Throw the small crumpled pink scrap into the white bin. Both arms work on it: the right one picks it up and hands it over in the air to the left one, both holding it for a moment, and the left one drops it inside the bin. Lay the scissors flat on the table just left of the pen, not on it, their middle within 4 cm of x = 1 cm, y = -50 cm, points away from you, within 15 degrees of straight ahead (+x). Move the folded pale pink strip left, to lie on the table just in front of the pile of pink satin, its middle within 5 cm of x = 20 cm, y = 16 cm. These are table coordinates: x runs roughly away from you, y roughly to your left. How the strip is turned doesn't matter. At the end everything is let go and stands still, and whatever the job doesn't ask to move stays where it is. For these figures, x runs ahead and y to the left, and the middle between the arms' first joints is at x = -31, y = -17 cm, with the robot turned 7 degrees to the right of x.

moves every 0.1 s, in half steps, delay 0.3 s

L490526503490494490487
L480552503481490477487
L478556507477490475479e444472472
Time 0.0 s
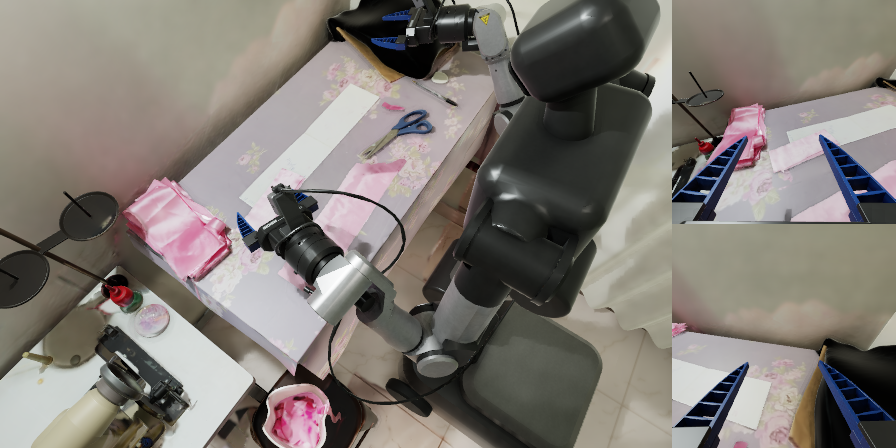C561 R529679505409528531533503594102e624696442 L460678363439526575578503563102e548703297

L476556508477490475485e439464465
L478562507474492475479
L478558507475490476485
L478554507477488475479e435460496
L478556507477490475485e431452491
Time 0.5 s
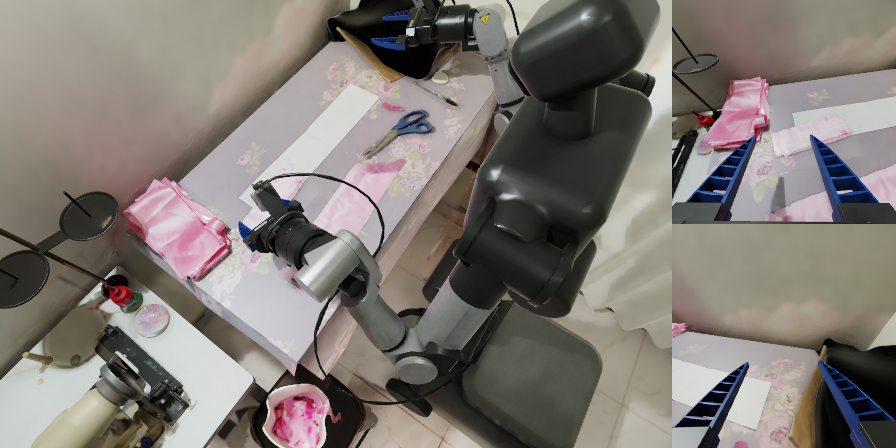C561 R529679505409528531533503594102e624696442 L455691363440551562571499570074e537698294

L477554502476492478485
L481544504481492481492
L484534505487494485500e454456494
L491520502491498492500e468460484
L493516500491498494500
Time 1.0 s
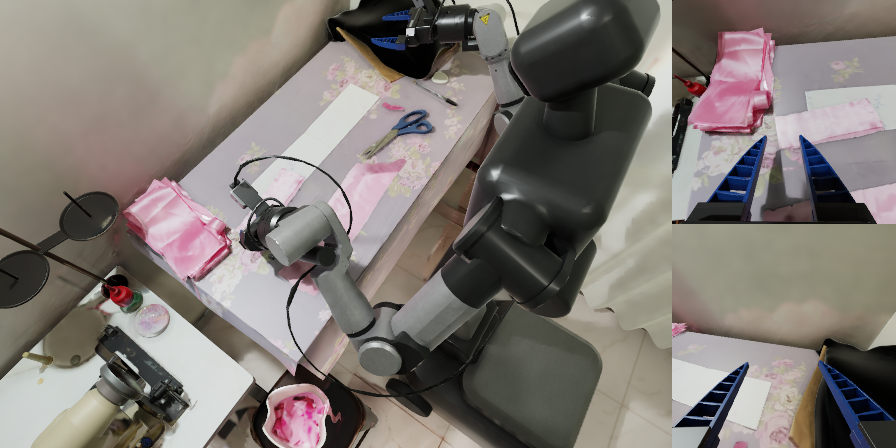C561 R529679505409528531533503594102e624696442 L449706365449574543564498577045e522689295

L493518500491496492500
L493518500491496492500e474468499
L493514500494496495500e474462489
L493512498494498495500
L496512501495498494500
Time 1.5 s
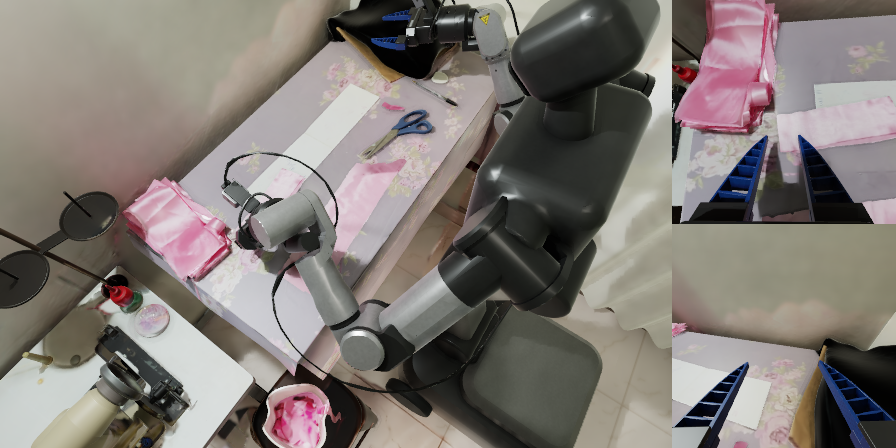C561 R529679505409528531533503594102e624696442 L447712365455582535560499580043e515682296

L494512502494498495500
L496512501494498495500e480464493
L498506501e481458481
L495502494
L499502498
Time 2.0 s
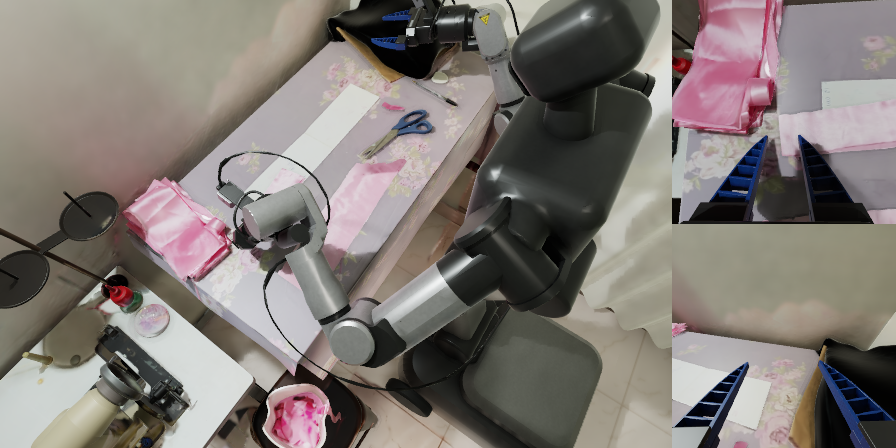C561 R529679505409528531533503594102e624696442 L446715365459586530558499581043e511676296

hold
hold
L500506500
L500510500
L502514499e497480482
L503518498e496474478
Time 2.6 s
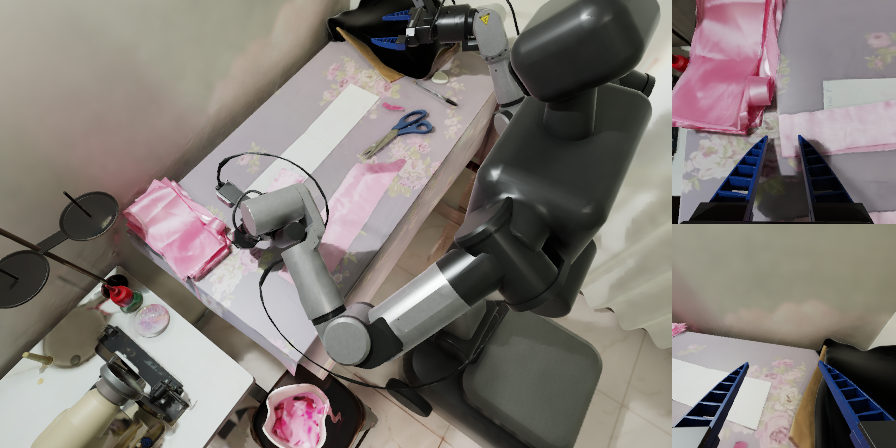C561 R529679505409528531533503594102e624696442 L445716365459587529558500581043e508672294

L500514493
L500512497
L500514497
L500516497e498482487
L502516499e495476486
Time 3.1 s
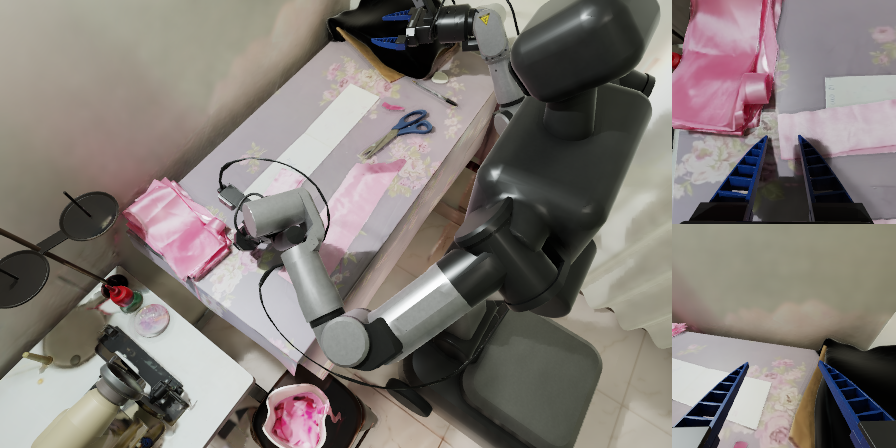C561 R529679505409528531533503594102e624696442 L445719365459586529558500581043e508668291

L500500500500500500500
L500500500
hold
hold
L500502500500500500460
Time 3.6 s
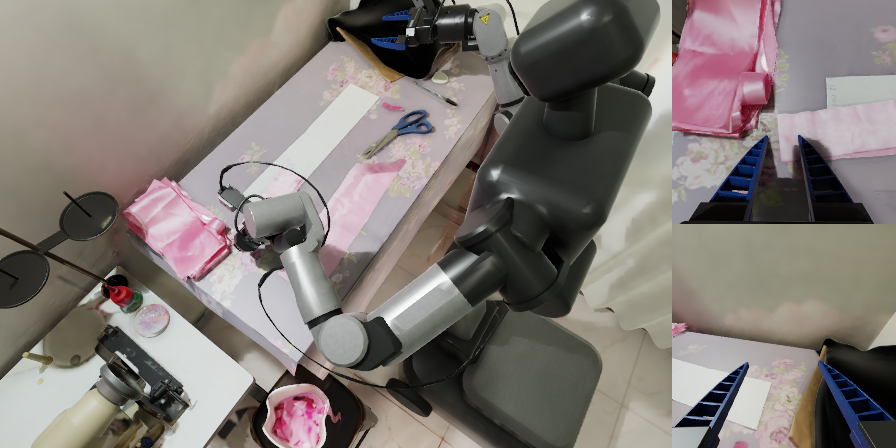C561 R529679505409528531533503594102e624696442 L445720366459586530558500582043e507666290

L500502500500500500460
L500502497500500500472
L502502499500500500491
L502502499500500500492
L502502499500500500492
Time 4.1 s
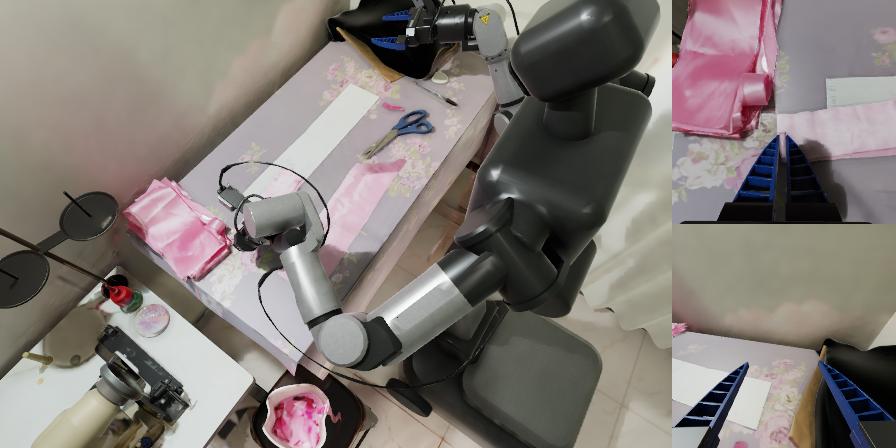C561 R529679505409528531533503594102e624696442 L445720366458586530558500582009e507666290

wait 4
R509516486496498488491 L504478489500502500492
R519530471492498476491 L507458480500504500492
R521532467493496470487 L500454463
R519532466493494470491e542468546 L496466448498504501492e510448450
R519532469493496470487e548460552 L492480439498504501492e515446447
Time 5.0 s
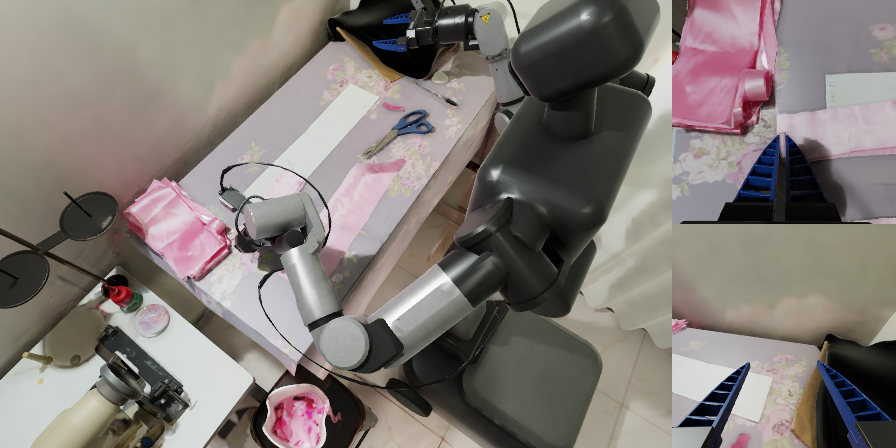C561 R531682503412537529533504594094e626694445 L446717363460586530559499581009e508663286

R523540468495496469491 L487486435500504503492
R521536465495494469487 L480498435501504502492
R519532466493494470490e526452548 L472502439500504500492
R519530466494496472486e541434559 L466506438
R525538469496496468491 L462504441501502502492
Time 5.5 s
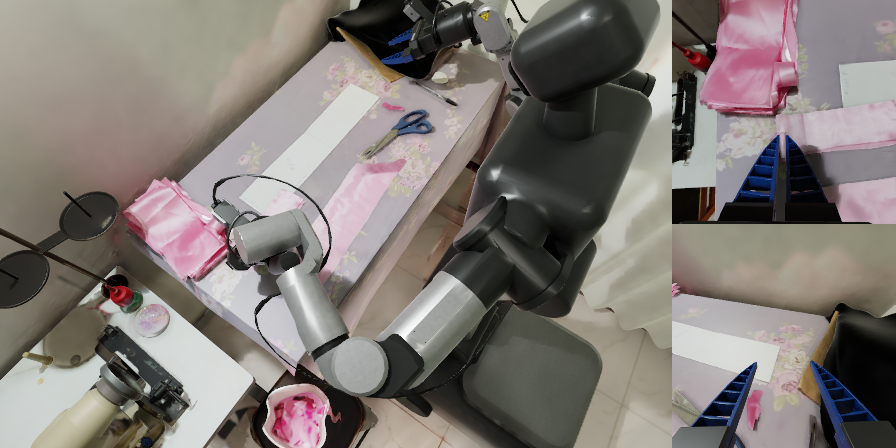C561 R536691495423560523531503595076e632687454 L445712350460586532562500578009e511654276

R525540467493494468487 L463508443
R523536468495494469491e511422549 L464510445501500502492
R523536471495496469487e502422543 L466516451
R521534472495496469491 L467522455
R519530476495496474491 L477518469
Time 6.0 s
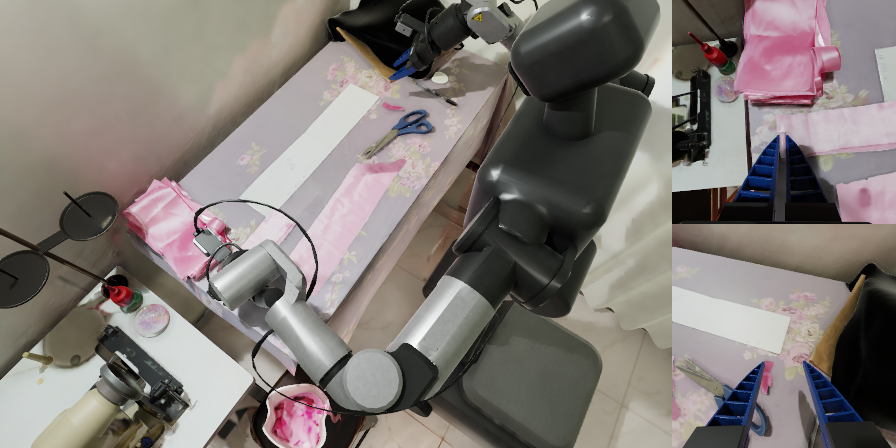C561 R541700485441580515528502596054e637672466 L437715335462586533565500576009e514651271

R518526477498496477495 L486510481
R516524481497496480500e481450519 L491502494501500502517
R514522482496496481500e479456515 L494498499501500502517e500512503
R512520489497498482500 L497496502501500502512
R509516488499498486500 L497496502
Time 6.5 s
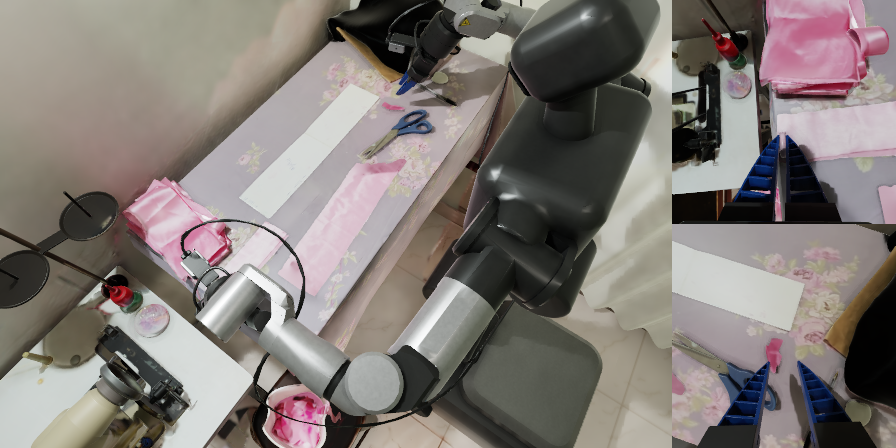C561 R547708478462592509525501597040e634658473 L432720325462586533565500576010e515653271

R508514487499500488500e483474507 L502472506500500500507
R506510491498500491500e488472507 L506452508500500500507
R505506496500498493500 L503448508
R502504499 L502472503
R500504497 L502478503500500500506
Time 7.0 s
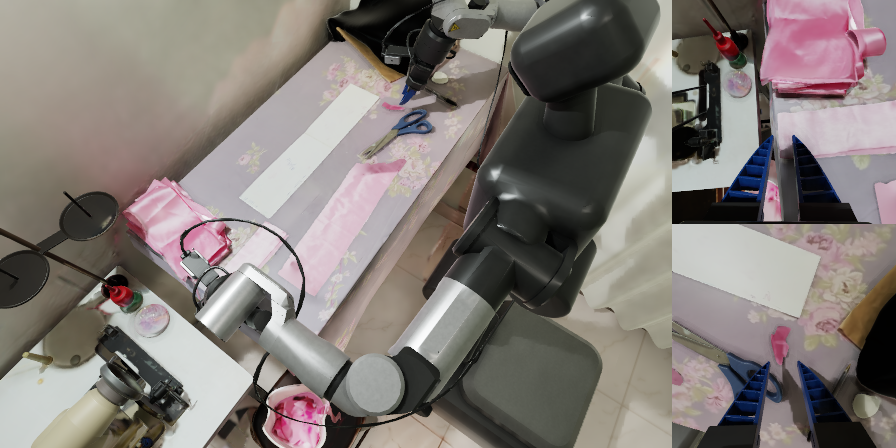C561 R549712474474596506524500597040e629651476 L433717326462587532565500576028e515653271

R502504496499500498500e499466506 L504476505500500500506
R503504498e498458507 L502472506
R506500505502500496500 L502478503
R502500499 L501482502
R500502497 L502484503
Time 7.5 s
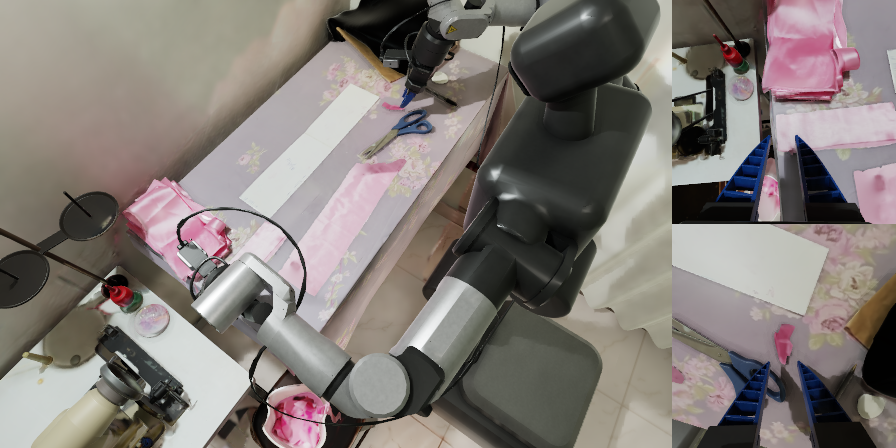C561 R550714473477597505523501597040e628647477 L434710327462587532565500576035e515649270

R502504499499500498500e495470504 L502482503
R502502499e495462504 L501482502
R502498506 L500486503
L500492503
L500494503
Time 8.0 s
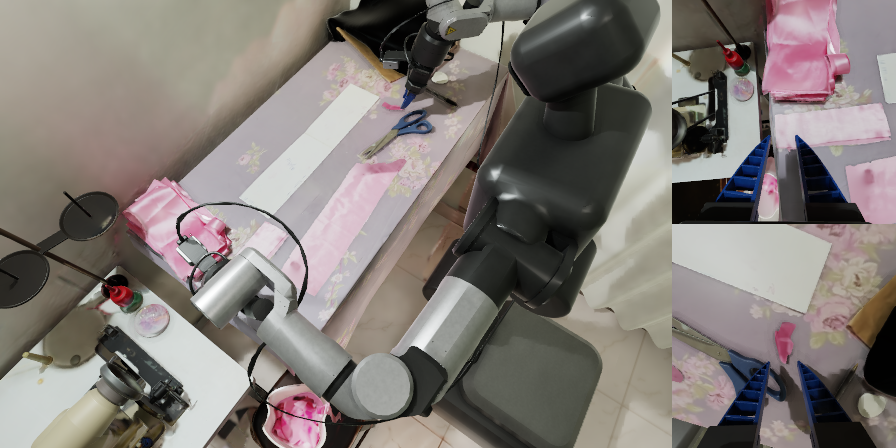C561 R550714473479598504523501597040e627642477 L435705327462587532565500576035e515646269

L500494503
L498494501
L498496501
hold
hold
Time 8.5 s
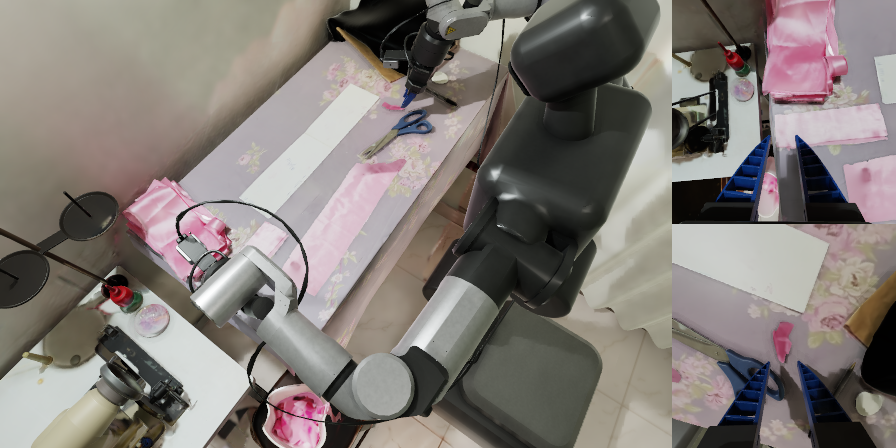C561 R550714473479598505523500597040e627640478 L435705327462586532565500576035e515646269

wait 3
R497506500500504497500
R493510500500506497500
R493508500499504498500
R494508502500506500500e488482501
R491510502500508500500e487478502
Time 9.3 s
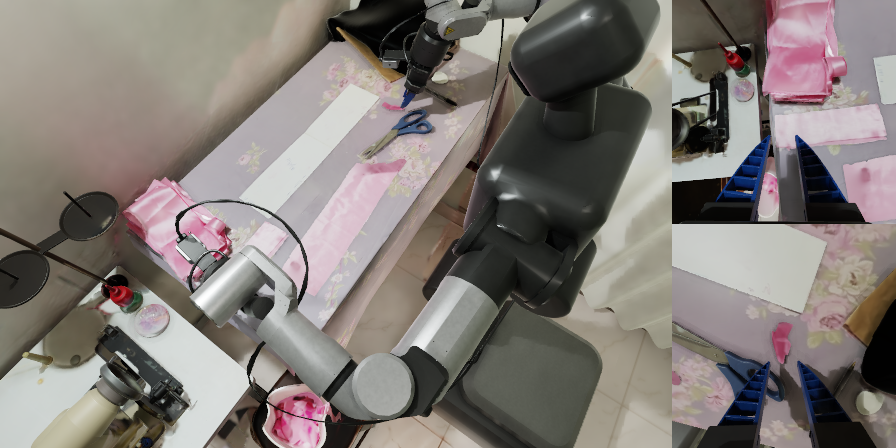C561 R550715473480598505525500597040e626640478 L435704327462586533565500576035e515646269

R495508504
R497508502
R497514500
R497512500
R502514499e493488500
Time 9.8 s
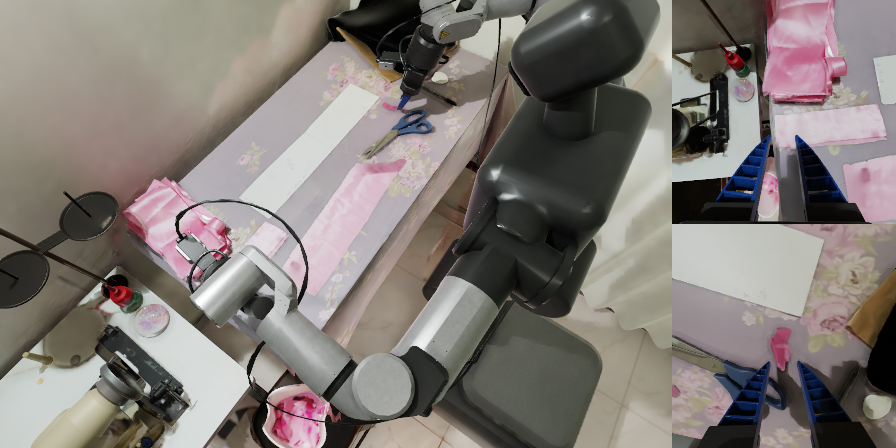C561 R548717473480598506529500596040e624638478 L435704327461586533565500576035e515646269

R500514500e493486500
R502510503
R500506500
R500508500
R500510500
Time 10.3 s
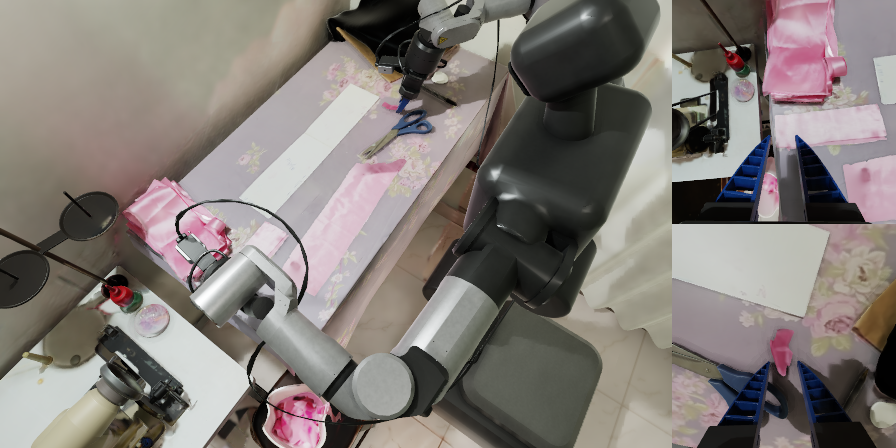C561 R548720473480598506529501596040e623637478 L435704327461586533565500576035e515646269

R502512499
R502510499e493492500
R500500500
R500500500500500500500
hold
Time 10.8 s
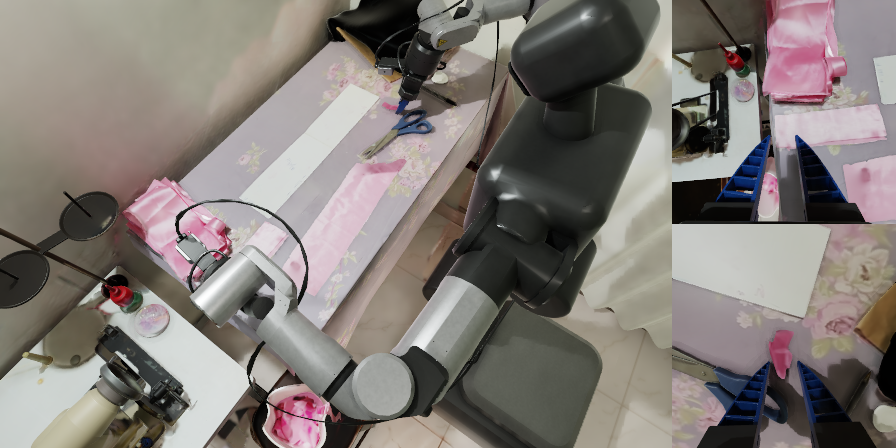C561 R547721473479598506529500596040e623638478 L435704327461586533565500576035e515646269

hold
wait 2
R500502500500500500495
R500502500500500500495
R502500499500500500490
R502500499500500500490
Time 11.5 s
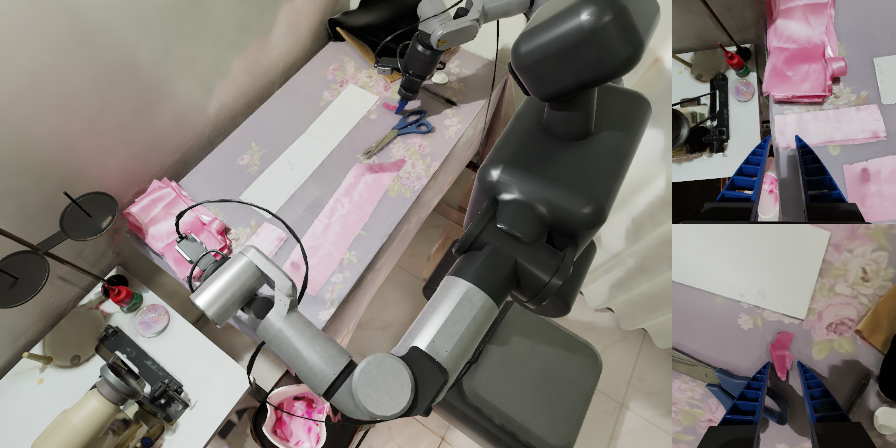C561 R547721473479598506530501596039e623636478 L435704327461586533565500576035e515646269

R500500497500500500490
R499500498500500500490
R500500500500500500490
R500500500500500500490
R500500500500500500491
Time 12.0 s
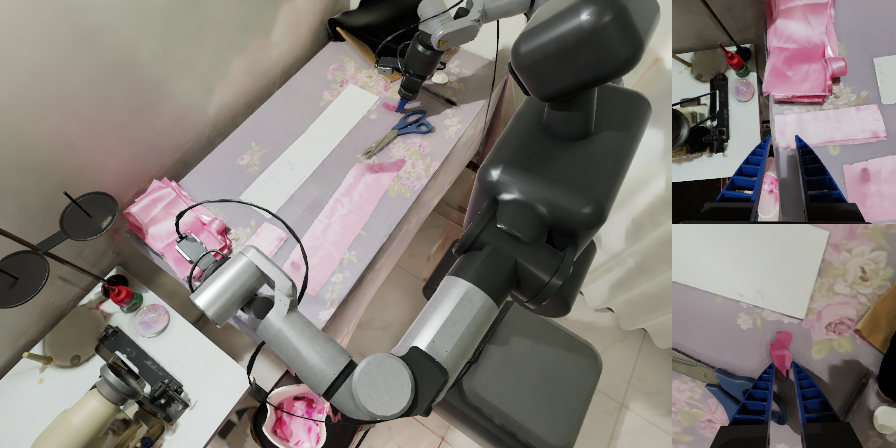C561 R547721473479598506530500595023e623636478 L435704327461586533565500576035e515646269

R500500500500500500495
R500500500500500500495
R500500500500500500495
R500500500500500500505
hold
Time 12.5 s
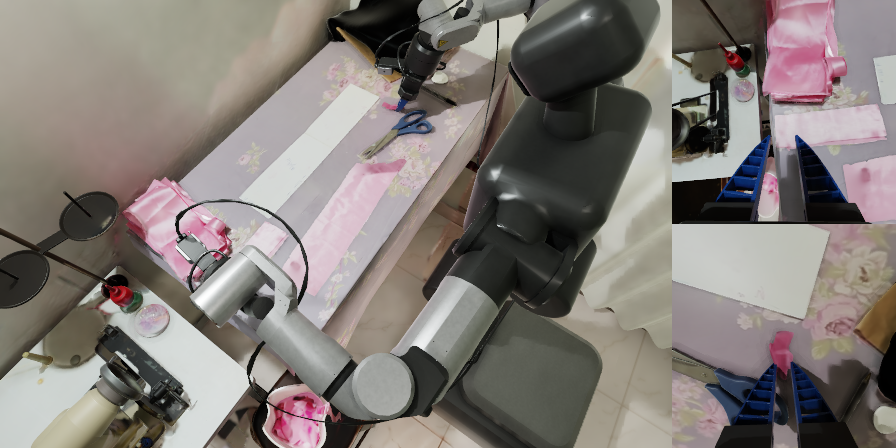C561 R547721473479598506530500595019e623636478 L435704327461586533565500576035e515646269

hold
R497472492500486503500 L513490515508500494500
R492442486501474504500 L529480529515500487500
R487440492502480506500 L526484525512500486500
R480448480502478506500 L529482529515500484500
R475450466502470506500 L536476538520500480500
R465454456502470509500 L537472540520500480500
R463466450500474507500 L538472541520498480500
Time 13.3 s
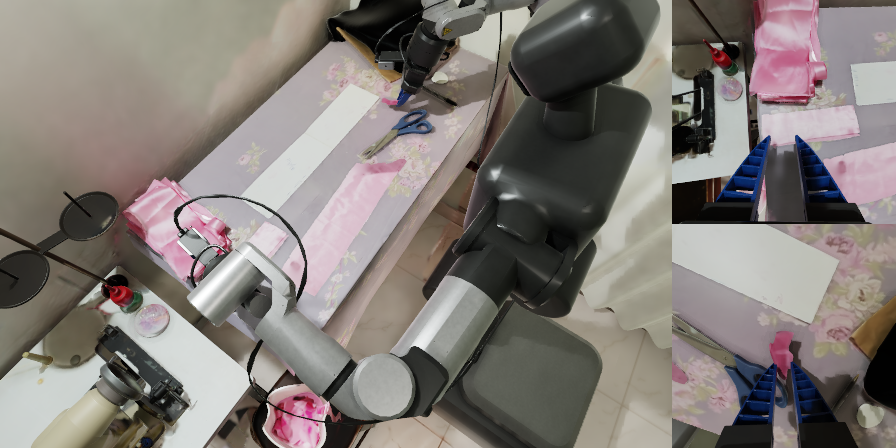C561 R546713470476597502515501599019e624633478 L440701332469586540565488575035e515646269

R464472445500472507500 L540472540522498479500
R462472446500472507500 L543476541522500479500e499490498
R464474447499474506500 L541478539520500480500e500488497
R462474446498474507500e466486495 L542486534516500478500
R462476446498472507500e465486493 L547488537518500477500
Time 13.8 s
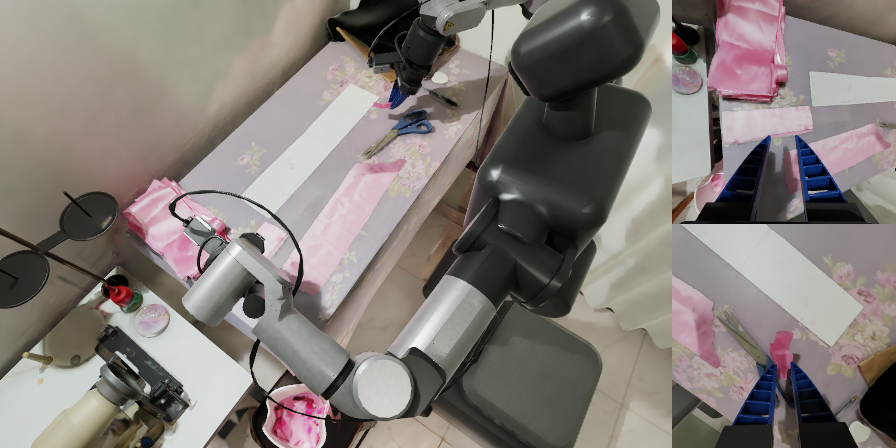C561 R537703457471595495486500599019e618631477 L452693345487580559559459569035e515647270

R463478450500472507500 L547488540521500477500
R462480446499474506500 L550490538522500479500
R461482444498474507500 L550494538519500479500e510510490
R461484444498474507500 L550496538519500479500e511508492
R461486444496474505500 L552500534519500479500
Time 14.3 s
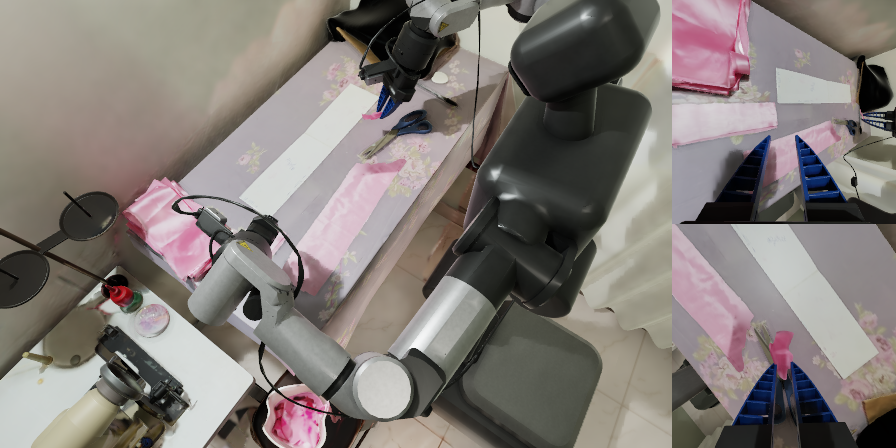C561 R529699444468594487463501593019e610630476 L462689354501571570550439561035e515648270

R460488443496474505500 L553502535521498477500
R461490444496474505500e456494480 L552498536521498477500
R463492443496474505500e456494480 L553498538519500479500
R462494449499474506500 L553498538519500479500
R463494443496474505500 L555498537521500477500
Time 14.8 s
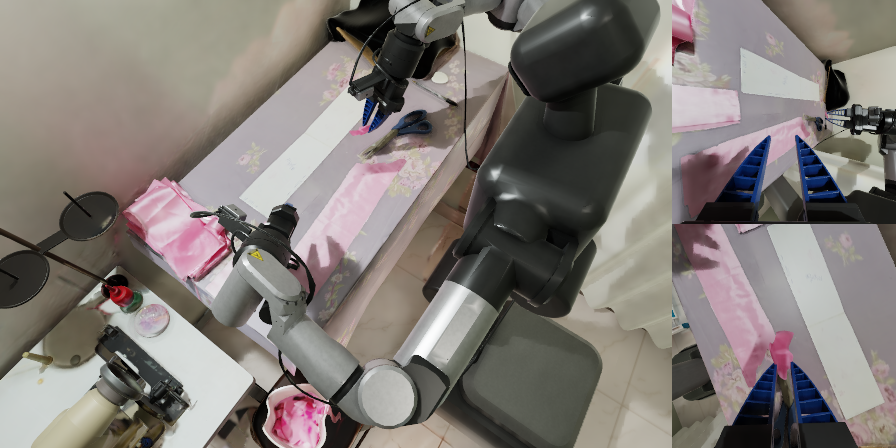C561 R519696428469592475439501579019e598632471 L477687365514553583534418546035e519655268

R463494443495474504500 L553500535521500477500
R463492443495474504500 L547502540519500479500
R463492443495474504500 L544506542519500479500
R463492443495474504500 L534508542510500487500
R464492447495476504500 L523508538
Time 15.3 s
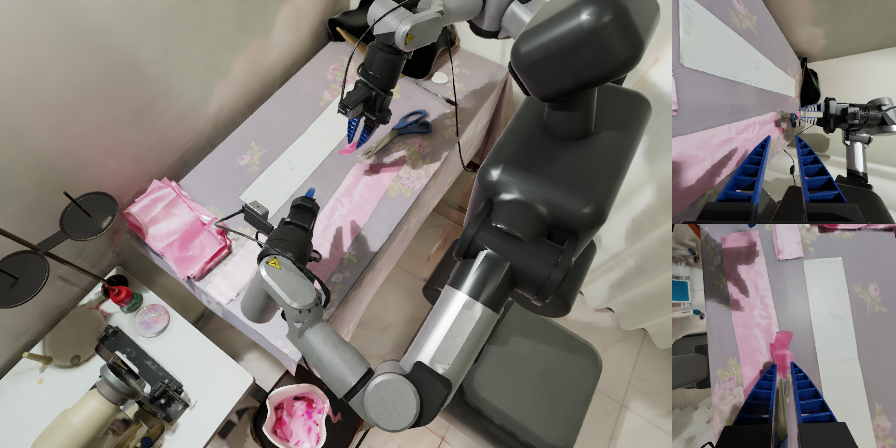C561 R510696415472590466423501564019e587633466 L488686374521536591520407532035e522664269

R476494468497488502500e474488475 L513502525
R480494473498490501500e478486477 L510506520
R479496475498486501500 L509508523
R483496470497488500500 L509508523
R483496477498490501500 L507506520
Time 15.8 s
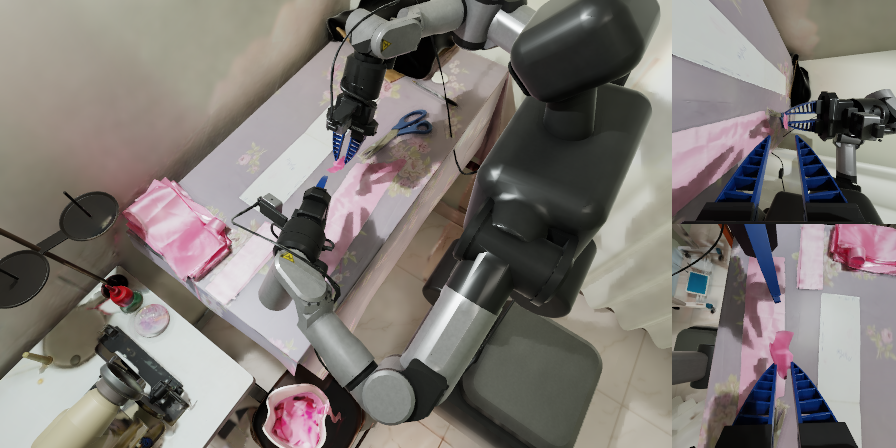C561 R503695403478588457412501547019e577634457 L494688382524528593513404526035e523670272

R489494486498494501500 L506502511
R496494495 L506502511
R498496501e501480502 L505506514
R500496500e502478503 L505506514
R498498507 L505504514
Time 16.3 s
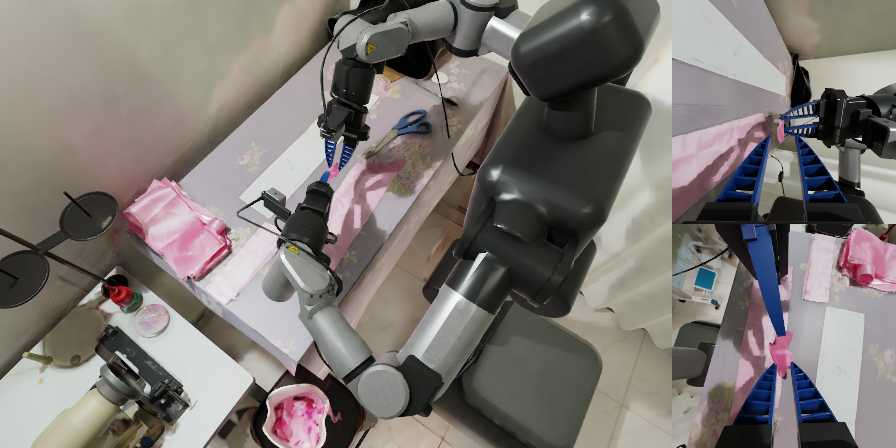C561 R499694397481587454408501539019e572634452 L496689387524528593513404526035e522672273

R498498501 L505504514
L505504514
L504502512
L502502506
hold
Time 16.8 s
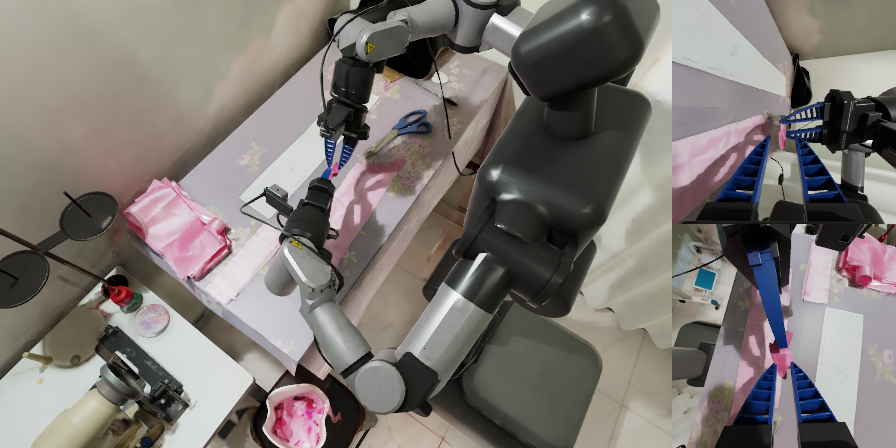C561 R499694397481587454408501539019e572632452 L497690390524528593513404526035e522673275

hold
hold
hold
hold
hold
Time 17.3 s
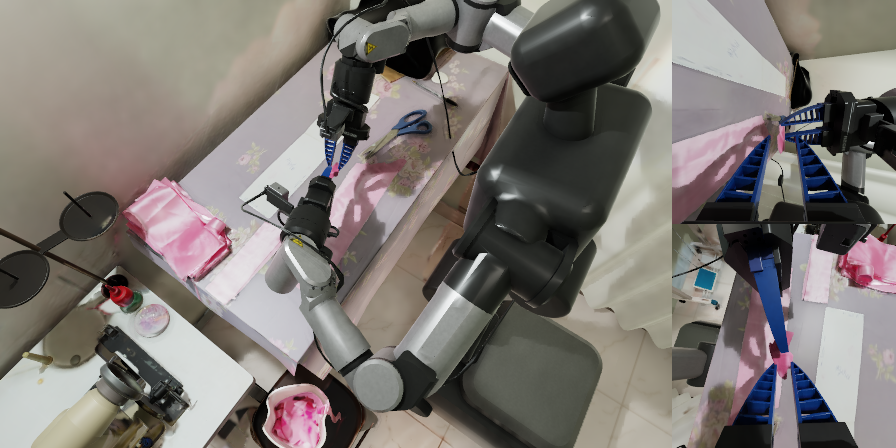C561 R499694397481587454408501539019e572632452 L497690391524528593513404526035e521673276

L500500500500500500465
L500500500500500500465
L500500500500500500479
L500498500500500500495
L500498500500500500495
L500498500500500500495
L500498500
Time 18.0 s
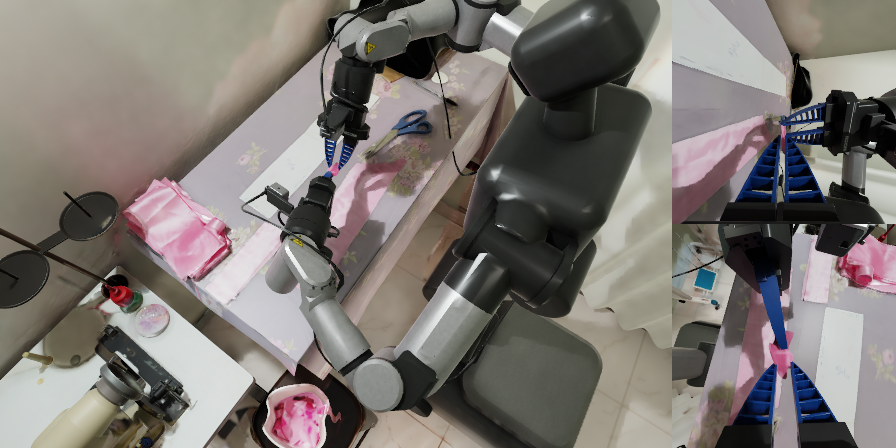C561 R499694397481587454408501539019e572632452 L497690391524528593513404526006e521673276

L500498500
L501498502
L501500502
hold
hold
R500500500500500500524 L500500500
R500500500500500500524 L500500500
R500500500500500500514
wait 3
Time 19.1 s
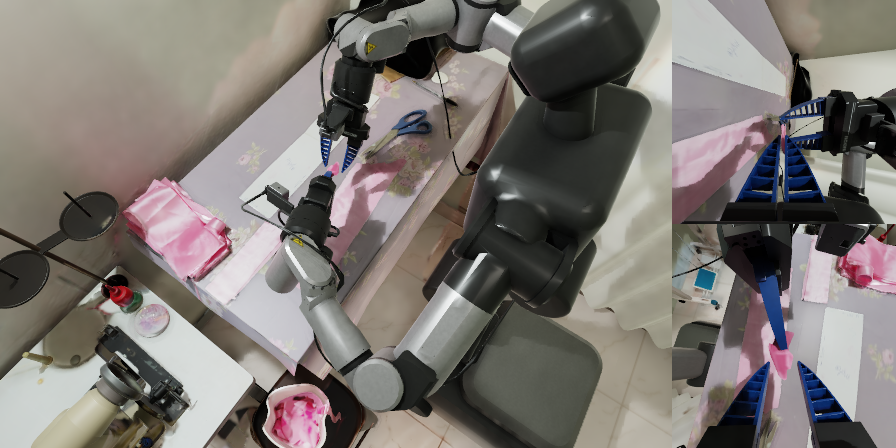C561 R499694397481587454408501539041e572632452 L497690391524528593513404526006e521673276

hold
R513502525503506500518 L490494473494500502495
R528504549506512498518 L477488445489500506495
R532506561508514497510 L469486438488498507495
R536508553508512497500 L477496435488498507495
R542512551508514497500 L485504429488500507495
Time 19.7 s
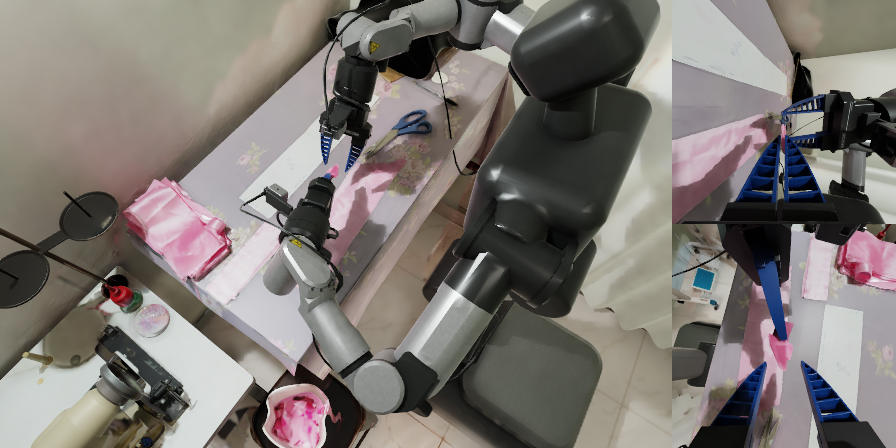C561 R501694400480588456409500542054e575631454 L496689387524531592514405528006e521671274

R544512550506514498500 L489508431486500505495
R544512550505512496500 L489508431486498505495
R545512551506512495500 L491508427486498508495
R541512549508514497500 L490510430488498507495
R541512549506514495500 L492508432488500507495e523482478
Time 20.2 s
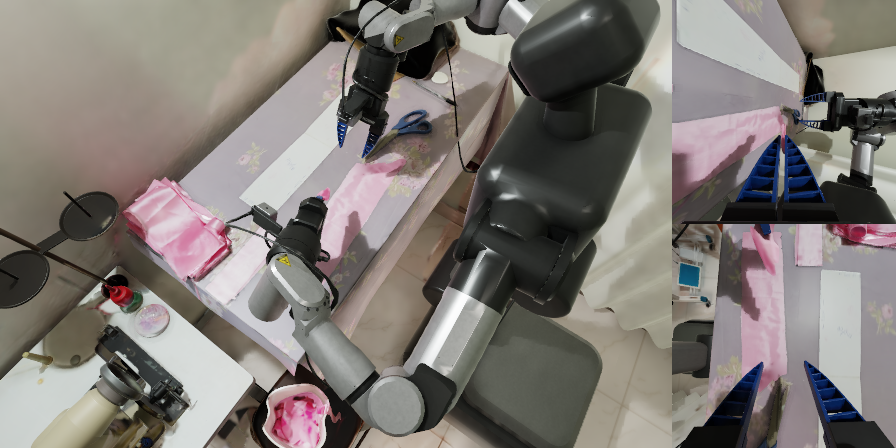C561 R511696413478591464415500553060e585629464 L492689371522542588520410538006e524662266

R544514550506512495500 L491510427486500505495
R544514550506514495500 L490508430488498507495
R544512550506514495500 L490508430488498507495
R544512550506514495500 L491510427485498506495
R543512548505514496500 L488510430486498505495e519458481
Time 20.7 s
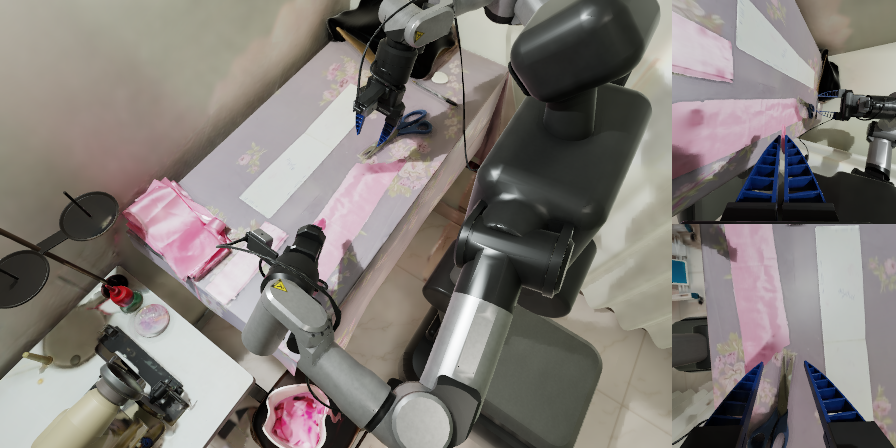C561 R522699426478593472422500563060e596626470 L490691353519553583525416548006e530656260

R539512543505512496500 L490508430488500507495e519454481
R536510543504510495500 L491510427485498506495
R534510539504510495500 L493508430486498505495
R531512535504510495500 L490508430488498507495
R527512530505510496500 L489508428488498507495e517462490
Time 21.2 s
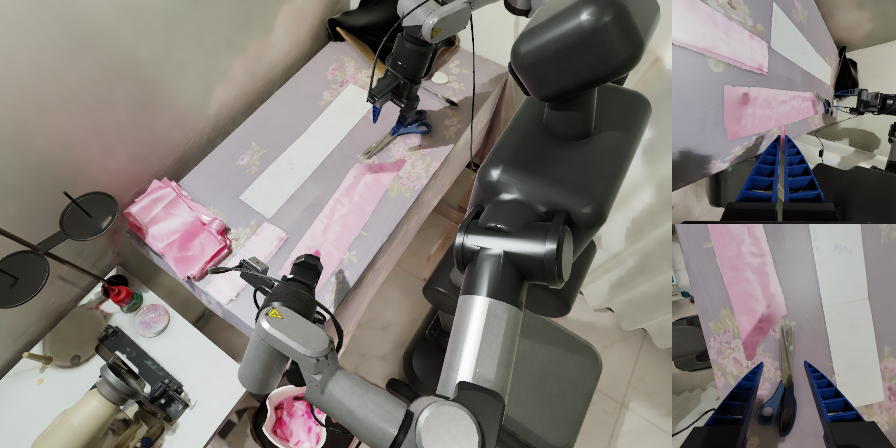C561 R534702438478595479430500572060e608625474 L487693333514564575531425558006e536648255

R526512528503510498500 L490506430488498507495e514454489
R522514523502506496500 L492510429486498505495
R518518521502506496500 L494508428486500505495
R514518519503506498500 L492506432486498505495
R513516518503506498500 L492508432488498507495e512466496
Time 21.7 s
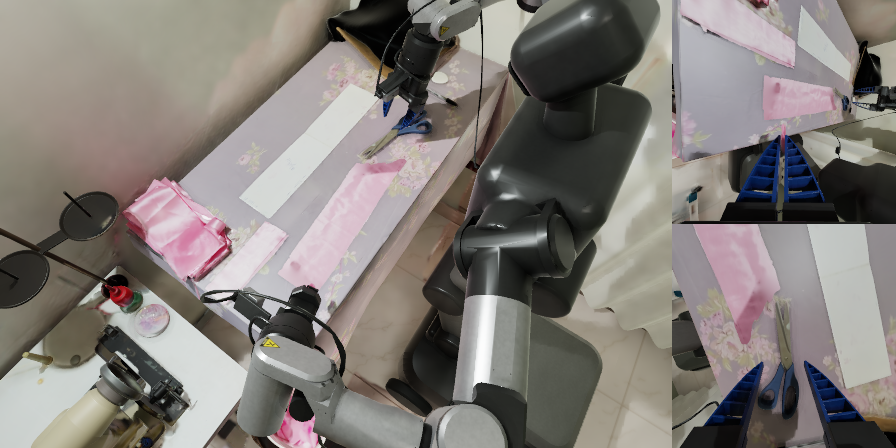C561 R540705445480597483436500577060e613624476 L485694317510572569535433565006e540642253

R512516513502506499500 L492510429488500507495e510460497
R510516513502506499500 L492512429485498503495
R510514510 L492514432486498505495
R507512510500504497500 L493520430486498508495
R507512510 L496522434488498507495e507472500
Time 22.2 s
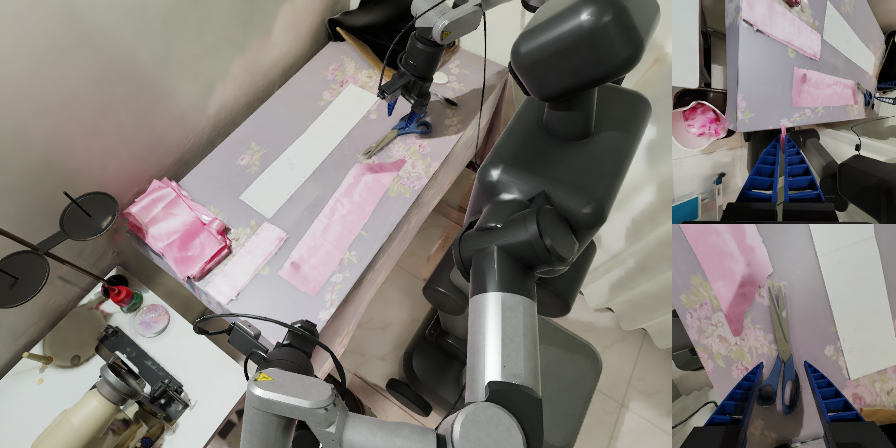C561 R543709449481597486440500580060e616625476 L483697299505580560539443572006e543636252

R507512510502504499500 L495526436485498506495e506464501
R506510508 L496534434480498507495
R505508506502502499500 L495534439482500509495
R502504506 L494540442482498509495
R502502503 L497546442482498509495e507488500
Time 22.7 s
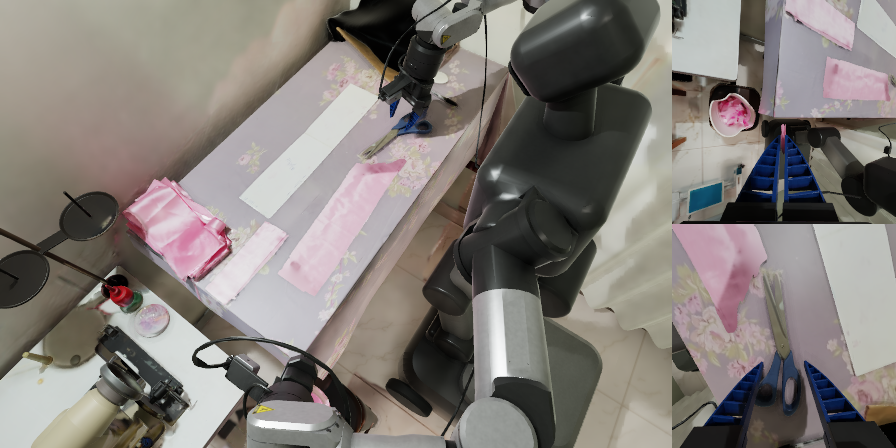C561 R545712451482598487442500581060e616626476 L481703282499587549542456579006e545632251

L501546447483500507495e507486500
L503552453484500505495
L499560461483500507495
L499560468483500507495
L499562481488500504495
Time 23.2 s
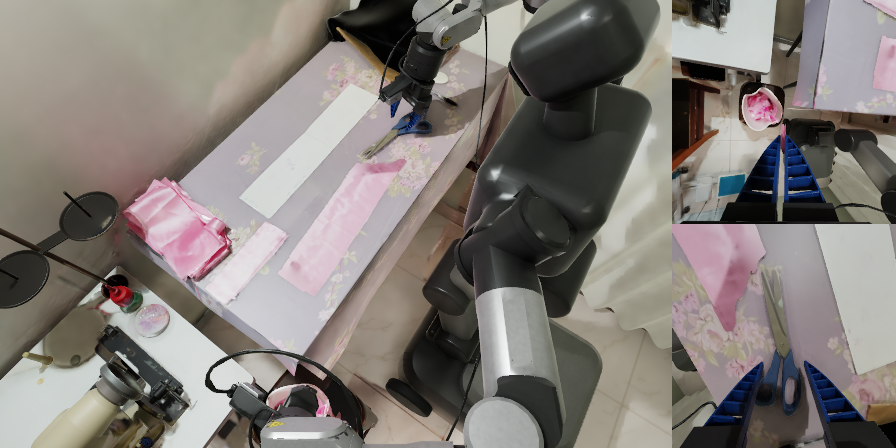C561 R546713451483598488442500582060e617626476 L479713267490593534545473585006e548630251

L498568491491500504495
L496566495491500504495
L500568500492502503495
L497568502491502504495e488530501
L497562502491500504495e490532503
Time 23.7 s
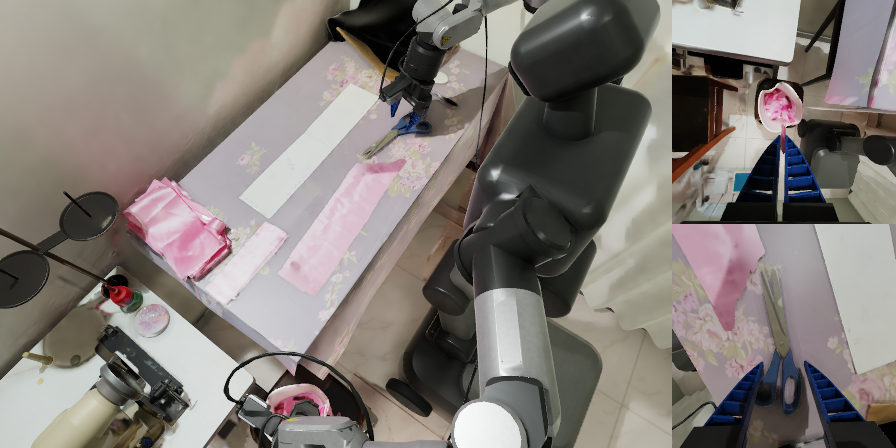C561 R546713451483598488443500582060e617626476 L478730260484596522545487588006e547633251

L498538507
L499530506498502501495
L497532502497500502495
L498532501496500501495
L497526500496500501495
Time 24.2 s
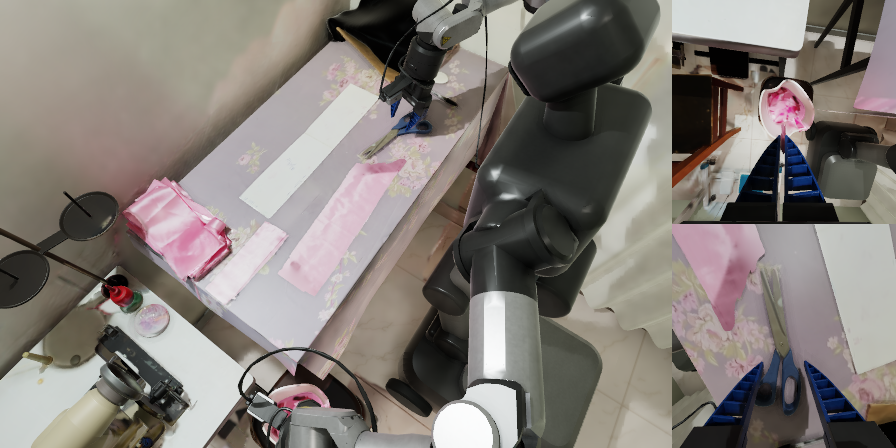C561 R546713451483598488443500582060e617626476 L478744261481597516546494588006e545639251

L496518498
L497514500497500502495
L497514500
L500514503
L498512501
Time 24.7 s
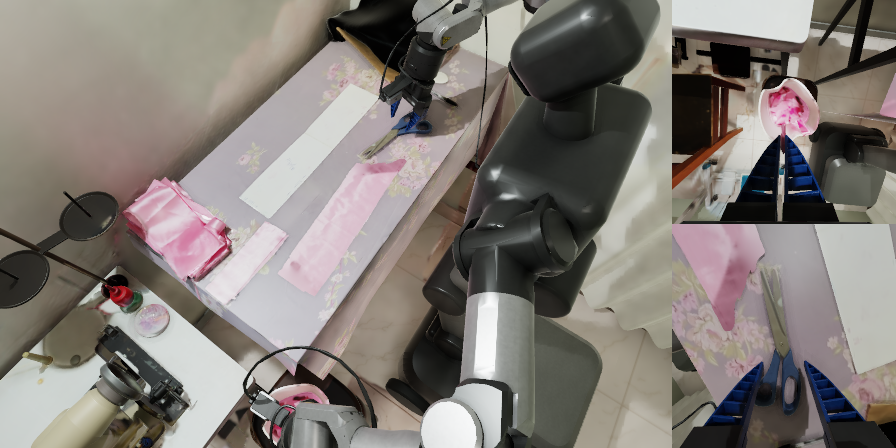C561 R546713451483598488443500582060e617626476 L477751261480597513546497589006e543642252

L499514498497500502495
L499510498
hold
hold
hold
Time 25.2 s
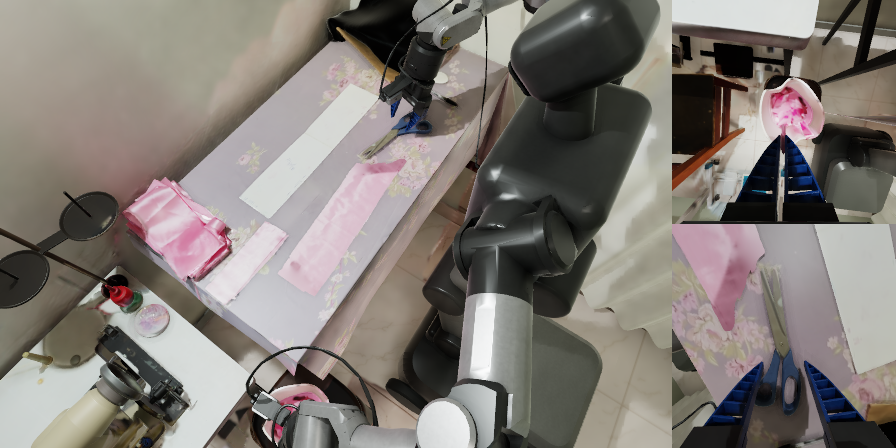C561 R546713451483598488443500582060e617626476 L477754260478597512546500589006e542644252

hold
R502514499500502500500 L503522510
R506528498497504500500 L505546521
R506528495 L508556521
R503522498 L505558521
R499520498 L503558518
R499522498 L502560516
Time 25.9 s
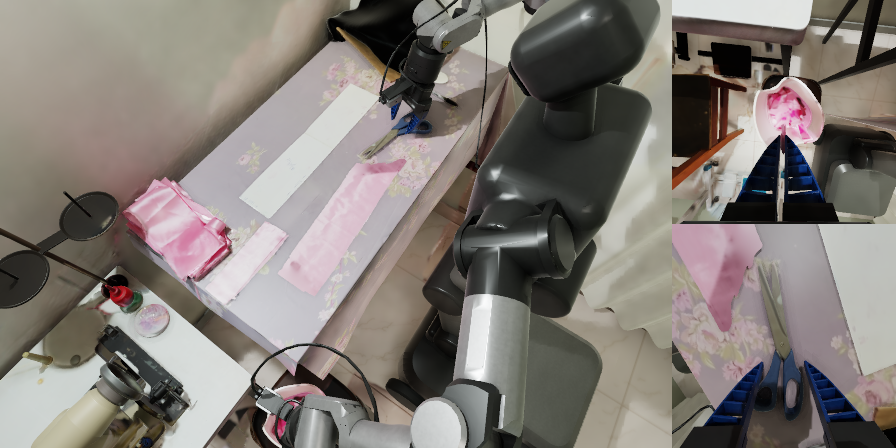C561 R546716451482598488444500583060e617627477 L478761263478597511546500589006e541648253

R499512498 L498560511
L496562508
R497500500501500502460 L494562505
R497500500501500502460 L496562505
R499500498500500500460 L498550504
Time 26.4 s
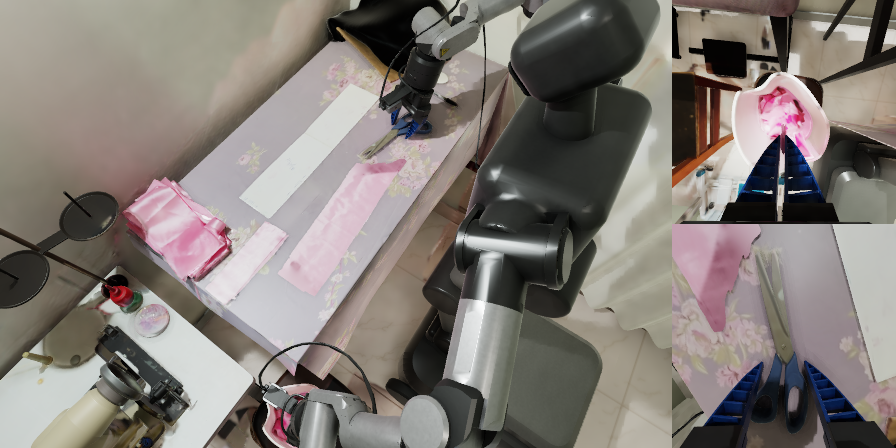C561 R547721451483598487444501583060e616629477 L478776267478597511547500589006e540662257

R499500498500500500460 L498538504
R499500498500500500460 L498520501502500499523
R499500498500500500460 L501508502502500499523
L502502499499498498516
hold
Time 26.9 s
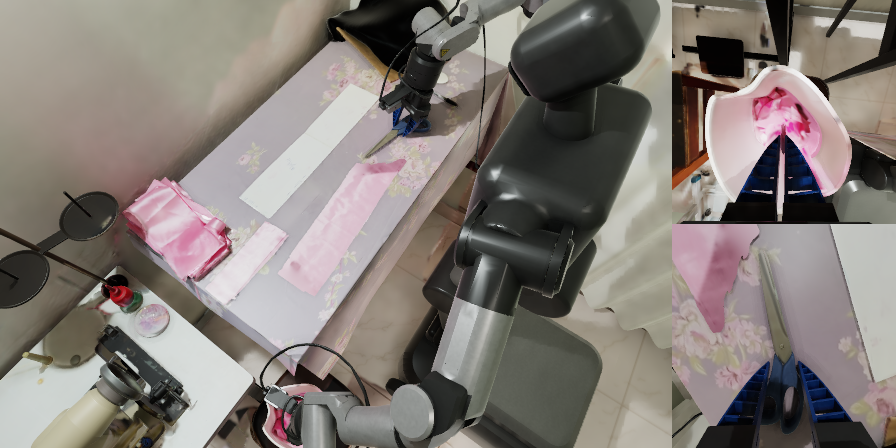C561 R546721451482598488444500583041e616629477 L477788267478597512547500588008e538674264

hold
hold
hold
L503470498
L508440497
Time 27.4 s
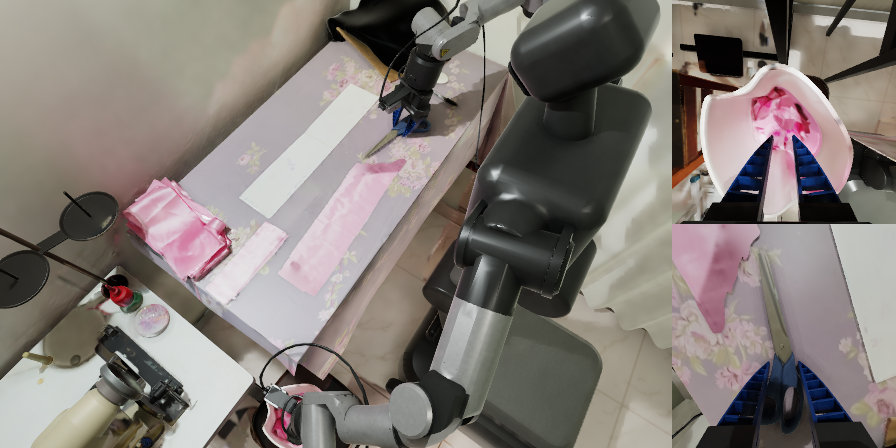C561 R546721451482598488444500583041e616629477 L477789268479597511547500589027e538674264

L510432490
L512434489500502500505e519444466
L510432490500500500505e520442470
L510434490
L511434492
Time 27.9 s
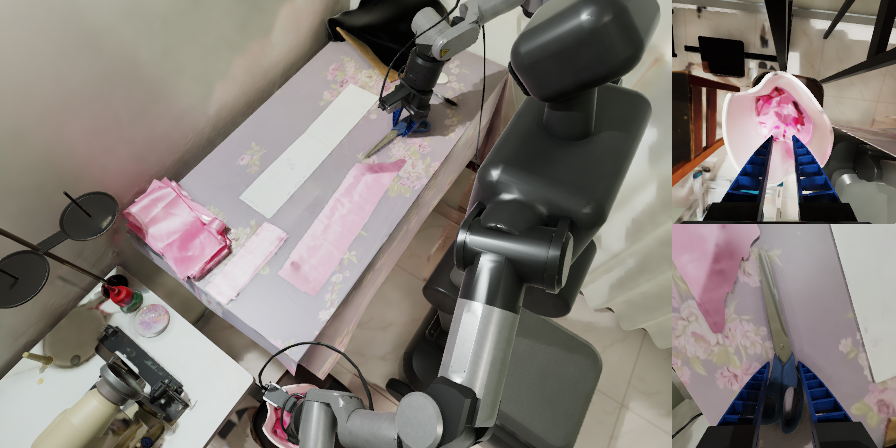C561 R546721451482598488444500583041e616629477 L478777268479597512546499589028e540664258

L513434490
L511440492
L508464494
L505470494498500501505
L505466496500500500505
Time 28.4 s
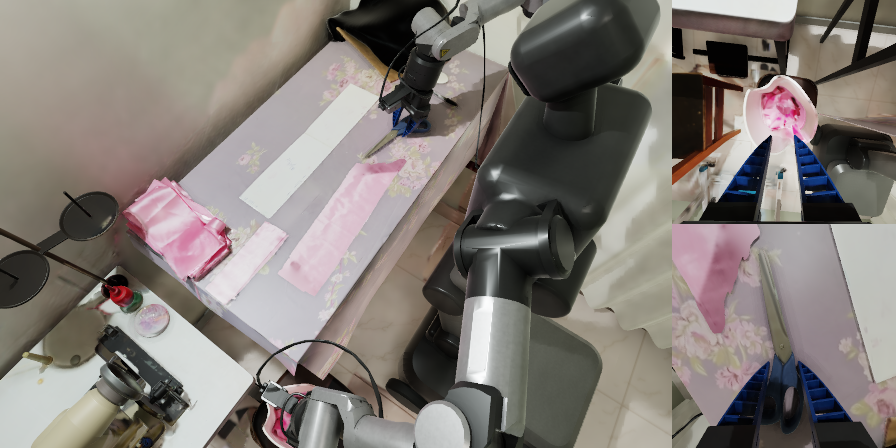C561 R546721451482598488444500583041e616629477 L480760266479597512546499589031e543648252

L505468496
L505476496
L505482496
L503484498
L503486498
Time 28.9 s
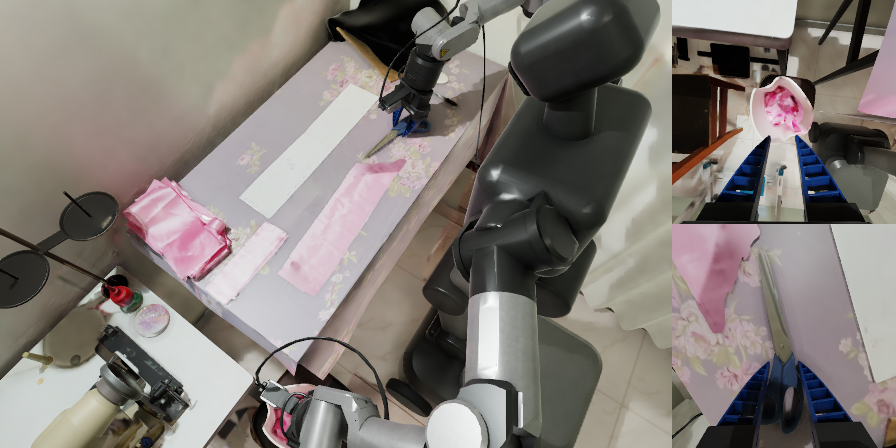C561 R546721451482598488444500583041e616629477 L481752266479597512546499589035e544640251

L503488498
L503488498
L503488498
L503492498
L504498499
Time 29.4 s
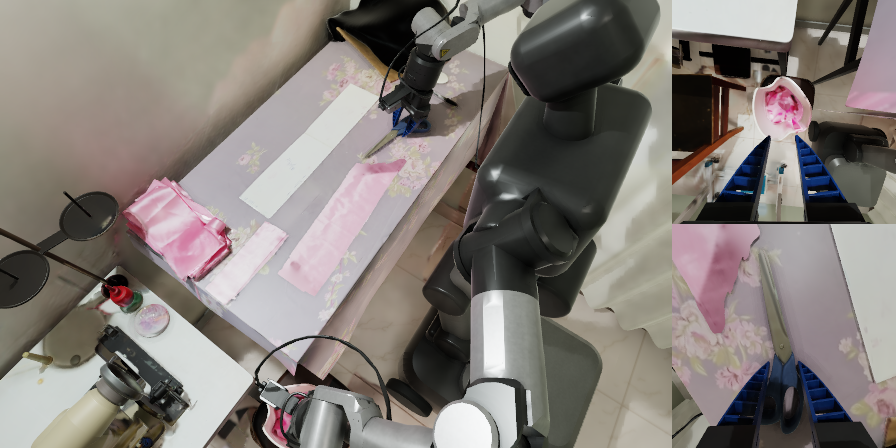C561 R546721451482598488444500583041e616629477 L481748265479597512546499589035e546637251

L504500499
hold
hold
R501476502500508500490
R502454503500518500490
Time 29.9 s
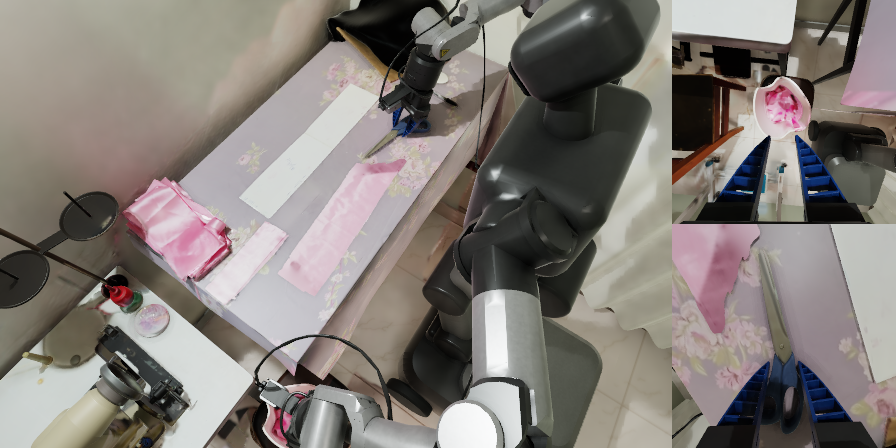C561 R546721451482598488444500583041e617629477 L482746265479597512547499588035e546636251

R507456510501526502490
R513472515501530502490
R523488521500532500490
R526494525500534500490
R529498526501534502490
R529500523501534502490
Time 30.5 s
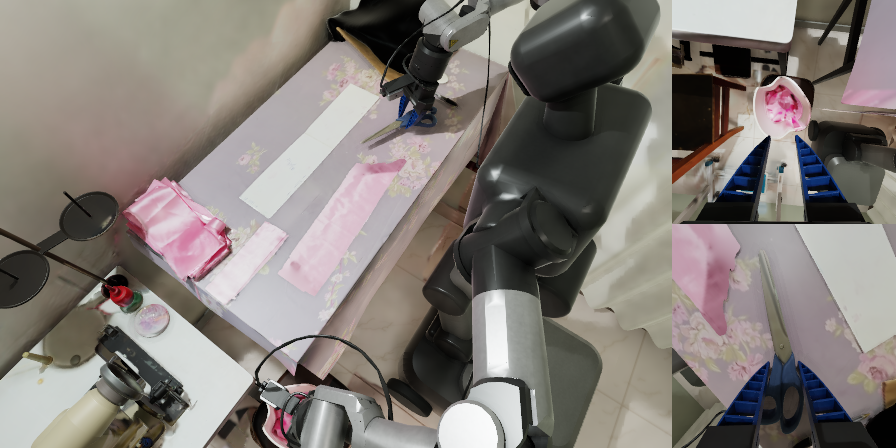C561 R549713453481598492464500593041e621625477 L482746265479597512546499589035e547636251

R529502523498534501490
R529500523498534501490
R531500525500536500490
R528500524500534500490
R528500524500534500490
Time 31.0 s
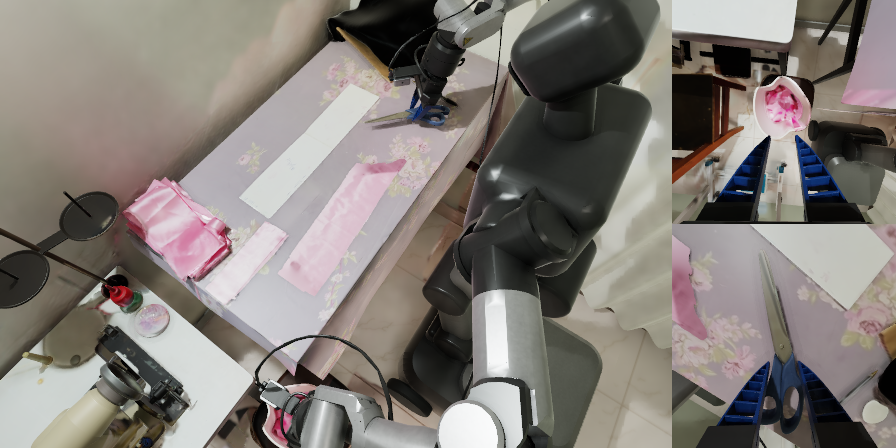C561 R557713461479598500500500600041e630622476 L482746265479597512546499589035e547636251

R531500525500534500490
R531500525500534500490
R529500523500534500490
R524510519500532500490
R520520517500532500490
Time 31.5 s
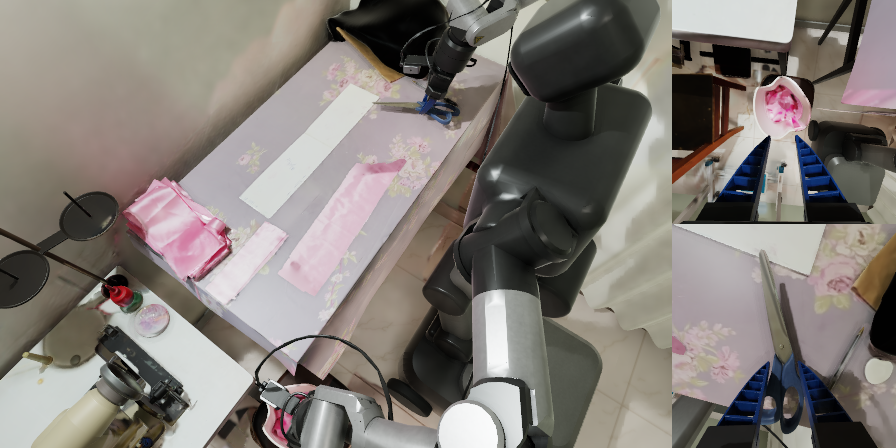C561 R564713466480598506529500596041e636620475 L482746265479597512546499589035e547636251

R513528508500524500490
R506534501500516500490e496526505
R501528494497508500490e496524505
R501520494
R498508501500500500516
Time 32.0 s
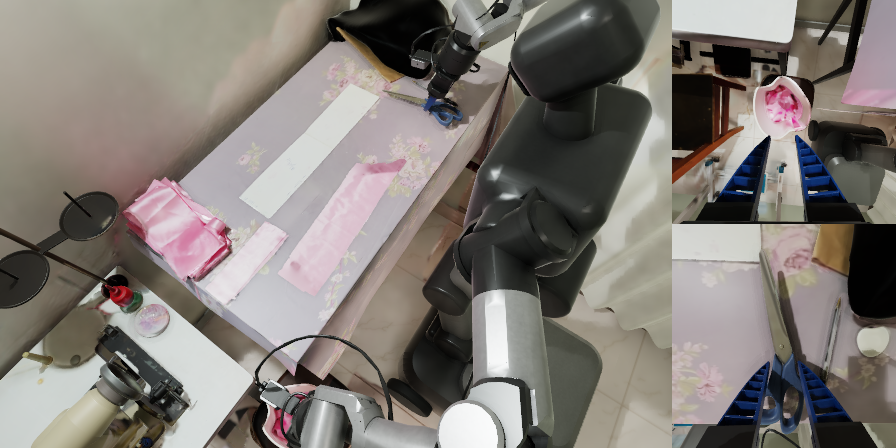C561 R569718471482598513555499583041e639621475 L482746265479597512546499589035e547636251

R499502498500500500516
R500500500500500500513
hold
hold
hold
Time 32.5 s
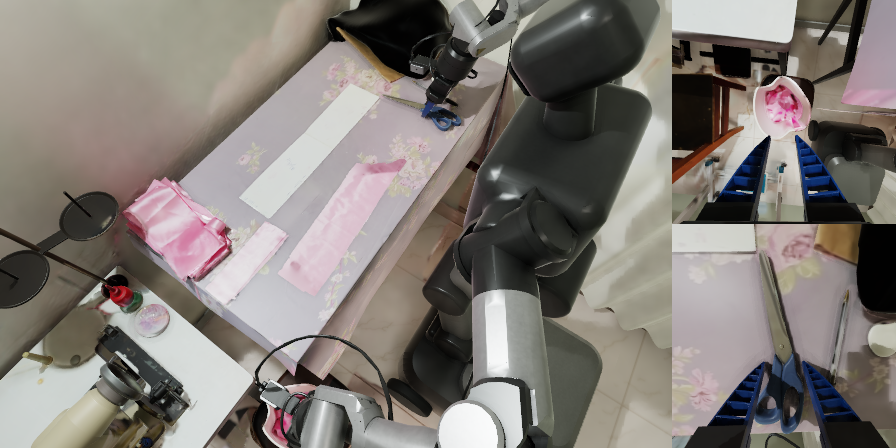C561 R569721470483598512556500583055e638623476 L482746265479597512546499589035e547636251

hold
R500458500
R500414500
R491392504502500503505
R491394504502500503505
R492438503
R492478503
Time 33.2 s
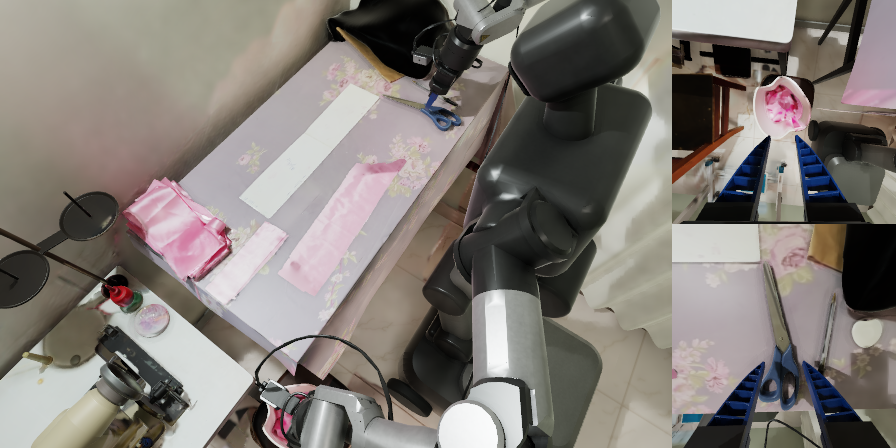C561 R570710470484598511556500583056e640620475 L482746265479597512546499589035e547636251

hold
hold
hold
hold
hold
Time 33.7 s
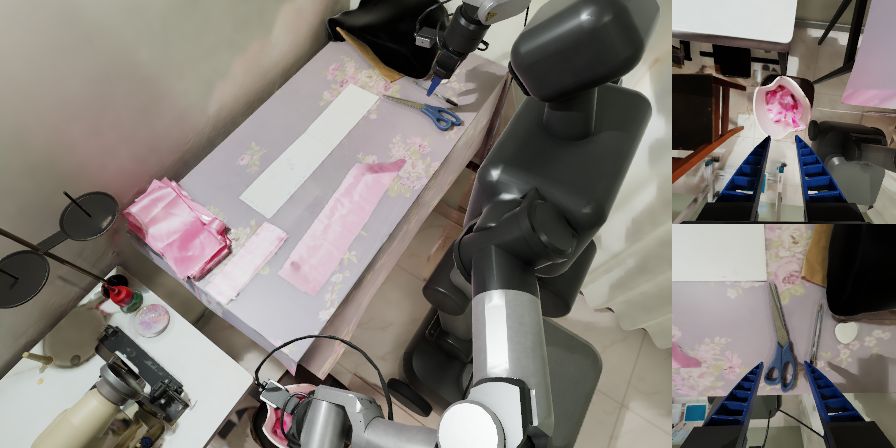C561 R569699470483598512556500583060e642616473 L482746265479597512546499589035e547636251

hold
hold
hold
hold
hold
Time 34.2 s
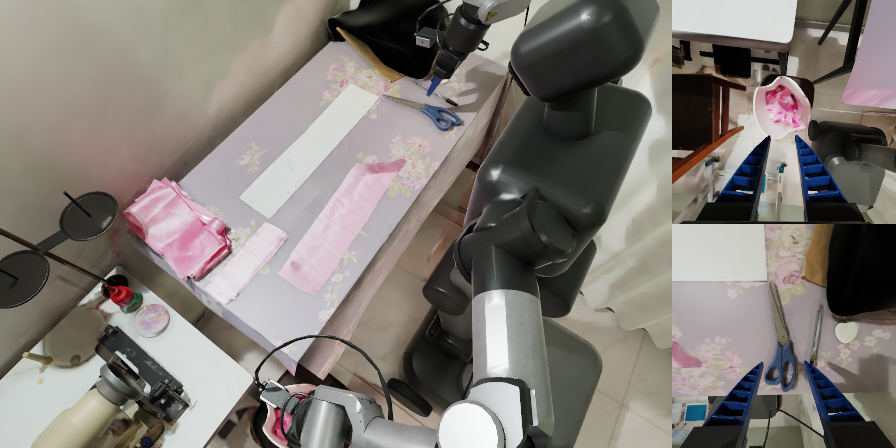C561 R569699470483598512556500583060e642616473 L482746265479597512546499589035e547636251

hold
hold
hold
hold
hold
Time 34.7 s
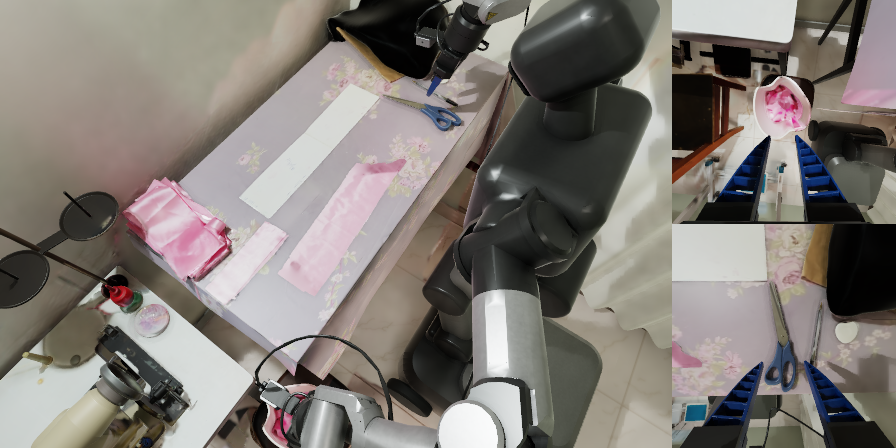C561 R569699470483598512556500583060e642616473 L482746265479597512546499589035e547636251

done
